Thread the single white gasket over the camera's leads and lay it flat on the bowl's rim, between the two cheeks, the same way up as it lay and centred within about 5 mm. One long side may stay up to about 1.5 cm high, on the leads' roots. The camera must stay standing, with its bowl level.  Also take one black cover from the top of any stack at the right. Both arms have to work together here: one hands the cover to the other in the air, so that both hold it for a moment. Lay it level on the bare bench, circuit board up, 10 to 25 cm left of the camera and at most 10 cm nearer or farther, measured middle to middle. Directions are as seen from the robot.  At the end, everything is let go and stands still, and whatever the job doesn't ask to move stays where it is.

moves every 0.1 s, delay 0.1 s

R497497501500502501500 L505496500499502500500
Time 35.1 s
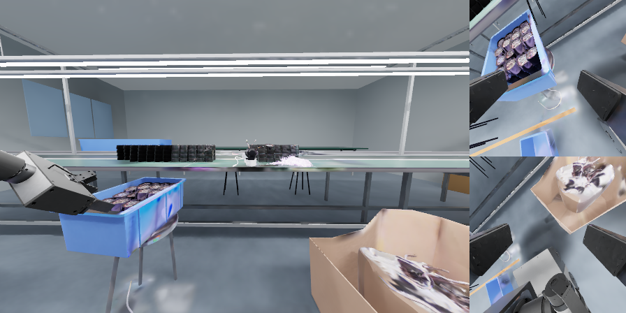C506 R626527286504583555578532447086e642514206 L406543347503564577585539464086e368547301 E500506

R494492502500504503500 L510492499498504500500
R488486503499507506500 L519484498497508500495
R483481504498510507500 L526478498495512500495e504473492
R479477505498512508500 L532474497494514500494e507467490
R477475506498514510500 L535470496494515500495
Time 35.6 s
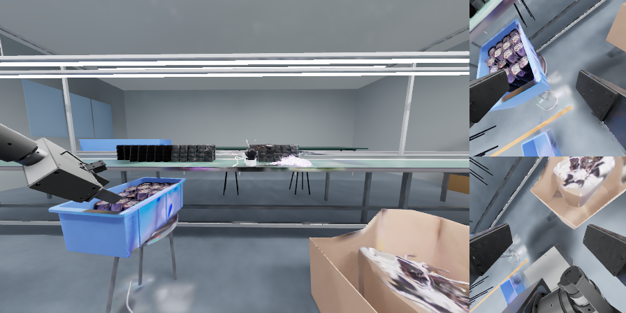C506 R619519288502585553565539435086e633506211 L417533347515569571578535449079e373537300 E500506

R476475507498514510500 L537469497494515501493
R476475507498513509500 L537469497494515500494
R476475506497513509500 L537470496494515500493
R475475506497514510500 L537470496494515500494e532466486
R475476507498514510500 L538470496494515500493e539464482
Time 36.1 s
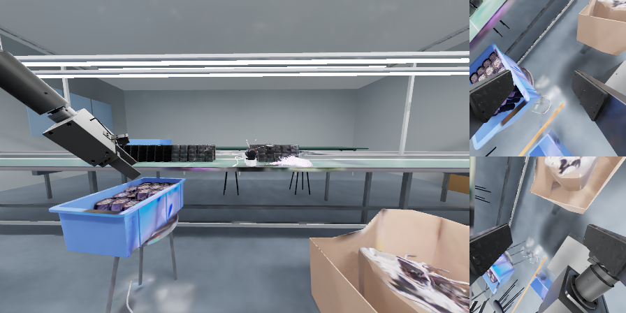C506 R607507291500587549539545420086e617496220 L435518346532576557562529427070e388522297 E500506

R475475507498513509500 L538469495494515500495
R475475506498513509500 L538470495494515500494
R475476507498514510500 L538471494496514499494
R487484504499507506500 L522480496496509500500e536469490
R486484504499507505500 L522482495498509499494
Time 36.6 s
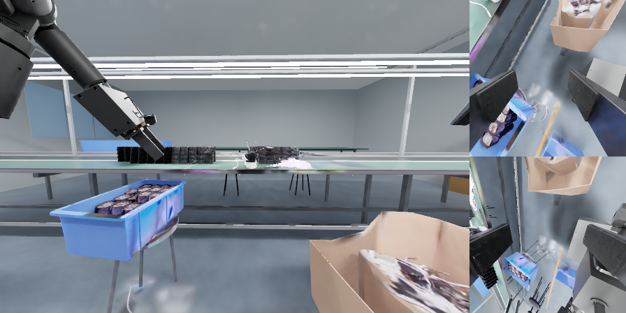C507 R587499293495589545511546412086e595489231 L449506341544581539539521410060e409505284 E500506

R490485501499506505500 L517485497496507501495
R486483503498507505500 L521483496498508499500
R490485502500506505500 L517485497498508499500
R497495501 L505492499496504502500
R491485502500506505500 L517486497498507500494
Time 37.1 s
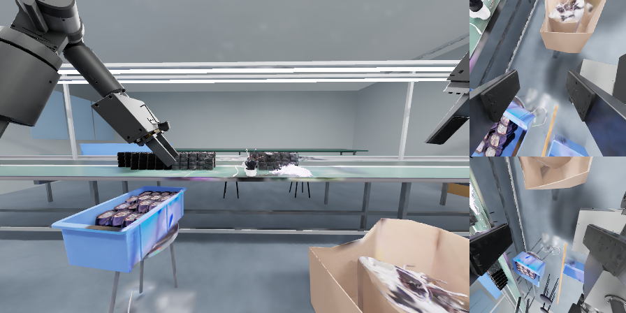C505 R583506295494589545496544410086e599491226 L457513344549582530529517406056e414507288 E500506

R490485502499506505500e513476497 L517486497498507500494
R497494500e523480492 L505492499496504502500
R490485503500506504500 L516486497498508499500
R490485503500507504500 L516485498496508500500
R486483503499507505500 L521483495498508498495
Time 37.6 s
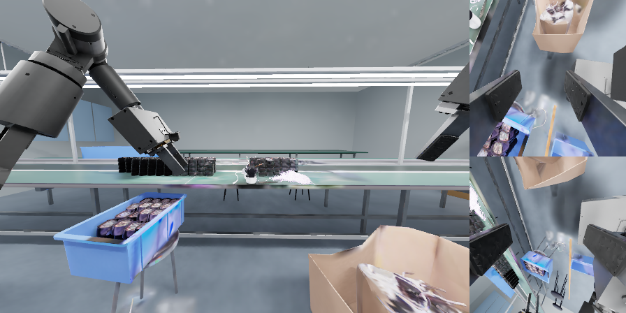C506 R577514300492590544484542411086e605493227 L465520346552583521518513403051e416512294 E500506

R489485502499506505500e510477501 L517486496498507499495
R497494501e521480496 L505491499495505503500
R491485503500506505500 L516486497498507499500
R490485503500506505500 L517486496499507499500
R497494501 L505491500495504504500
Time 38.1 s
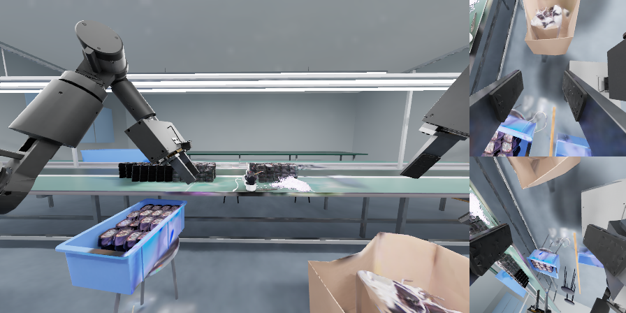C506 R573519297489589543471539412086e610493221 L473524340554583513509510401047e420513291 E500506

R491487502499506504500e510476502 L514487497498506499495
R491486502499506504500e512475504 L514487497498507499495
R498494501 L504492500495505503500
R491486503500505504500 L514487496498506499500
R491486503500505504500 L515487496498506500500
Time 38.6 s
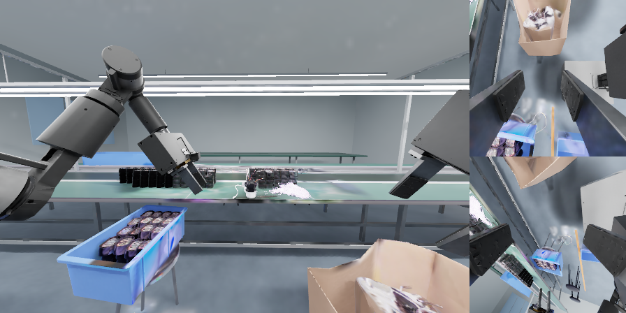C506 R574529299487589543461535415086e619495221 L483533342554584505500506400043e427518296 E500506

R498494501e515477499 L505492500496505503500
R496492501500503502500e514477502 L507491499497505501500
R496492502 L507492498497504501500
R495490502500503502500 L509490498497505502500
R496491502500502502500 L507492498498504501500
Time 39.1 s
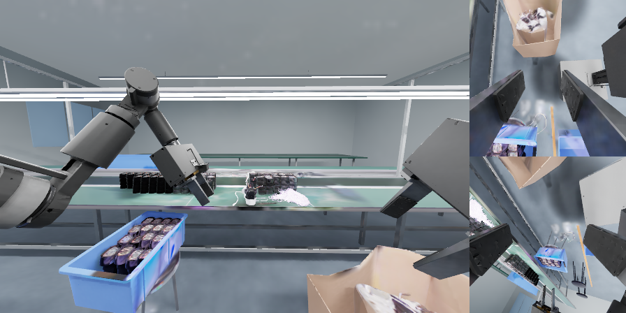C507 R565537298487589543455534417086e614496218 L481540340552585497492502400043e422522298 E500506

R499495501e504494502 L502496499
R500497500e503502503 L500498498
R500498500e499505502 L501499498
R500498501
R500497501e498505501 L500499498e497503499
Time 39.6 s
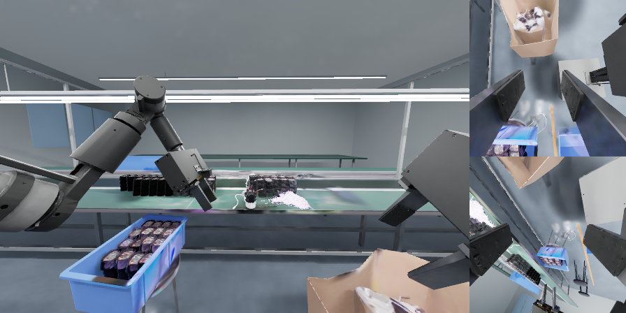C506 R565540302486589543455533417086e617496222 L483543343552585496491501400043e425523301 E500508

Re499505501 Le497503499
Re499505501
E500699
E500699
E500652
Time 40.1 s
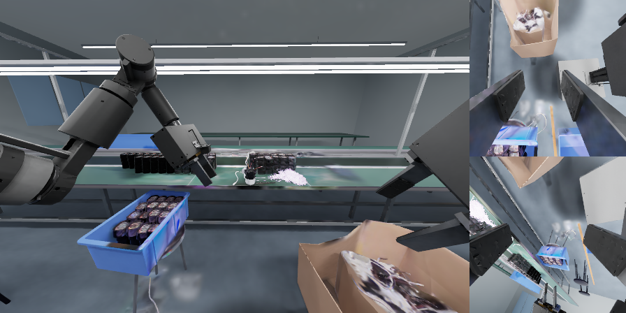C516 R569541297486589544455534417086e621497218 L485544338552585496491500400043e428525296 E500521

E500581
E500520
hold
hold
B505499500
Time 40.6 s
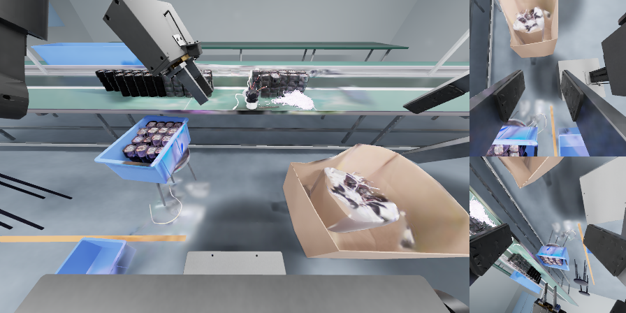C546 R566528290486589544455534417086e619485211 L483532331552585496492500400043e426512289 E500546

B510498501
B515497502
B518496503
B519496503
B519496503
B518496503
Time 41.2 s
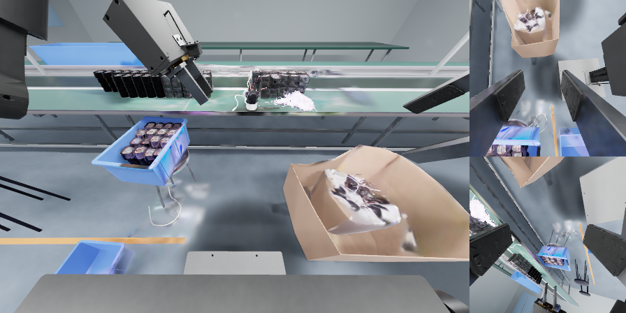C545 R567528297486589544456534417086e620484218 L484531338552585496492500400043e426511295 E500546

B518496503
B518496503
B518496503
B519496503
B519496504
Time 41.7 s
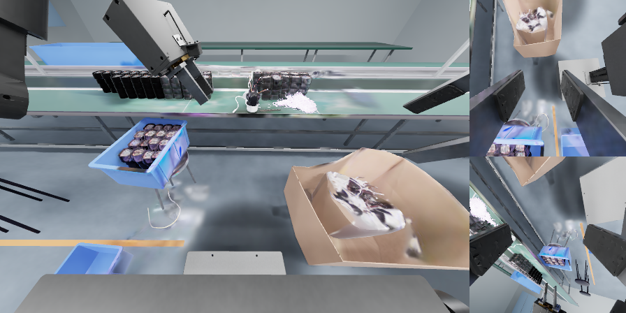C546 R565534289486589544455534417086e618491210 L482538331552585496491500400043e425518288 E500546

B519496504
B519496503
B518496503
B518496503
B518496504
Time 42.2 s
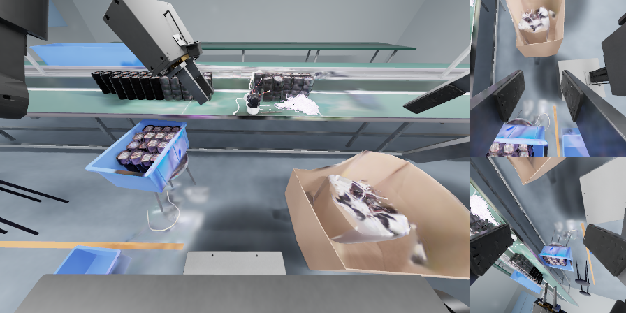C546 R566529291486589544455534417086e618486212 L483533332552585496491500400043e425513290 E500546

B518496504
B519496504
B519496503
B519496503
B519496503
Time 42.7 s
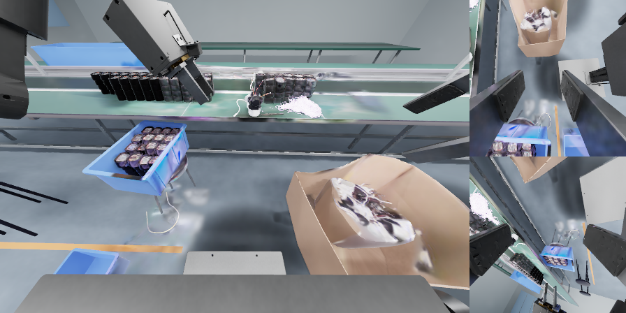C546 R565529291487589544453534418086e616486210 L483533334552585495489500401043e425513293 E500546

B518496504
B518496504
B518496503
B518496503
B519496503
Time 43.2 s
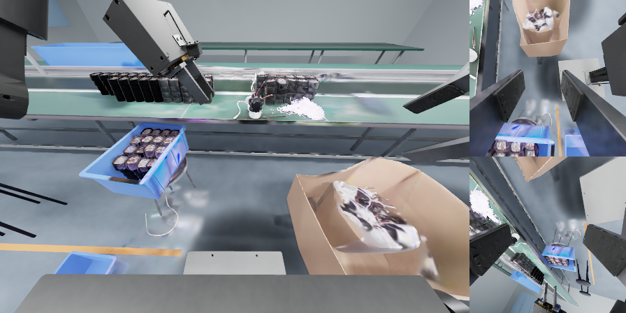C545 R569527294486589544455534417086e620484214 L486531335552585495491500400043e428511294 E500546

B519496504
B519496504
B519496504
B518496503
B518496503
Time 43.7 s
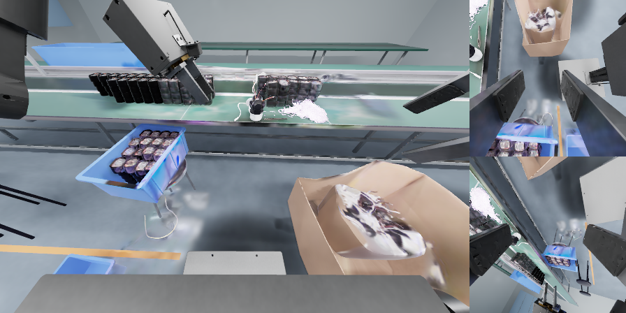C546 R564530294486589544455534417086e617486215 L481533335552585496491500400043e423513293 E500546

B518496503
B518496503
B519496504
B519496504
B519496504
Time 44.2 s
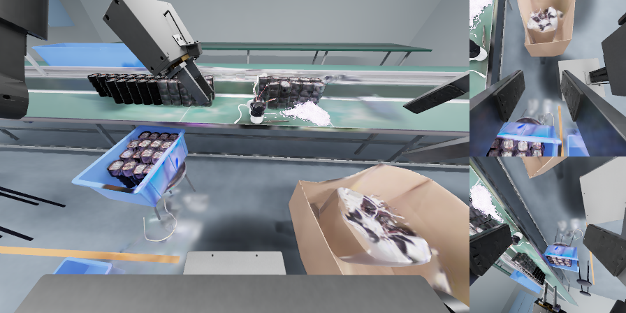C546 R565529293486589544456534417086e618486213 L481533333552585496492500400043e424513291 E500546

B519496503
B518496503
B518496503
B518496503
B518496504
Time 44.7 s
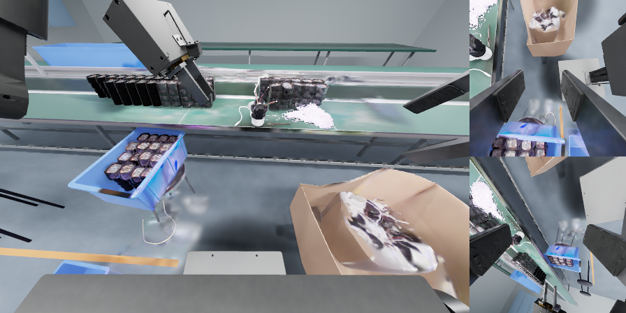C546 R565527293485589543457534416086e618483214 L481530333552585497493500400043e424510289 E500546

B519496504
B519496504
B519496503
B518496503
B518496503
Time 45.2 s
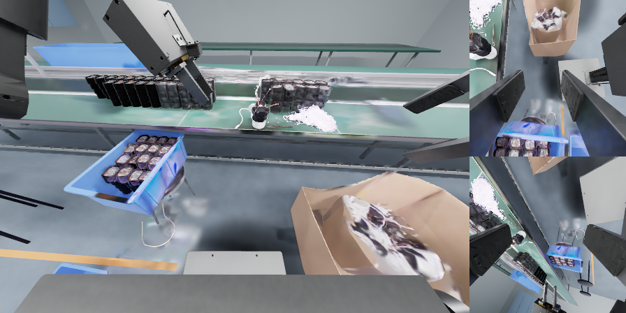C546 R566529291486589544455534417086e618485212 L483532333552585496491500400043e425513291 E500546

B518496504
B518496504
B519496504
B519496503
B519496503
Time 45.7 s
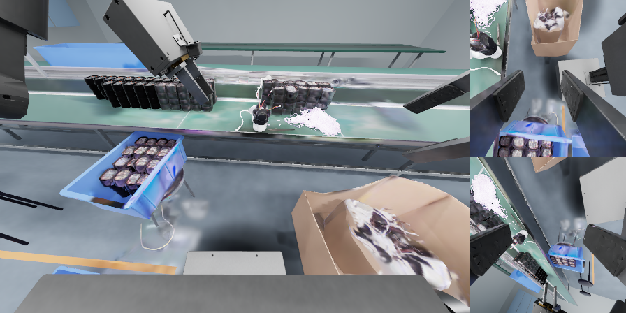C546 R566527293486589544455534417086e617483213 L483530335552585496491500400043e425510292 E500546

B518496503
B518496504
B518496504
B518496504
B519496503
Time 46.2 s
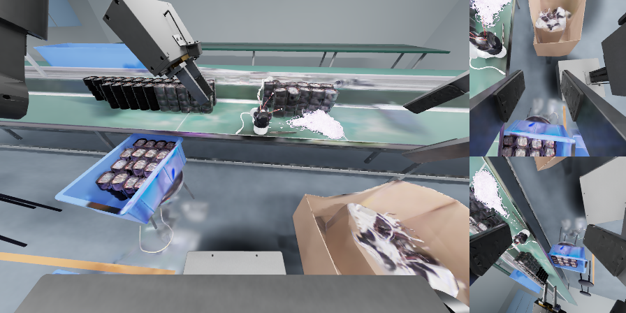C546 R565530290486589544456534417086e618487211 L482534331552585496492500400043e425514289 E500546

B519496503
B519496503
B519496503
B518496503
B518496504
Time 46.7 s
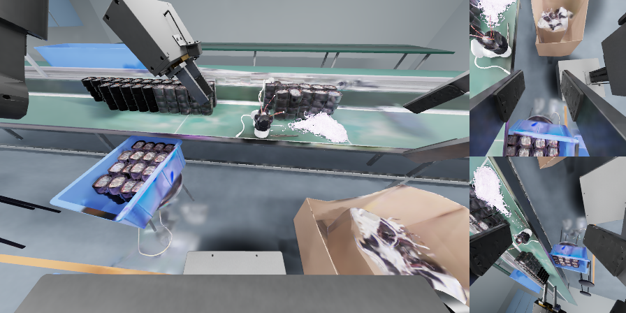C546 R568529293486589544456534417086e621485214 L485532334552585496492500400043e427512291 E500546

B518496504
B518496504
B518496503
B519496503
B519496503
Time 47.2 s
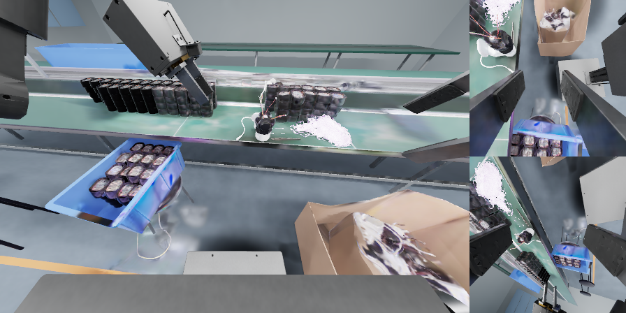C545 R565524294486589544455534417086e618481214 L482528335552585496491500400043e425508293 E500546

B519496503
B519496504
B518496504
B518496504
B518496503
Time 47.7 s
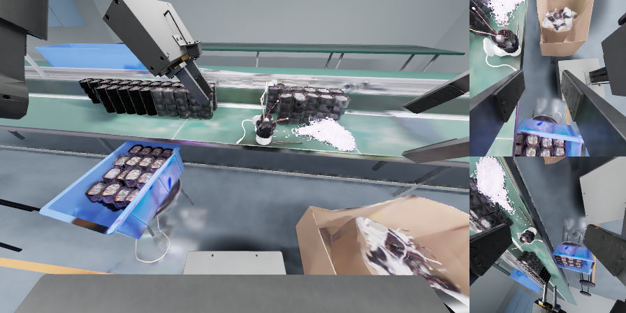C546 R567529293486589544455534417086e619486213 L484533334552585496491500400043e426513292 E500546

B518496503
B518496503
B519496503
B519496504
B519496504
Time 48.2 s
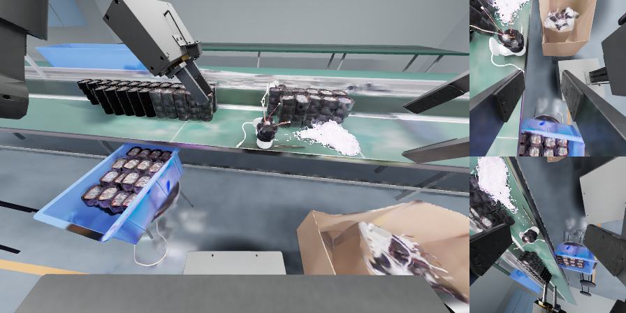C546 R568531291486589544456534417086e621488212 L484535332552585496492500400043e427515289 E500546

B519496504
B518496503
B518496503
B518496503
B518496503
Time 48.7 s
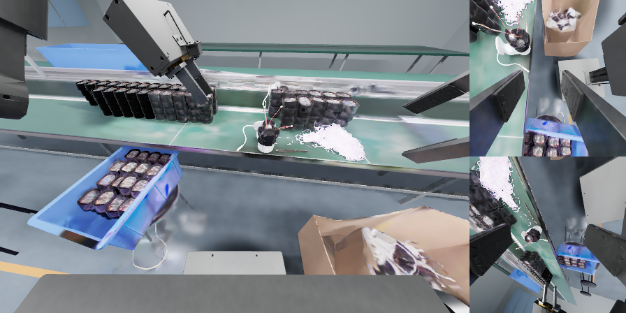C546 R568529290486589544455534417086e620485211 L485532332552585496491500400043e427512290 E500546

B518496503
B518496504
B519496504
B519496504
B519496504
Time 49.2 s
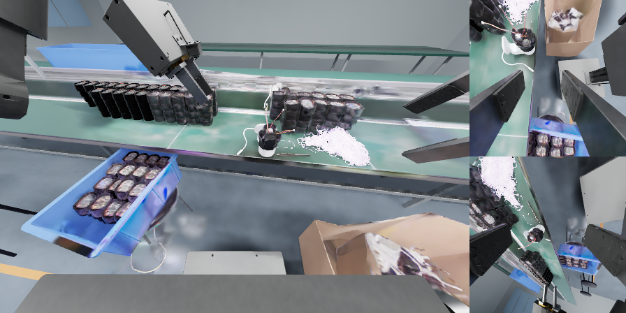C546 R566533292486589544456534417086e619489213 L483536333552585496492500400043e425516291 E500546

B519496503
B518496503
B518496503
B518496503
B518496504
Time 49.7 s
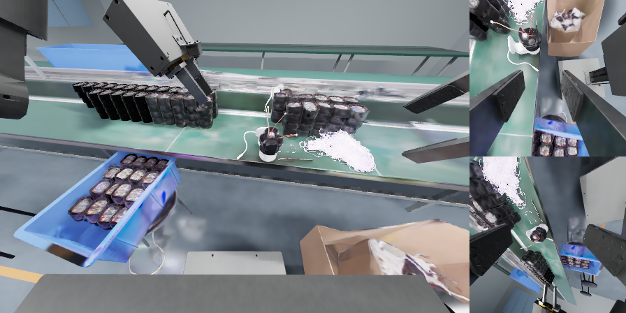C546 R567529293486589544455534417086e620485213 L484532334552585496492500400043e426512291 E500546

B518496504
B519496503
B519496503
B519496503
B518496503
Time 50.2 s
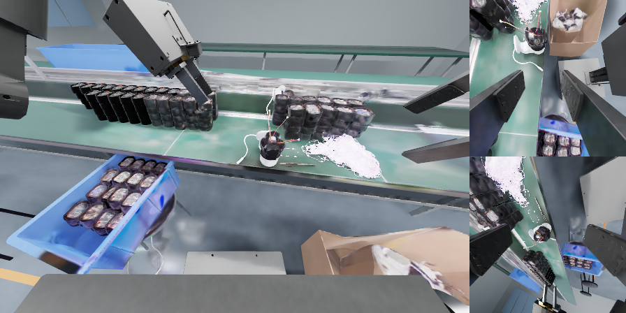C546 R565526291485589543456534417086e618482212 L482530331552585496492500400043e425510288 E500546

B518496504
B518496504
B518496504
B519496504
B519496503
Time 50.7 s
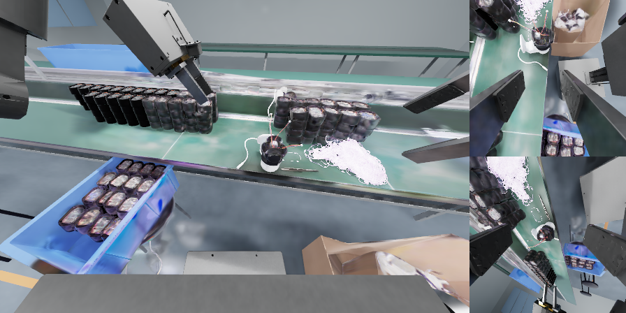C546 R567530291486589544456534417086e620486212 L483533332552585496492500400043e426513289 E500546

B519496503
B518496503
B518496503
B518496504
B518496504
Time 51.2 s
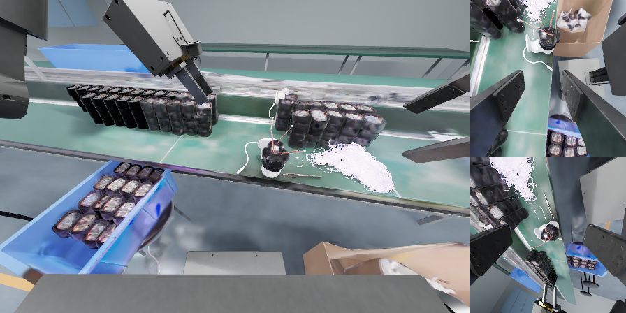C546 R568531294486589544456534417086e621488215 L485535335552585496492500400043e427515293 E500546

B518495504
B518495503
B519496503
B519496503
B519496504
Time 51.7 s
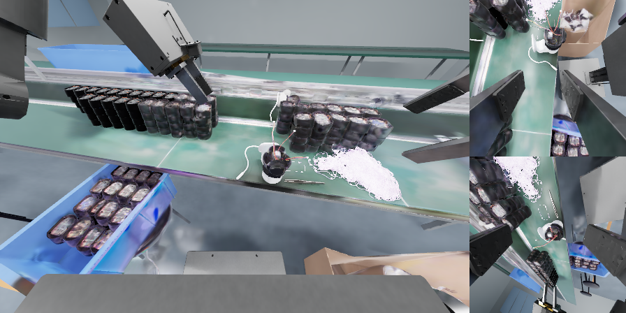C546 R567529293486589544455534417086e619486214 L484533334552585496491500400043e426513292 E500546

B519496504
B518496503
B518496503
B518496503
B518496504
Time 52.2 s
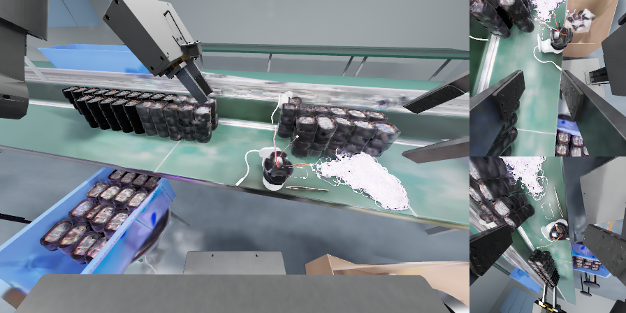C546 R569530292486589544455534417086e621487212 L485534333552585496491500400043e428514290 E500546

B518496504
B518496503
B519496503
B519496503
B519496504
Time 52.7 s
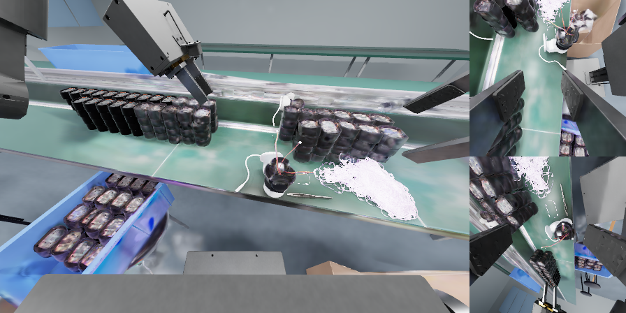C546 R566530292486589544455534417086e618486212 L482533333552585496491500400043e425513291 E500546

B514497503
B508498502
hold
hold
hold
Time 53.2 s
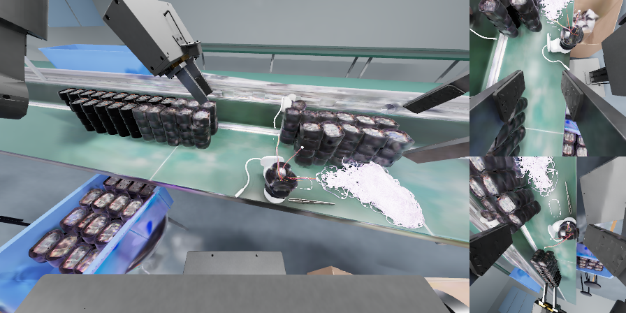C546 R566530292485589543456534417086e619486213 L482533332552585497493500400043e425514290 E500546

hold
L501503501e499502502
L504513503498500501500e498507505
L508526506496499502500e498514510
L512538507496499503500e497521514
L515546506496500503500e495527517
L519551504496500502500e498532517
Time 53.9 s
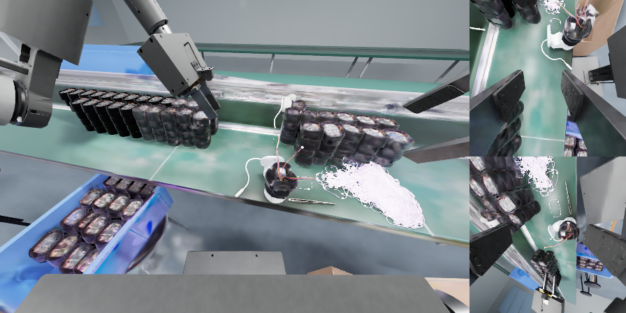C546 R566530292485589543456534417086e619486213 L488549334548587491493494400043e423523295 E500546

L523554501496500501500e496536517
L525554498e495539516
L527550494499501497500e493543514
L529543491500501494500e492547512
L530534489501499491500e493548508
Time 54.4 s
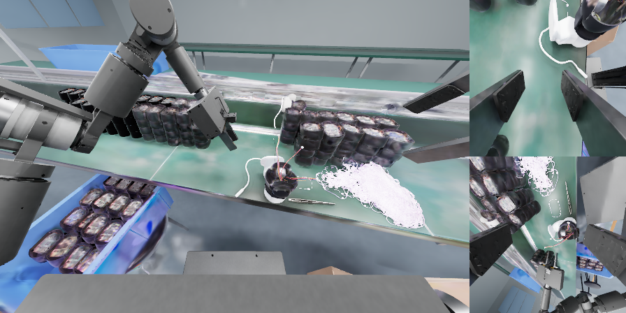C546 R566530292485589543456534417086e619486213 L502577332551585488492491401043e420545303 E500546

L530524487502499489500e492548505
L527514488502498487500e492545502
L524506489502497486500e492543499
L519499491502496486500e493539497
L514495492502496487500e494534495
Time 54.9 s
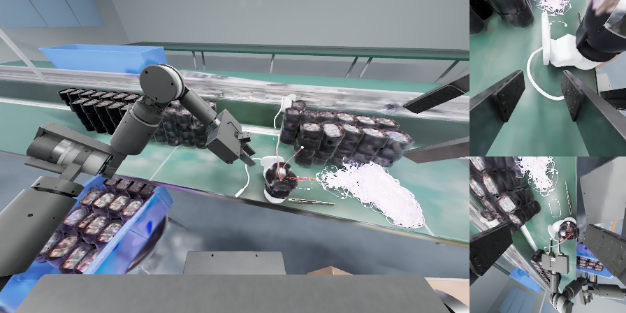C546 R566530292485589543456534417086e619486213 L517583326570571495495498400043e416567304 E500546

L510493494502497489500e495528495
L506493497501497491500e496519496
L503496498500498495500e497511497
Le500504499
hold
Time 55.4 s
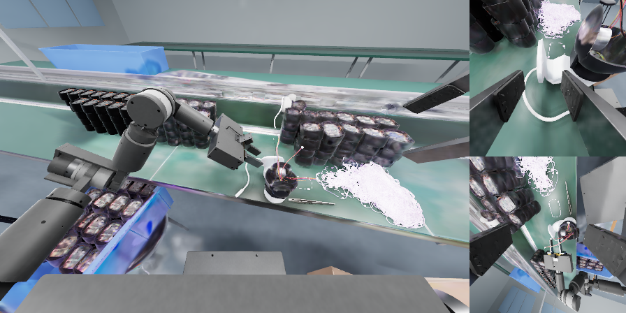C546 R566530292485589543456534417086e619486214 L520580324579561499499500400043e414578302 E500546

hold
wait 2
R500506505499500499500e499498505
R501522516495499496500e496494520
R502544528490497493500e492491540
R503563533486495491500e490492556
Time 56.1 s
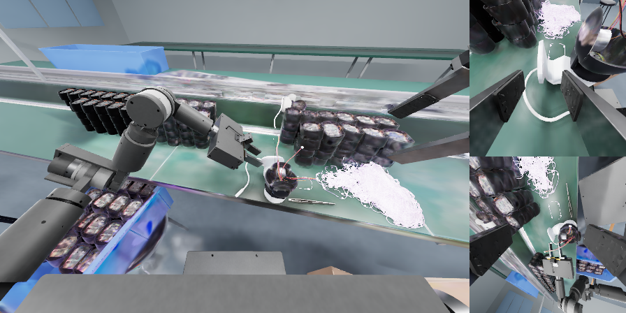C546 R566539298489593536460530413086e617485224 L520580324579561499499500400043e414578302 E500546

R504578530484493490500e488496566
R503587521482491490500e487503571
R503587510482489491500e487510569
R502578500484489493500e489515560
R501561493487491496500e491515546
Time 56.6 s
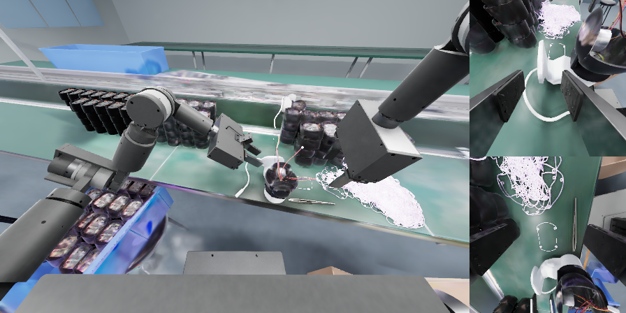C546 R568583308503600505480506402086e611486254 L520580324579561499499500400043e414578302 E500546

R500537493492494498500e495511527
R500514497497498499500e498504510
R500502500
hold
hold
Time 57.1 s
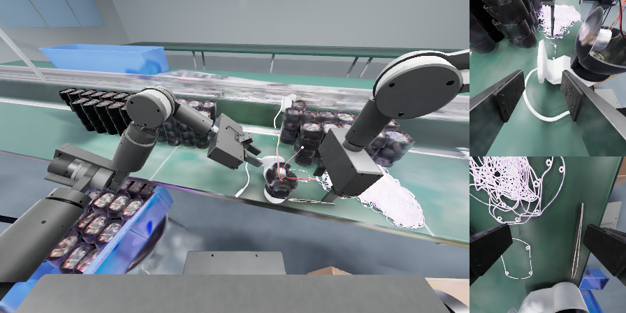C546 R568593306505600498485499401086e609490265 L520580324579561499499500400043e414578302 E500546

hold
R496501504500496500483
R491502508500492500483
R491502507500493501494
R492501506500494501480
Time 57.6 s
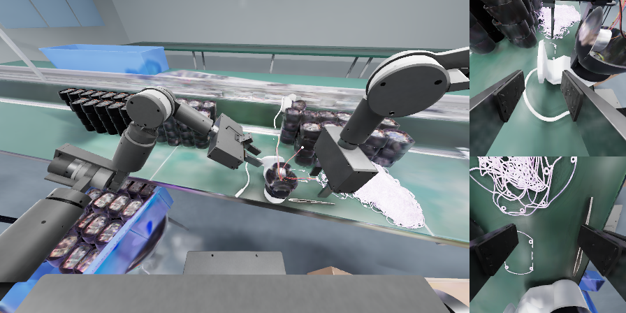C546 R565593308504600499493499400070e607491267 L520580324579561499499500400043e414578302 E500546

R492501507500494500481
R492502507500494500494
R493501505500494500500
R494501504500495501481
R495501505500496501481
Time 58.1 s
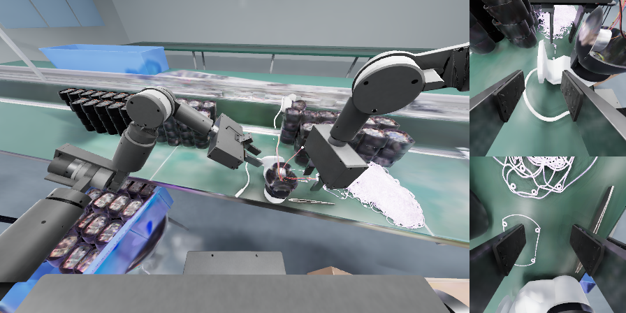C546 R561594311504600500505499400040e605492271 L520580324579561499499500400043e414578302 E500546

R496501505500496500494
R496501504500496500500
R496501503500497500500
R496501503500497500500
R497501502
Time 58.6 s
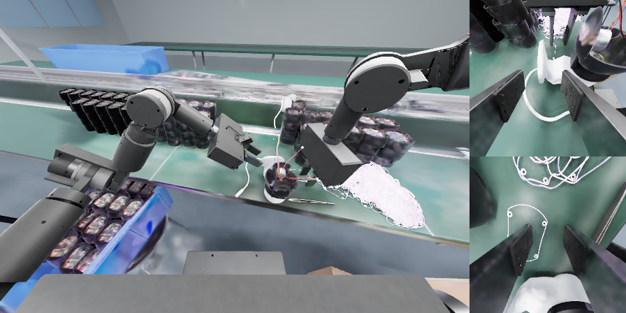C546 R559594314503600500511500401035e604493273 L520580324579561499499500400043e414578302 E500546

R499502501
R500503501
R499503500
R499503500
R500503501500499500500
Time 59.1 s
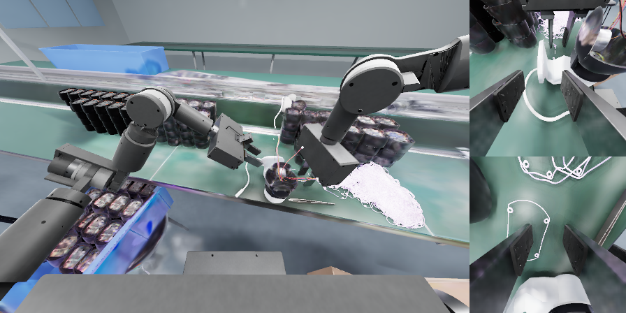C546 R558595314503600500512500401035e604494274 L520580324579561499499500400043e414578302 E500546

R500502501
R499502500
R499502500
R500502500
R500502500
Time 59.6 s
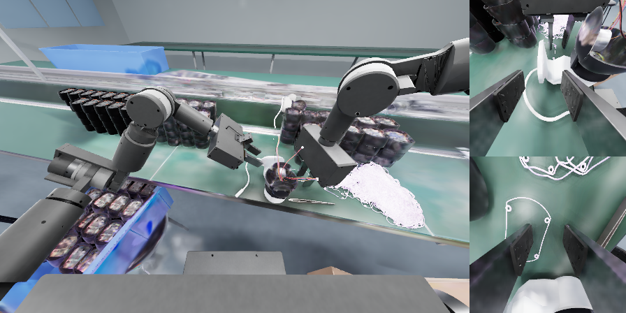C546 R558596314503600500513500401035e604494274 L520580324579561499499500400043e414578302 E500546

R500502500
R500502500
R500503500
R500503500
R500502500
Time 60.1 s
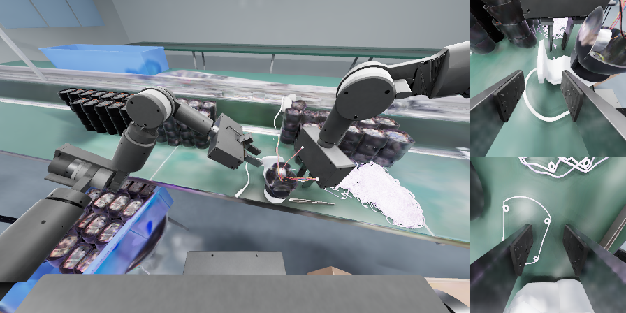C546 R558598314503600500513500401035e603495275 L520580324579561499499500400043e414578302 E500546

R500502500
hold
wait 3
R501500501
R501501502
hold
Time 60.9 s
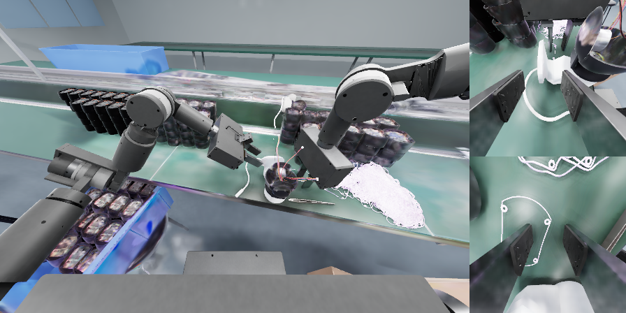C546 R558598314503600500513500401035e603495275 L520580324579561499499500400043e414578302 E500546

hold
hold
hold
hold
R500501500
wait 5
R498501495500499500493
R497502490500499500493
R497501489500500500495
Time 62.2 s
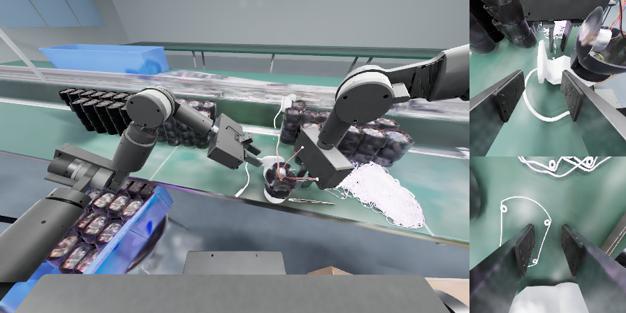C546 R558598314503600502515501401028e603494274 L520580324579561499499500400043e414578302 E500546

R497500487
R497500486
R497501486
R498501493
R500500500500500500500
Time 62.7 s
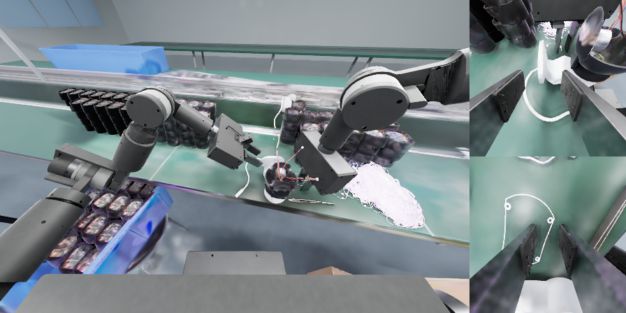C546 R556598309503600502514501401024e603493273 L520580324579561499499500400043e414578302 E500546

R500500500500500500500 B500500500
R501503498
R501500503
R503504503
R501500504
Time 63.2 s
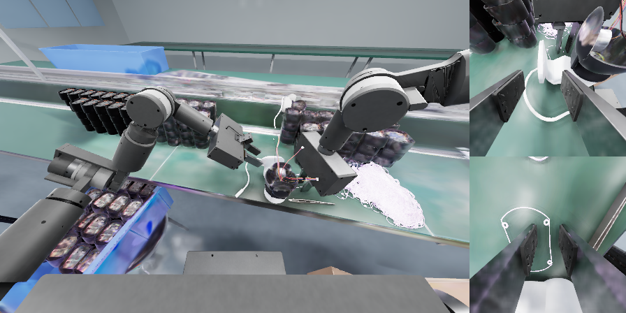C546 R556598310502600500514500401025e603493273 L520580324579561499499500400043e414578302 E500546

hold
hold
hold
R501496501500500500506 L504503501500500500495
R502492502500500500506 L508506501500500500495
R502491501 L509506502500500500492
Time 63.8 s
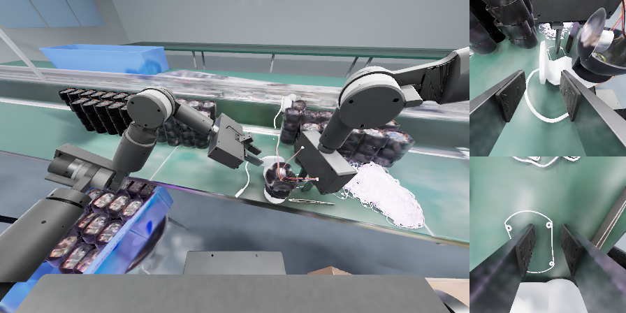C546 R557598311503600500514500401030e603493273 L521580325580561500499500400039e415578302 E500546

R501492501 L508506501500500500492
R502497502500501499519 L507505500500500500495
R503500503500501499519 L506505500
R503501503 L505504500
R502501503 L505504500
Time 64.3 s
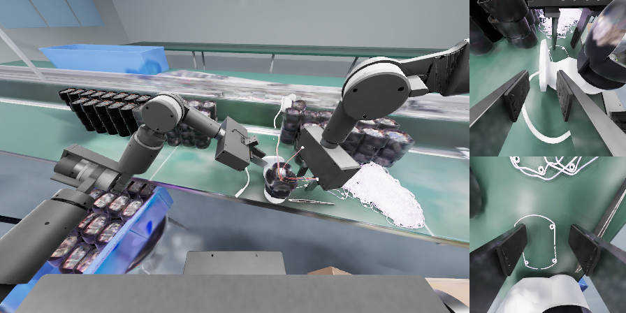C546 R558595312504600500513500401049e604493273 L525583325580561500499500400031e417579301 E500546

R501500502 L504503500
R502500502500500500519 L502501500500500500495
R504501503500500499519 L500500500500500500495
R504501503 L500500500500500500492e495497502
R503501503 L500500500500500500492e495496502
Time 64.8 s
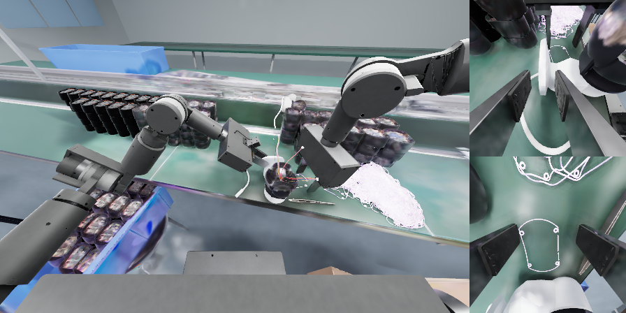C546 R559596313504600501513500401068e604494273 L526584325580561499499500400025e418579301 E500546

R501501502 L500500500500500500492
R501501501500501500510 L500500500500500500492
R501502501500501500510 L500500500500500500492
R501503501 L500500500500500500494
R501502501 L500500500500500500495
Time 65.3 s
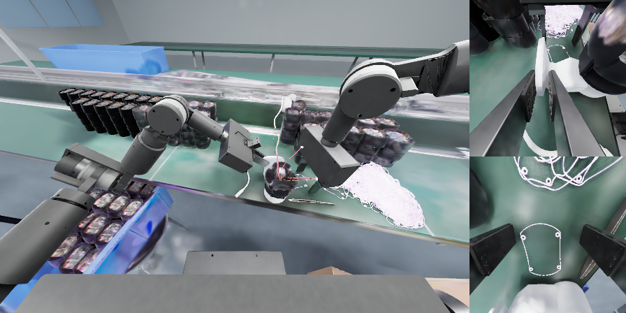C546 R560596314505600500513500401078e604494274 L526585325579561499499500400013e417578301 E500546

R501502501 L500500500500500500495
R501502501 L500500500500500500495
R501502501 L500500500500500500506
R501502500
R500502500
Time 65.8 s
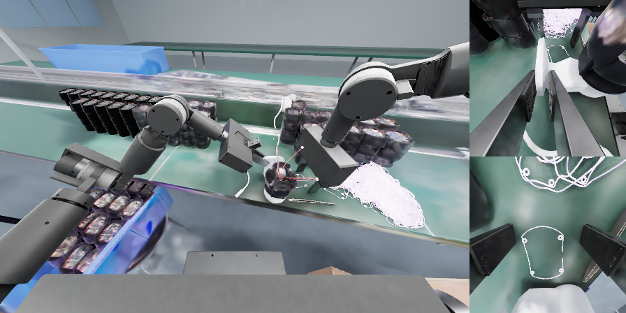C546 R561597315505600500513500401078e604495275 L526584325579561499499500400012e417578302 E500546

R500502500
R500502500 Le495497502
R500502500 Le495497502
R500502500
R500503500
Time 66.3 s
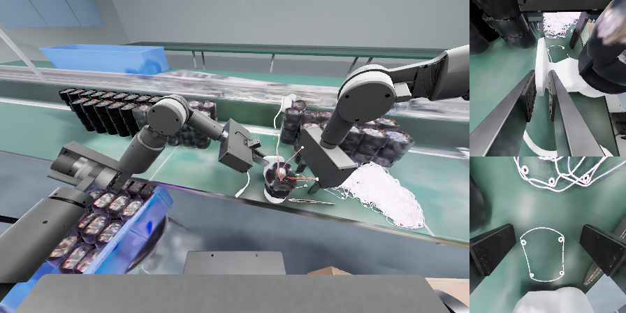C546 R561598315505600500513500401078e604495275 L526584325579561499499500400012e416577302 E500546

R500502500
R500500500
R500500500
R501497500
R500495500
R500498499
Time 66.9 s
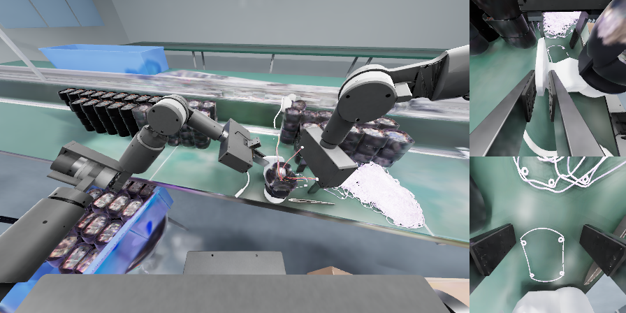C546 R561598315505600500512500401078e604495275 L526584325580561499499500400012e416577302 E500546

hold
hold
hold
L500501500
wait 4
R500499500
R499498501
R499498501
hold
hold
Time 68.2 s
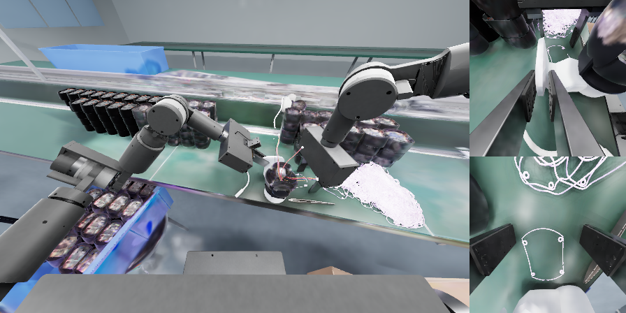C546 R561597315505600500512500401078e604495275 L526584325580561499499500400012e416577302 E500546

R500501500
hold
R500501500
R500502500
R500502500
R500502500
R500502500
R500502500
R500502500
R500502500
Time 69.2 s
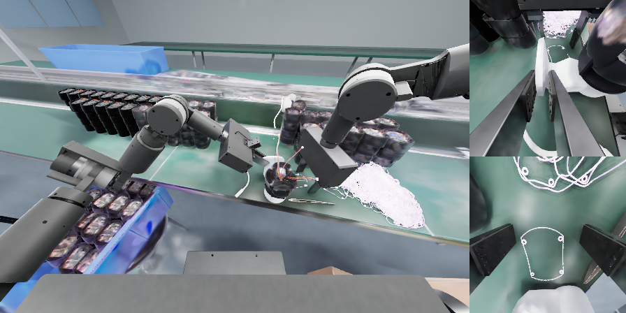C546 R561598315504600500512500401078e604495275 L526584325580561499499500400012e416577302 E500546

R500502500
hold
hold
hold
R500499500
R500498499
hold
R500500501
R500502501
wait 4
R499498500
R498496499500499500500
R499498499
R500501500
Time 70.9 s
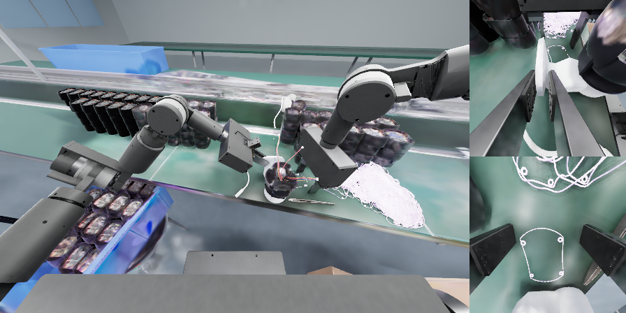C546 R561598314505600500513500401078e604495275 L526584325580561499499500400012e416577302 E500546

R499502500
R499502500
hold
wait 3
R500500500500500500495
R500500500500500500495
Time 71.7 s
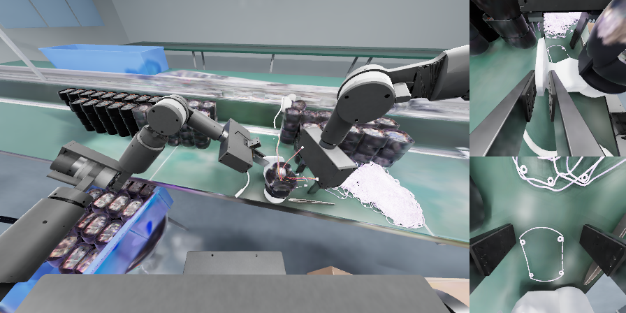C546 R560598315505600501513500401075e604495275 L526584325580561499499500400012e416577302 E500546

R500500500500500500492
R500500500500500500492
R500500500500500500492
R500500500500500500492
R500500500500500500495
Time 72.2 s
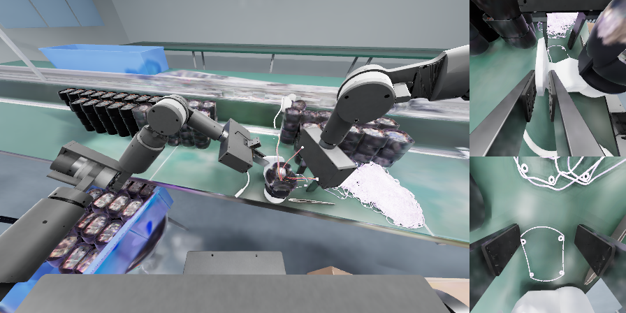C546 R560598315505600501513500401062e604495275 L526584325580561499499500400012e416577302 E500546

hold
hold
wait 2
R500500500500500500495
R500500500500500500495
R500500500500500500492
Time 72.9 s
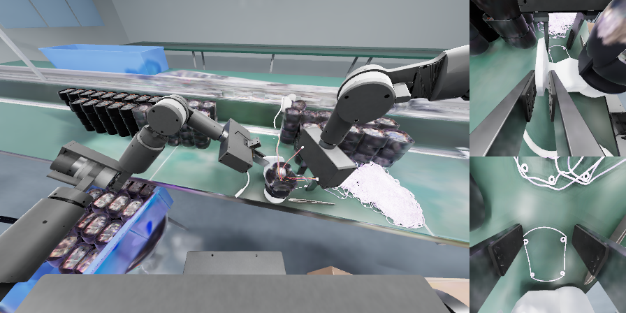C546 R560598315505600501513500401057e604495275 L526584325580561499499500400012e416577302 E500546

R500500500500500500495
R500500500500500500492
R500500500500500500495
R500500500500500500492
R500500500500500500495
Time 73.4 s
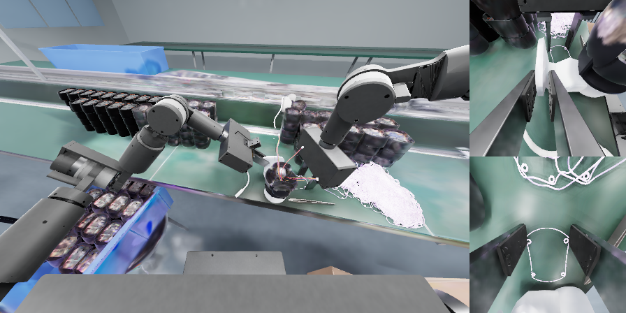C546 R560598315505600501513500401049e604495275 L526584325580561499499500400012e416577302 E500546

R500500500500500500492
R500500500500500500495
R500500500500500500495
R500500500500500500495
R500500500500500500506
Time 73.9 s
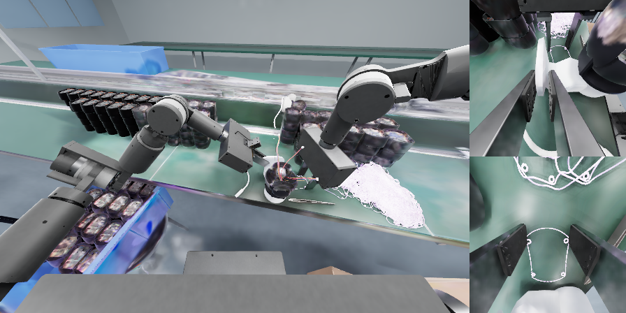C546 R560598315505600501513500401049e604495275 L526584325580561499499500400012e416577302 E500546

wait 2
R500497500
R500495500
R502490498500503501500
R504485496499506501500
R507481494498511502500
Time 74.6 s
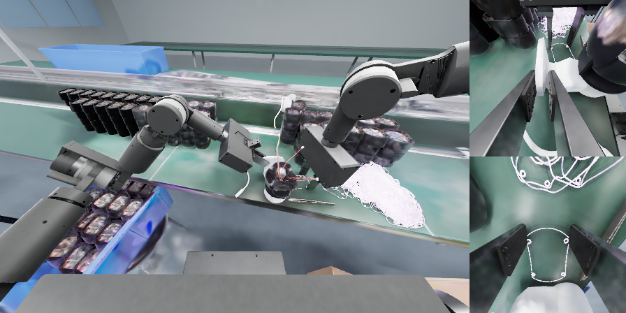C546 R561595313504600499509499400049e606494273 L526584325580561499499500400012e416577302 E500546

R510480492498515504500
R510479491499515504500
R509479491499515504500
R507479490498515505500
R505479490498515505500
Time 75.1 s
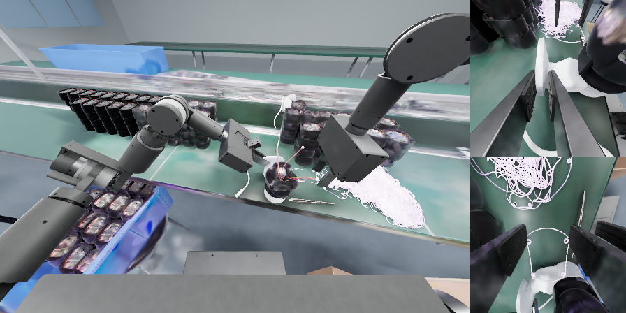C546 R565583308495600496481495402049e613490264 L526584325580561499499500400012e416577302 E500546

R502479489499515505500
R500479488500515506500
R499479488500515507500
R498479488500514507500
R497479490500515506500
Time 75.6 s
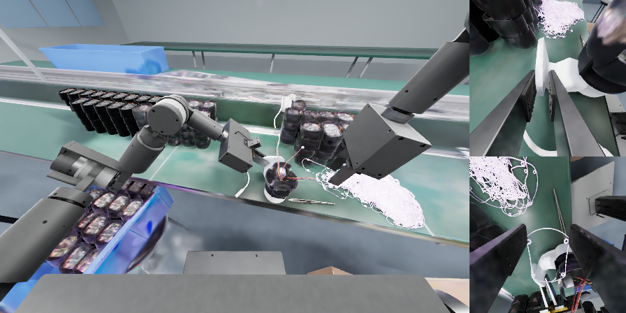C546 R565572302483598498454490412049e621488254 L526584325580561499499500400012e416577302 E500546

R496479491500516506500
R493478493499516506500e512501486
R491478495499516506500e511502489
R490480496499515505500
R488479497498514504500
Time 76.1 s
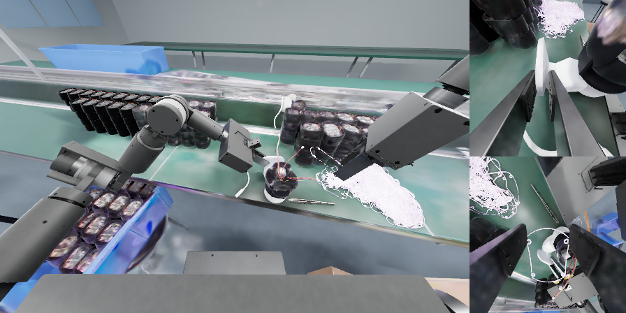C546 R562560299472596503430482431048e624488247 L526584325580561499499500400012e416577302 E500546

R483480500495509502500
R479482503493504500500e485499525
R483488503493502499500e487502527
R487492503495500499500
R493495502
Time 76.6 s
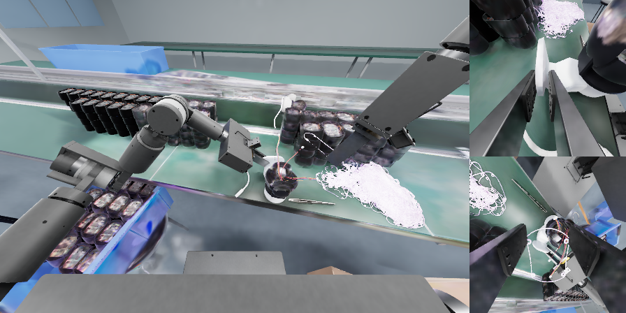C546 R553552300472596496424475440049e619487252 L526584325580561499499500400012e416577302 E500546

hold
hold
hold
R500506498497499499500
R499512496495498499500
R499511496496498499500
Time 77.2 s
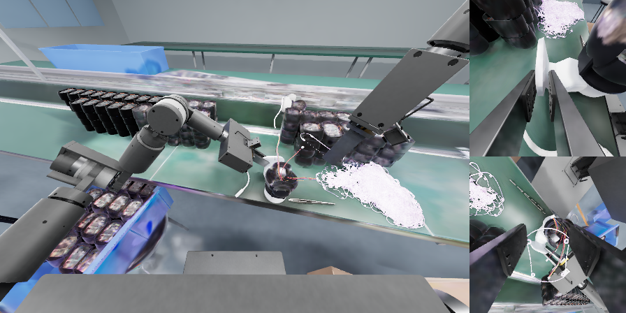C546 R552553299473596491425473440049e616487255 L526584325580561499499500400012e416577302 E500546

R499510496496498500500
R498512495496498500500
R499510496497499500500
R499509495500499502500
R499511493502498504500
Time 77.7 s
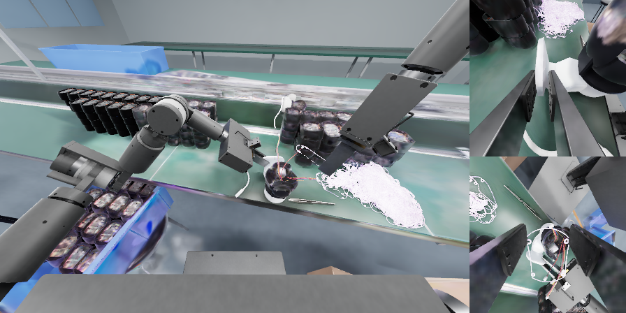C546 R552560296473595485427470439048e618488258 L526584325580561499499500400012e416577302 E500546

R500508494502498504500e517505497
R500508495503498504500e519506496
R499510494504498506500
R499509495504499505500
R497509499505500506500
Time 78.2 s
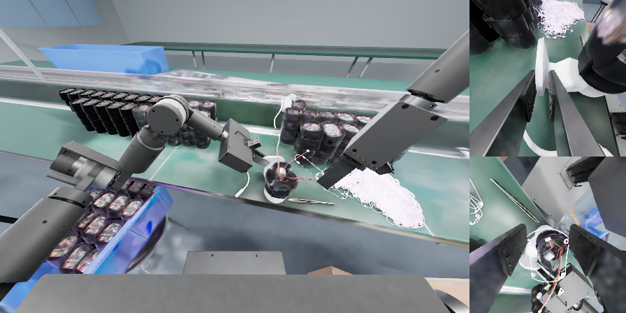C546 R551565292465593489432467434048e626491255 L526584325580561499499500400012e416577302 E500546

R496511501505499507500
R497510501504499506500
R494507504504501506500
R492506507504501507500
R493505507503501505500e510507503
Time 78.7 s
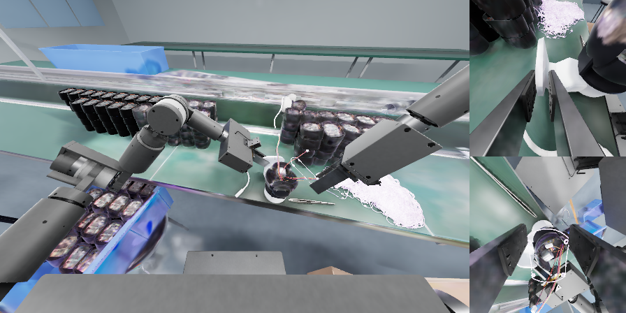C546 R548569294453588497437464431048e633493252 L526584325580561499499500400012e416577302 E500546

R494500508503502505500
R493496510503502507500
R495496508502502506500
R497492508501502506500
R498487510502502508500
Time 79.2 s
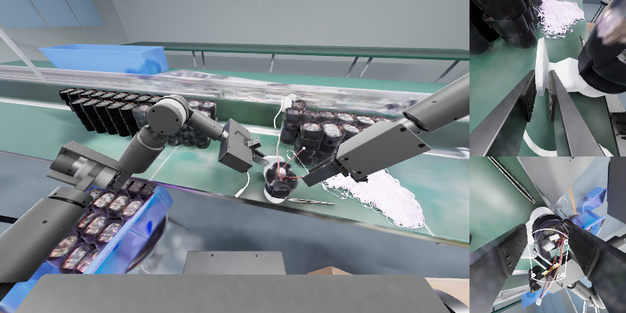C546 R546568299444583502438460432048e638497252 L526584325580561499499500400012e416577302 E500546

R497488512502503509500
R496489513502504509500
R496491513502504508500
R495493512501503506500
R496495509500502504500
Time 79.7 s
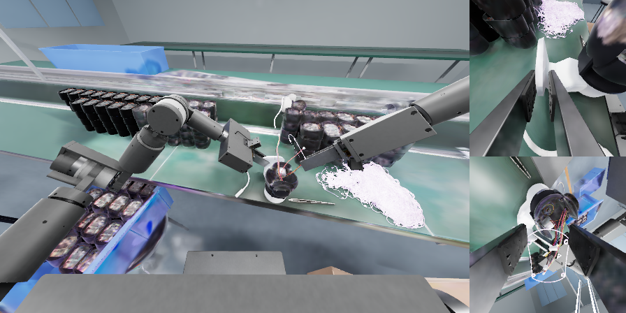C546 R543563305433573509440453435048e642500252 L526584325580561499499500400012e416577302 E500546

R496497509499500502500
R494497511498498501500
R494499509
R494500509496497498500
R492500510494496496500
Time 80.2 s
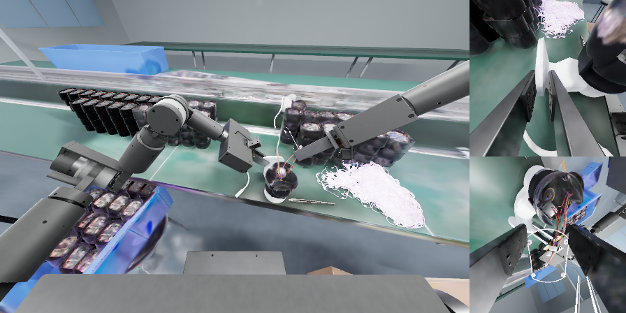C546 R541561311432573505442450435048e639500259 L526584325580561499499500400012e416577302 E500546

R493501507495497497500
R494501504493494494500
R494501504491491490500
R495502501490490489500
R497501499490489489500
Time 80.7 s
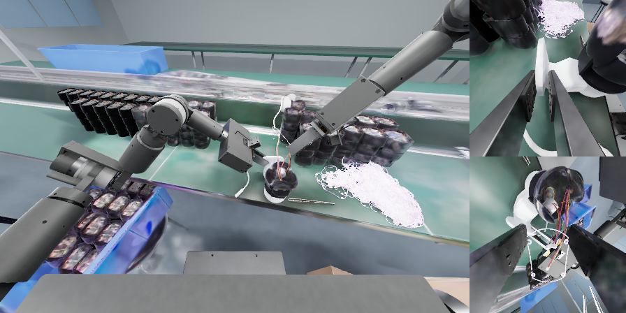C546 R537561314443581486443449436048e623499273 L526584325580561499499500400012e416577302 E500546

R499501496492488489500
R499501495494487489500e452498516
R501501493497487489500e452495507
R502501490499486489500
R503501490500485489500
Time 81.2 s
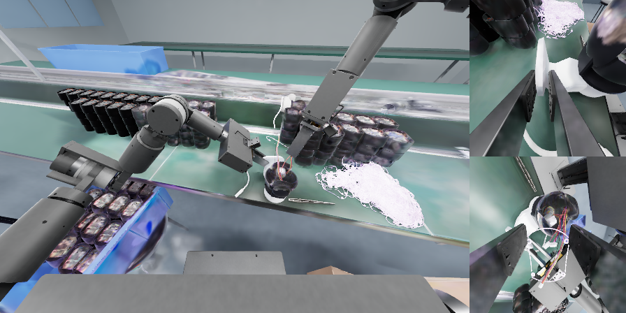C546 R538561311467589467450454426048e602499281 L526584325580561499499500400012e416577302 E500546

R503502490500486489500
R501501494500493494500e475497495
R500502495502495496500e484492490
R502502494505494495500
R501502493504493495500
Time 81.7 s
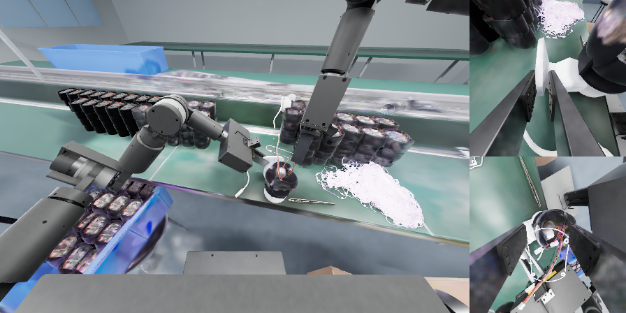C546 R539562308483592465457461418049e589499281 L526584325580561499499500400012e416577302 E500546

R501501494503494496500
R501502495503495496500
R501502496504495496500
R500502496503496497500
R500501496502496498500
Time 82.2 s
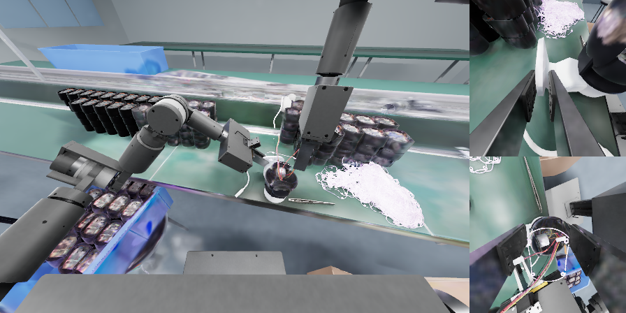C546 R539563304495595470465470411049e586496276 L526584325580561499499500400012e416577302 E500546

R501501497502496498500
R501501497502497498500e493496492
R500501497502497498500e493496492
hold
R500500499501499499500
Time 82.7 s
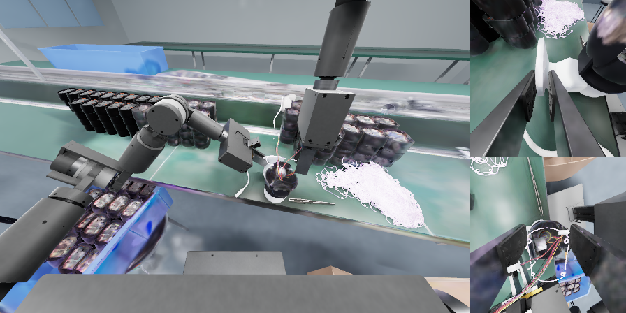C546 R540564303500596473469474409049e584494273 L526584325580561499499500400012e416577302 E500546

R501501498502498498500
R500501498502498498500
R500500498501498499500
R500500498501498499500
R500501498502498498500
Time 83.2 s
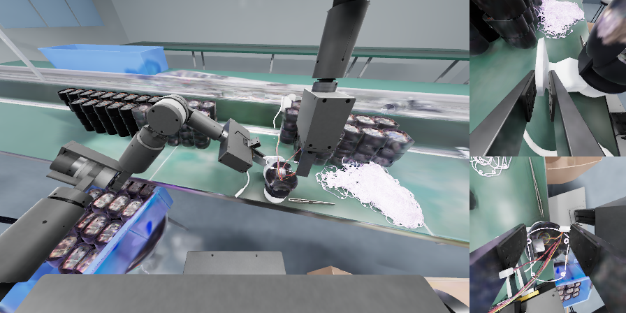C546 R540564301503597476472477407049e583493272 L526584325580561499499500400012e416577302 E500546

R501501498502498498500
R501501498501498499500
R500501498501498499500
R500500499501497498500
R500500499501497498500
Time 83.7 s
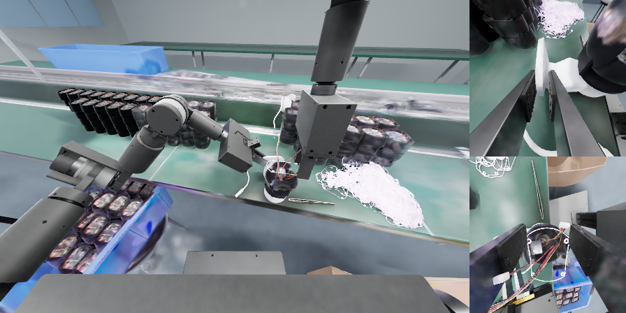C546 R540565301507597479475481405049e582492270 L526584325580561499499500400012e416577302 E500546

hold
hold
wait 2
R500502500501500498500
R499504500502499496500
R498504500502498495500
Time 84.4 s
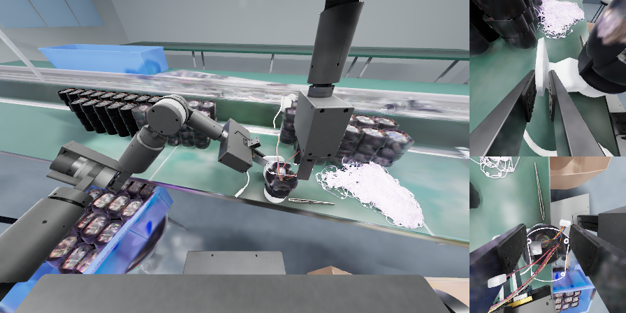C546 R540565300511597480477483404049e580493270 L526584325580561499499500400012e416577302 E500546

R498504501502498495500
R498503501501499496500
R499502500501499497500
R500503500
R500503500501500498500
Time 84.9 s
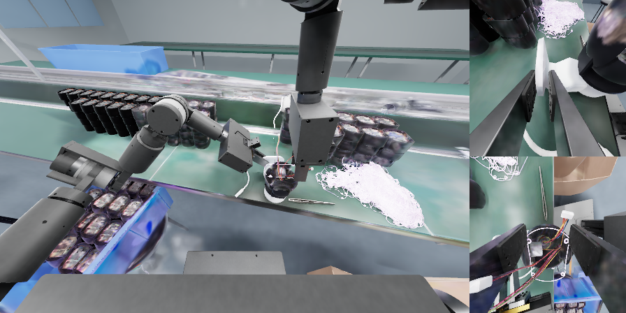C546 R539567300518597483478487403049e575493269 L526584325580561499499500400012e416577302 E500546

R499502500501500497500
R499502500
R500503500501499498500
hold
R500501500
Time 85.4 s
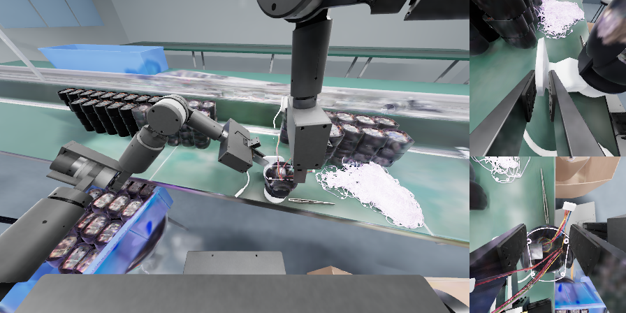C546 R539568300521597485479489403049e573494268 L526584325580561499499500400012e416577302 E500546

R500502500501500498500
R500503500
R500502500501499498500
R500502500
R499503500501500498500
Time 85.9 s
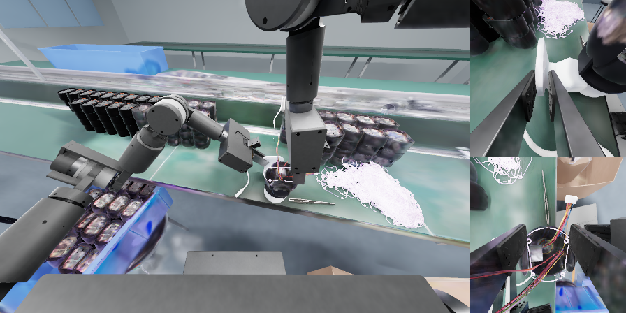C546 R539569300525596486479492403049e571494268 L526584325580561499499500400012e416577302 E500546

R500502500
hold
hold
hold
hold
R500500500500500500514
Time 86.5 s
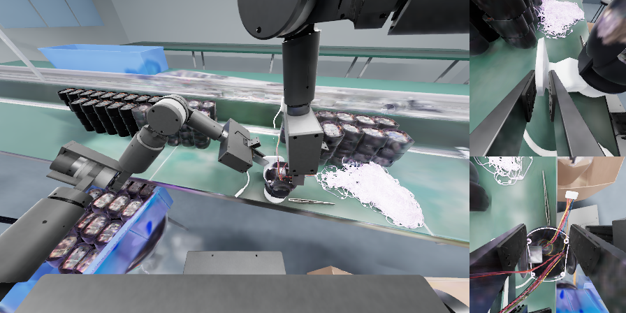C546 R539570300526596487479493402049e570494268 L526584325580561499499500400012e416577302 E500546

R500500500500500500512
R500500500500500500510
R500500500500500500510
R500500500500500500510
R502495500500500500510
R504489500500500500510
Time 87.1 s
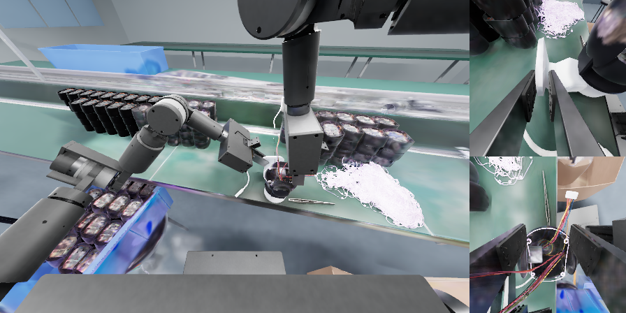C546 R539570300526596487479493402049e570494267 L526584325580560499499500400012e416577302 E500546

R507480500500500500510
R509472500500500500507
R509469500
R509468500
R507475500
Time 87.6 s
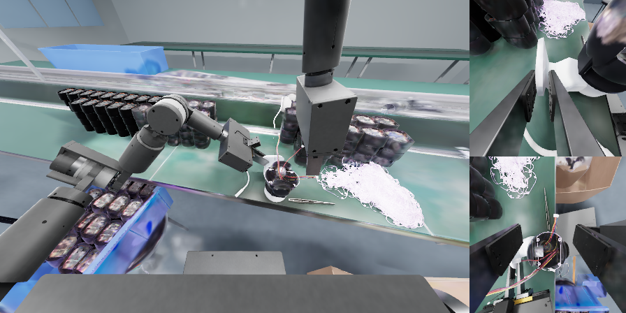C546 R544555301526596487479493403060e571493265 L526584325580561500500500400012e416577302 E500546

R505483500e491500493
R502492499e492500494
R500498499
hold
hold
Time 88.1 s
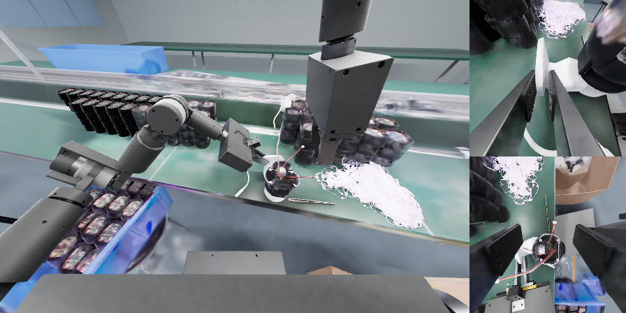C546 R545550301526596488479493402060e569493263 L526584325580561500500500400012e416577302 E500546

L500500500500500500522
L500499500500500500522
L500500500500499500506
hold
hold
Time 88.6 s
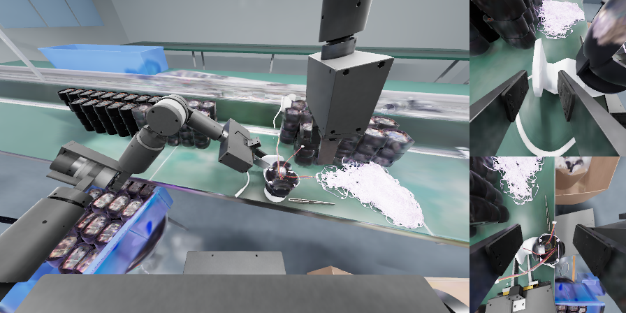C546 R546550301526596488479493402060e569493263 L526584325580561500499500400034e416577302 E500546

hold
R502497502500499500526 L497495500
R503495504500499501526 L493490500
R503495504500499502505 L492490501
R507487509499496504500 L495478502500500501500
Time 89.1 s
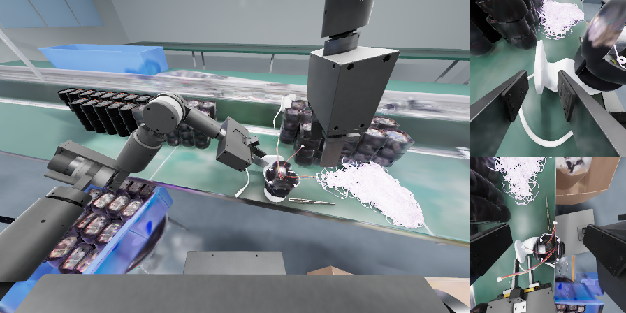C546 R546549302525596488480493402086e569493264 L524582325579561500500500400034e415575303 E500546

R511480514498494506500 L496466503500500502500
R513476516498493507500 L500456505501500503540
R515473518498492508500e492500511 L503452506500500503540
R515474518497492508500 L504450505500500503528
R515471519498492508500 L504449506500500504512
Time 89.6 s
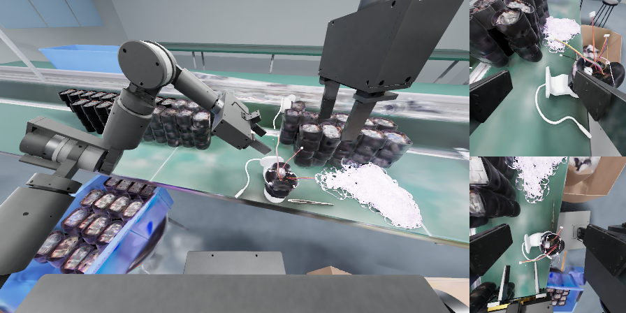C546 R553537310513598487496487401086e567495268 L522561327576565500500500400083e419556303 E500546

R515472518499492509500 L504449506501500504500
R508483510498496504500 L502471503
R509482510499495505500 L502471503500500502500
R506486509499496504500e515480508 L502478503
R508483511498497504500 L502472503501500502500e502463497
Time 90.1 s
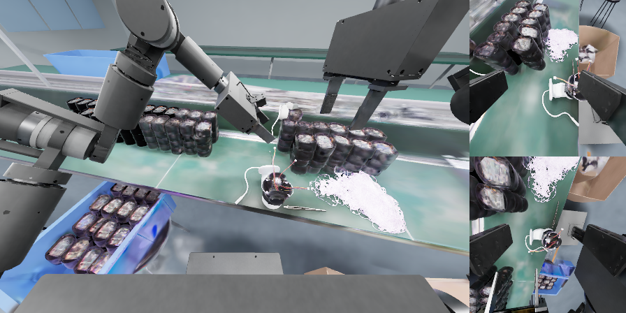C546 R559536317503599485507485401086e571496274 L525551330574568499499500400086e426542302 E500546

R512479513500493507500 L503463505500500503500e509449492
R508484510498496503500 L503472502
R504488507497498501500 L501483501
R505488507498497503500 L501482503500499501500
R503492504499498502500 L501487502
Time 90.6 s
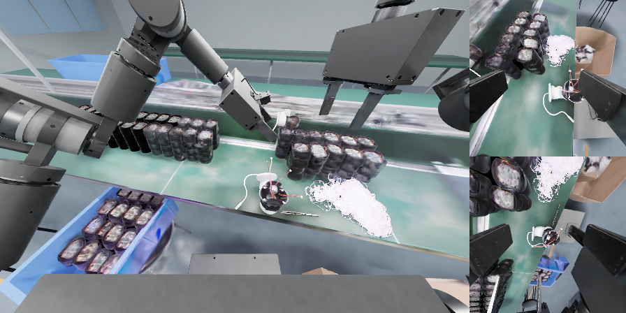C546 R564541323498598483518483403086e577500280 L527552333571570500500500400086e429540301 E500546

R501497501 L500496500
hold
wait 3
B504499505
B507499511
B511498515
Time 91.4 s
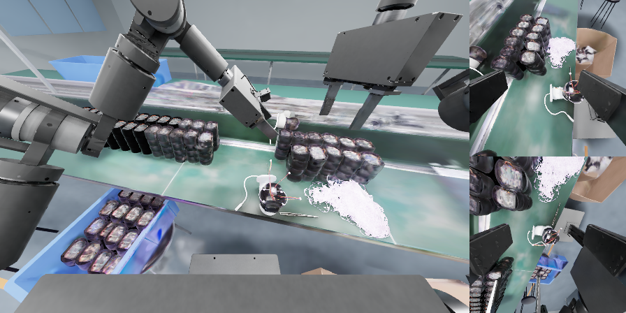C546 R562542323497598482519483403086e576499281 L525552332571570500500500400086e427538300 E500546

B513498518
B514498519
B514498519
B513498520
B513498520
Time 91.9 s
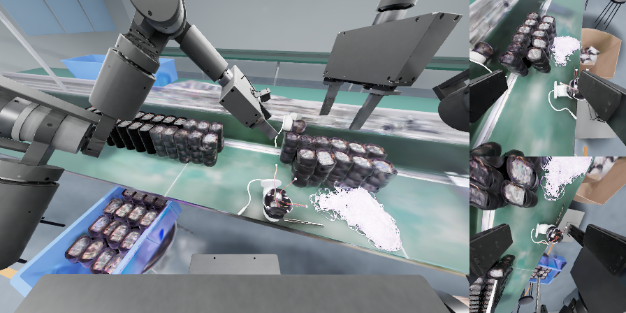C547 R563544323497598482519483403086e576501280 L525554332571570500500500400086e427540300 E500546

B513498520
B510499514
B507499509
hold
hold
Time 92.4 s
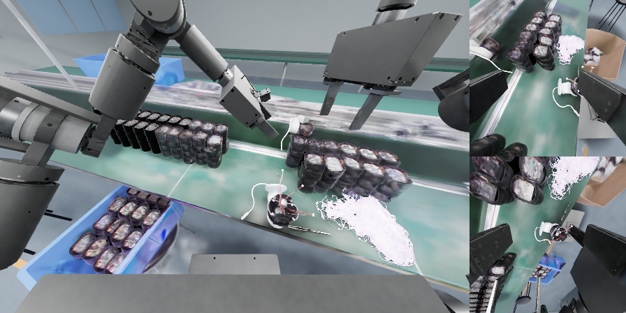C546 R565544322497598482518483403086e578501279 L528554332571570499499500400086e430540301 E500546

hold
hold
R501502505501500500500e502500501
R504511516503499499500e509502505
R509523527504498499500e517504509
R513536533504499499500e523506512
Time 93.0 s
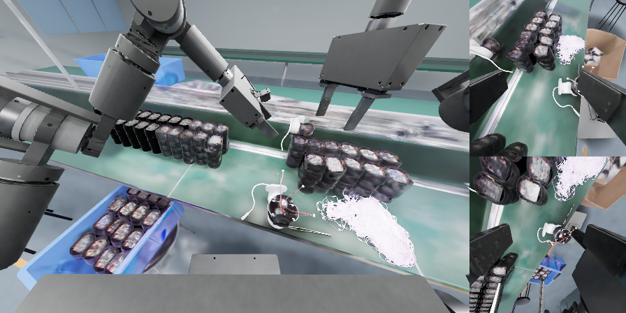C546 R566549328498599486520487403086e582502281 L528554331571570499499500400086e430540301 E500546

R517548532e527509514
R520557525499500500500e529511514
R521561516497500500500e529511513
R520558507496501501500e526510510
R516547500496502502500e521507506
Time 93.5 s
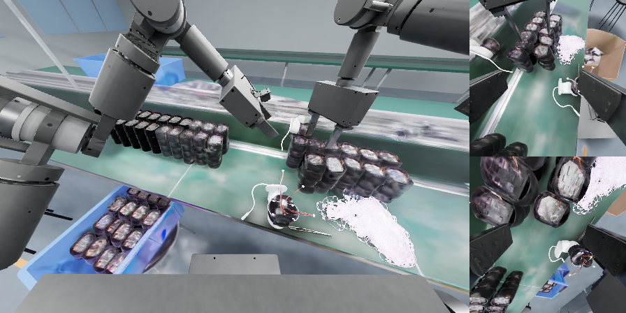C546 R575576339498599485520486403086e594506287 L528554331571570499499500400086e430540301 E500546

R510529497498502501500e513504503
R504510498e505500500
hold
hold
hold
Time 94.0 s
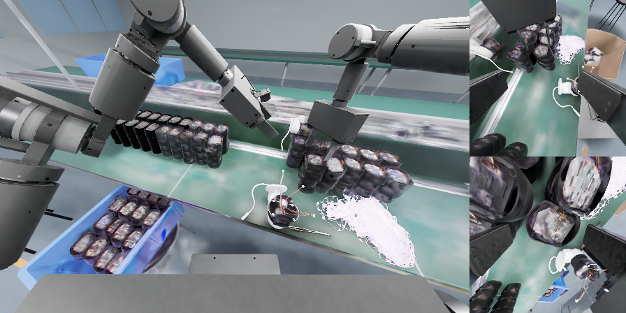C546 R579587338497598482519483403086e600509289 L528554331571570499499500400086e430540301 E500546

hold
R500504498497503501500
R499507496496506501500
R499508496496506501500
R499506497496504501500
R500506497498502500500
R500506498
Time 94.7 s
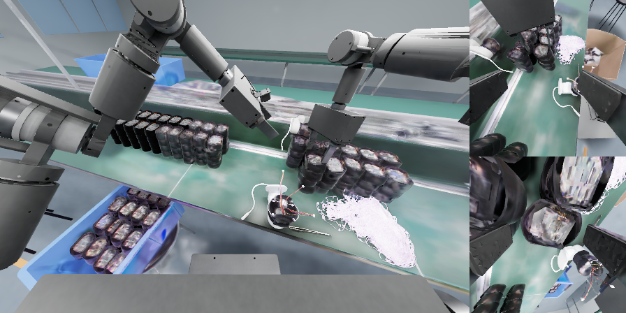C546 R579591337494597476511477403086e600511290 L528554331571570499499500400086e430540301 E500546

R500505499499501500500
R500505498
R499504498
R500502498
R500502498
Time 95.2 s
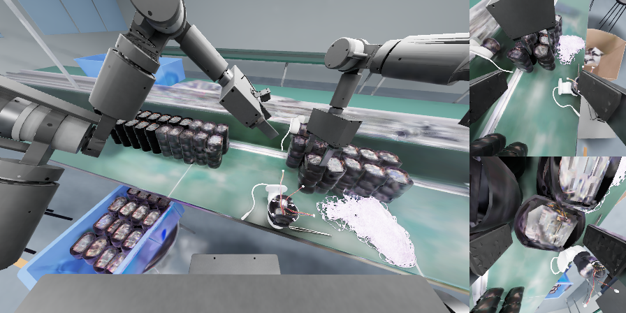C546 R578593336494597476510476403086e600512290 L528554331571570499499500400086e430540301 E500546

R500502498
R500501497
R500501498
R500501499
R500502499
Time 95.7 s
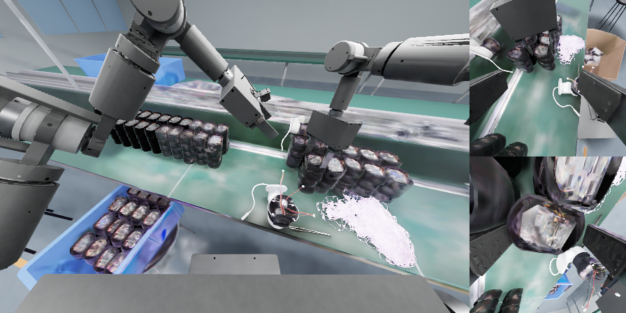C546 R578594334494597476510476403086e601511290 L528554331571570499499500400086e430540301 E500546

R500502500
R500502500
R500502499
R500502499
hold
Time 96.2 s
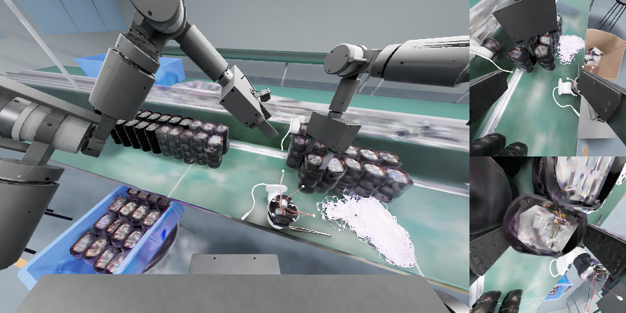C546 R578595334494597476510476403086e602511290 L528554331571570499499500400086e430540301 E500546

R500501500
R500502500
R500502499
R500502499
R500501500500500500494
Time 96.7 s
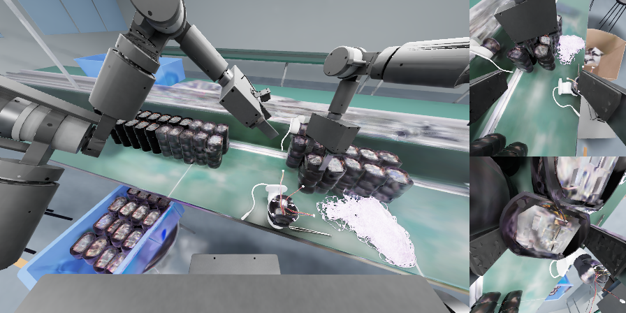C546 R578596334494597476510476403086e602511290 L528554331571570499499500400086e430540301 E500546

R500499500500500500494
R500499500500500500488
R500500500500500500488
R500500500500500500488
R500499500500500500494
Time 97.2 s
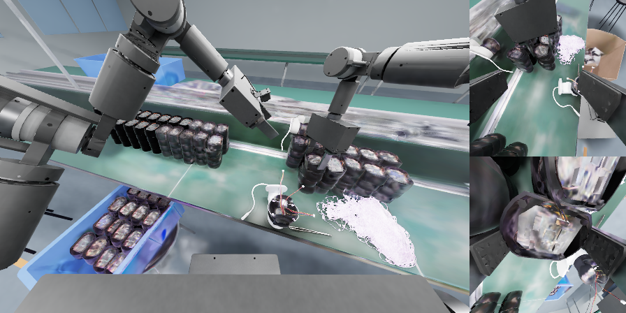C546 R578597334494597476510476403077e602511290 L528554331571570499499500400086e430540301 E500546

R500500500500500500494
R500500500500500500494
R500499500500500500504
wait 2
R498490500
R496479501
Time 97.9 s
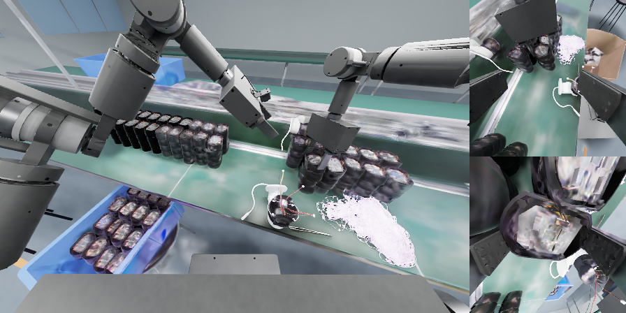C546 R578596334494597476510476403077e602511290 L528554331571570499499500400086e430540301 E500546

R490476500499505502500
R485476499498509503500
R483481498497512505500
R483488497496515506500
R484489498496515505500
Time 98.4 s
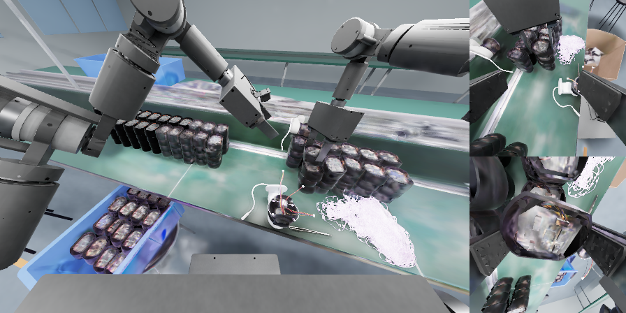C546 R572585334485595474495473404077e600510289 L528554331571570499499500400086e430540301 E500546

R484489498496515505500
R484490498496515506500
R484489498496515506500
R484489498496515506500e517498497
R484489499496515506500e521498496
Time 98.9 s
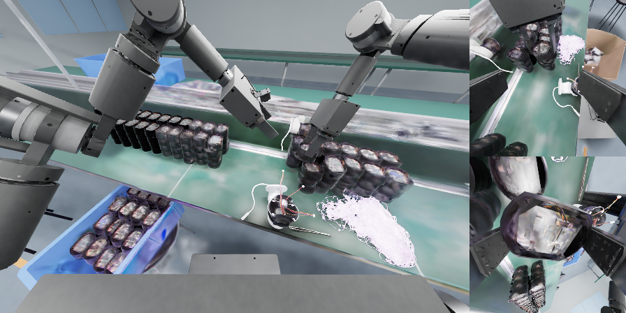C546 R563579332467591474470464412077e603509288 L528554331571570499499500400086e430540301 E500546

R485489499496515506500
R485489498496516506500
R484488498496516506500
R484488499496515505500
R485489499496515505500e521498492
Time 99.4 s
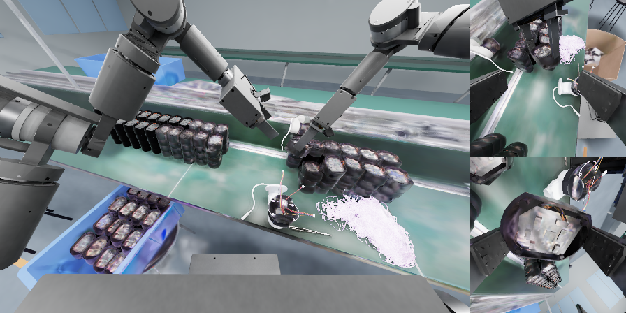C546 R553573332449584480448452429077e613506283 L528554331571570499499500400086e430540301 E500546

R485489499497515506500e525499491
R485489500497515506500
R485489499496516506500
R485488498496516506500
R485488499496515505500e518499489
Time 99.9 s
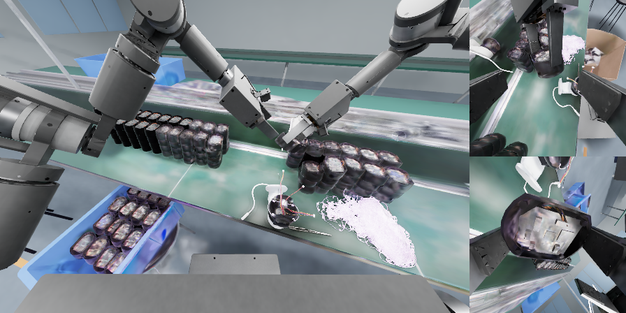C546 R544567331436576492436441452077e622503277 L528554331571570499499500400086e430540301 E500546

R485489499497514505500e519501491
R486490500497514505500
R493493500498508503500
R499497500
hold
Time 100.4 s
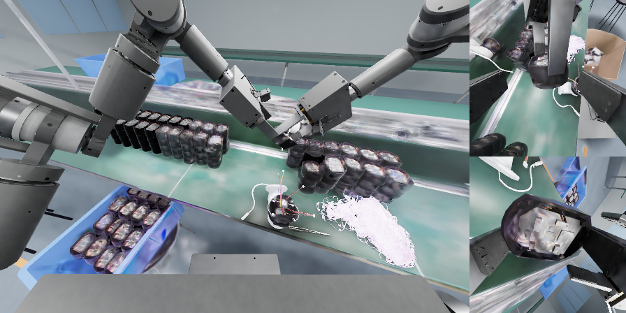C546 R539563330431572501432435467077e627502273 L528554331571570499499500400086e431541301 E500546

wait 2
L509508499e507504499
L525524496e517516497
L527527494e518518496
L513514496e509509498
L502502499
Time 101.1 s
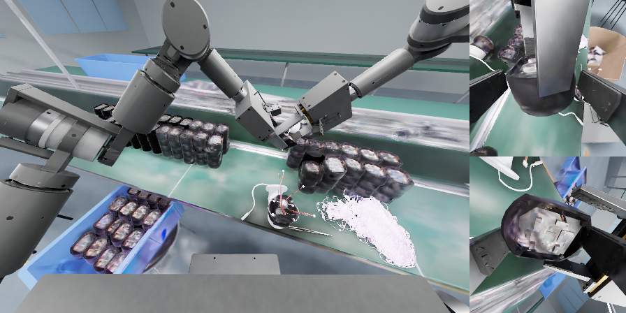C546 R539563330431572501432435467077e627502273 L537563329570571499498500400086e435545300 E500546

hold
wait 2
L500500500500500500494
L500500500500500500494
L500500501500500500488
L500500500500500500488
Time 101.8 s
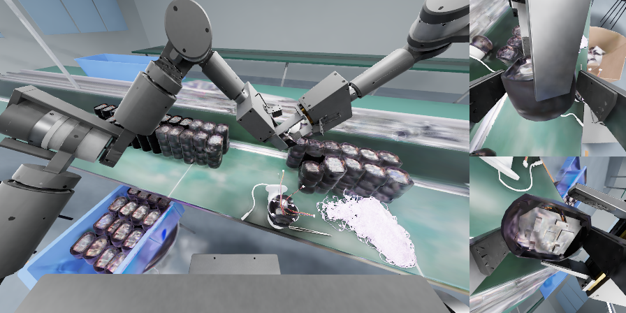C546 R539563330431572501432435467077e627502273 L537563329571571499498500400075e436546300 E500546

L500499500500500500488
L500499500500500500488
L500500500500500500488
L500500500500500500488
L500500500500500500488
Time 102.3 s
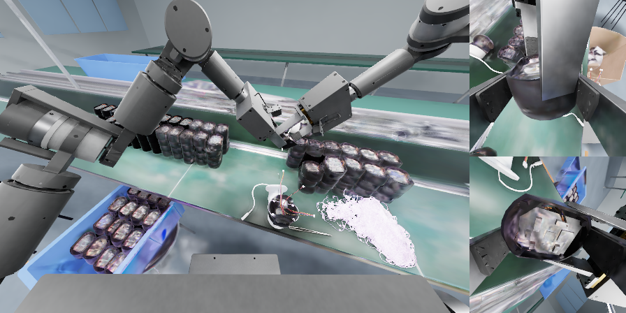C546 R538563330431572500432435467077e627502273 L536563330570571499499500400061e435546300 E500546

L500499500500500500494
L500499500500500500494
L500500500500500500494
L500500500500500500504
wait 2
R500500500500500500514
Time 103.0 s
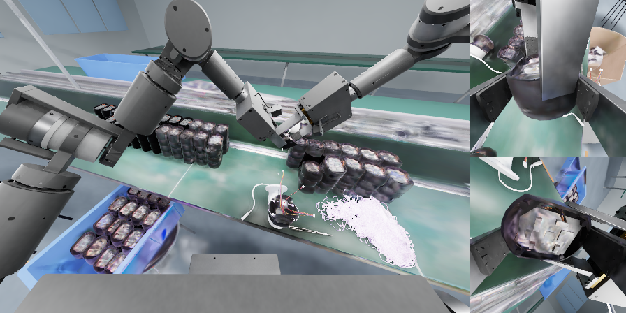C546 R538563330431572500432435467077e627502273 L536563330570571499499500400061e435546300 E500546

R500500500500500500510
hold
hold
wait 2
R505495500
R510489500
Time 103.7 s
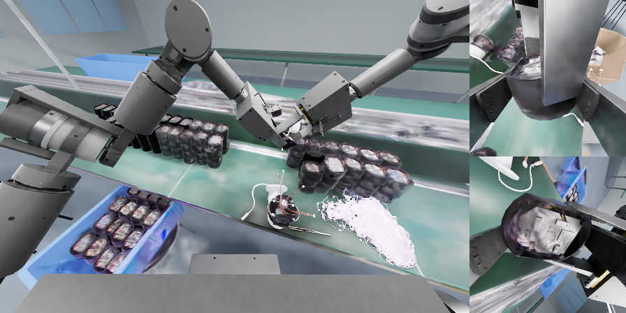C546 R539563330430572501432434467086e628502272 L536563330570571499499500400061e435546300 E500546

R520480499
R528473498e516501490
R524478498e513502492
R518484499
R509491499
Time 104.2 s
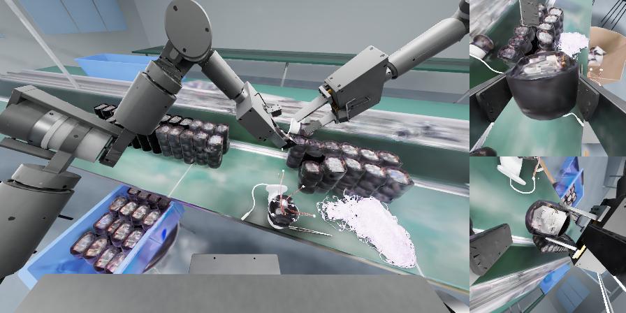C546 R551552330431572501432435467086e632502269 L536563330570571499499500400061e436546300 E500546

R502498499
hold
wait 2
L500500500e499502501
L499502500499501498500e495508503
L497505501498502495500e488517507
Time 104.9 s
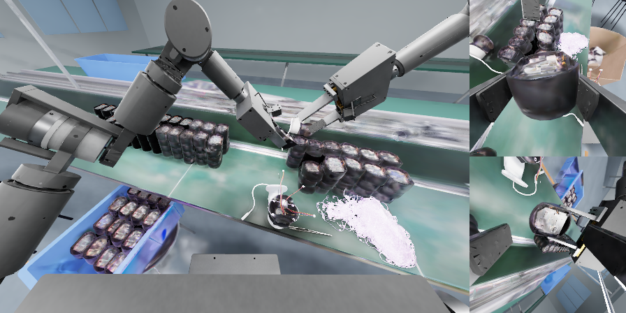C546 R551552330431572501432435467086e632502269 L536563330571570499498500400061e433549300 E500546

L494509503498502492500e482526509
L491511504498501490500e478534509
L487514504498501489500e475540507
L483517504498500489500e472545504
L480520503497499488500e469550499
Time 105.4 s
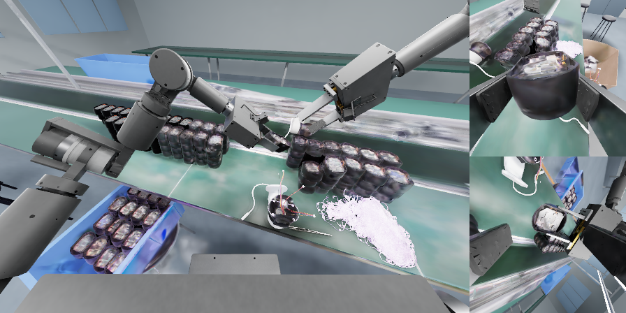C546 R551552330431572501432435467086e632502269 L531570331583556494495497400061e422567303 E500546

L475523502498498487500e465555493
L471526500499497488500e463558486
L468529497499496489500e463557479
L466531492500495490500e462556471
L466532487501495492500e462551465
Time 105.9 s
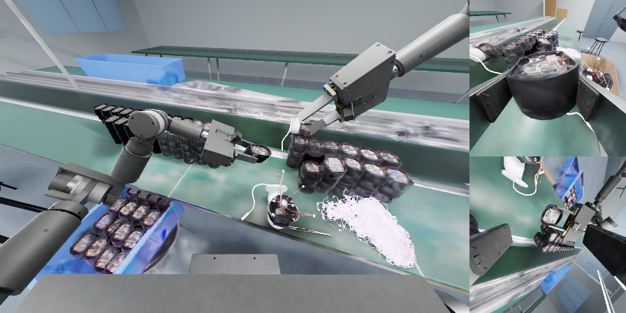C546 R551552330431572501432435467086e632502269 L515584329593536498499496400061e403595294 E500546

L466532482501495493500e463546460
L468530478501495495500e465539457
L472528475501495496500e469532457
L476524474501496497500e472525459
L480520475501497499500e477517464
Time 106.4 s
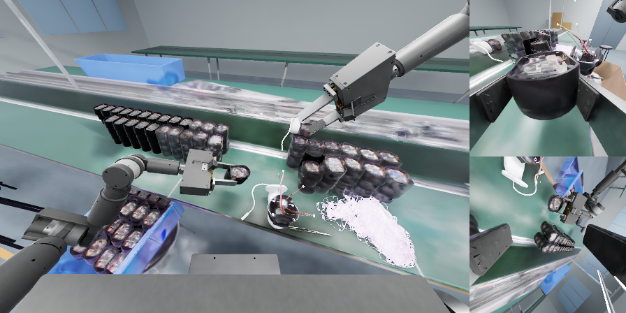C546 R551552330431572501432435467086e632502269 L500599316596526507507498400061e386615275 E500546

L484516478e482512470
L489511483501499500500e487507478
L494506491e492504487
L497502497e497501495
hold
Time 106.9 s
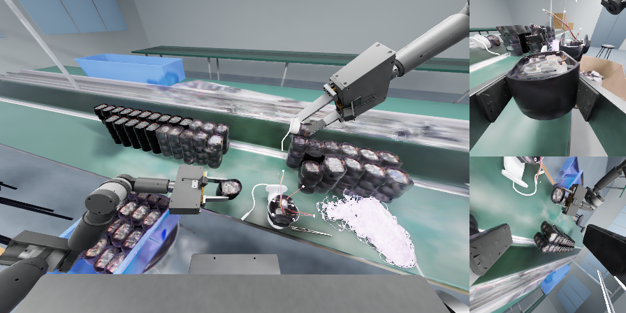C546 R551552330431572501432435467086e632502269 L494604309596526509509500400061e379620263 E500546

hold
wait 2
L501508501e500503494
L501528501e499507484
L500543500e496510476
L499537498e497507480
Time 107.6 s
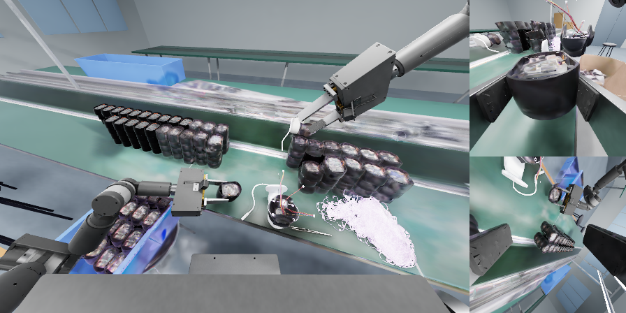C546 R551552330431572501432435467086e632502269 L494614309596526509509502400061e378622260 E500546

L499516499e498503490
L500502500
hold
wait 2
L500503500
L500506500
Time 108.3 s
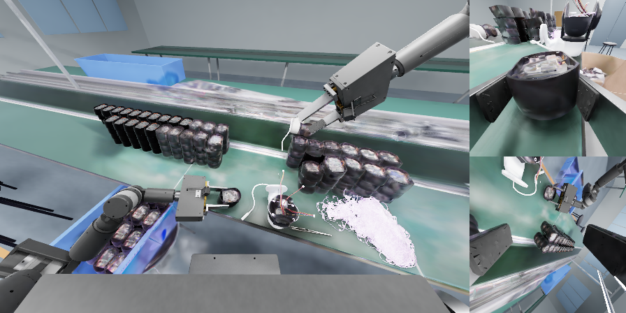C546 R551552330431572501432435467086e632502269 L494619309596526509509501400061e378624256 E500546

L500506499
L500505500
L500505500
L500504500
L500503500
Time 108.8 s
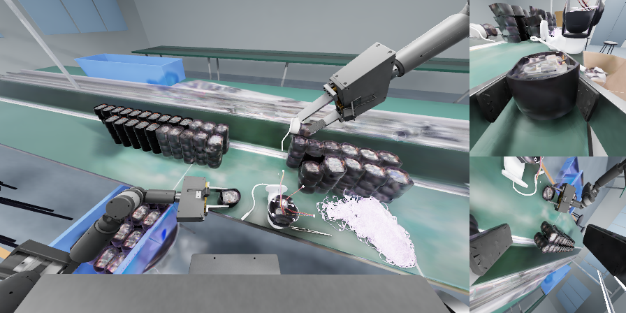C546 R551552330431572501432435467086e632502269 L494621309596526509509501400061e378624255 E500546

Le505503495
L500501499500499500520e505503496
L500500499500499500520
L500500500500500500506
hold
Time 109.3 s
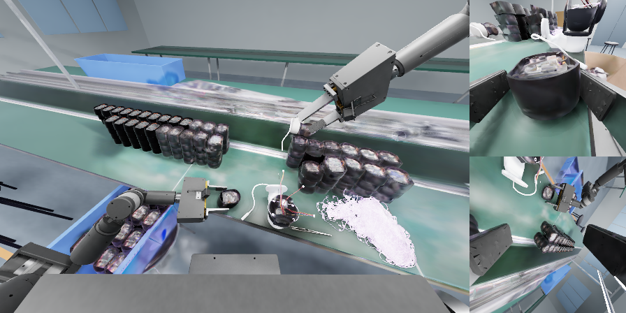C546 R551552330431572501432435467086e632502269 L494622309596526510510500401080e378625253 E500546

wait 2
L497494500
L494489499
L488480499
L483473498
L481469499
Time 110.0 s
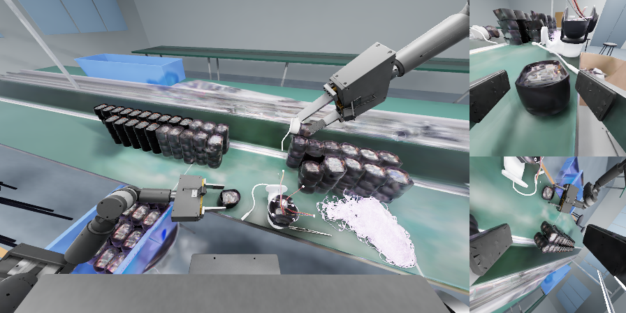C546 R551552330431572501432435467086e632502269 L490616308596526510510500401080e376623254 E500546

L480468499
L485475499
L489482499e499497503
L494491499e503501500
L499498500
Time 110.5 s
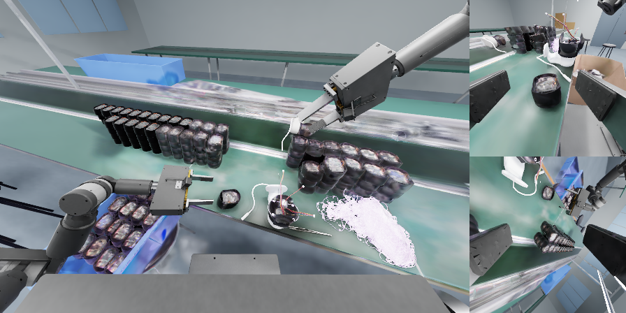C546 R551552330431572501432435467086e632502269 L482603309596526511511501401080e371619257 E500546

hold
hold
hold
hold
hold
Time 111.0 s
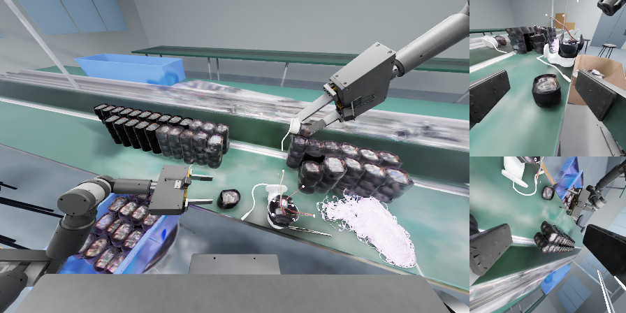C546 R551552330431572501432435467086e632502269 L482603308596526511511501401080e371620257 E500546

hold
hold
hold
hold
hold
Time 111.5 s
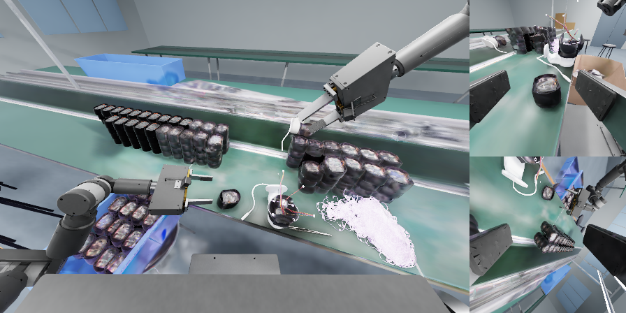C546 R551552330431572501432435467086e632502269 L482603308596526511511501401080e371620257 E500546

hold
hold
hold
hold
hold
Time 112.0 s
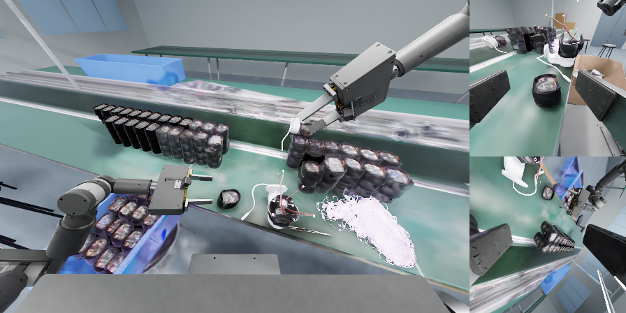C546 R551552330431572501432435467086e632502269 L482603308596526511511501401080e371620257 E500546

done
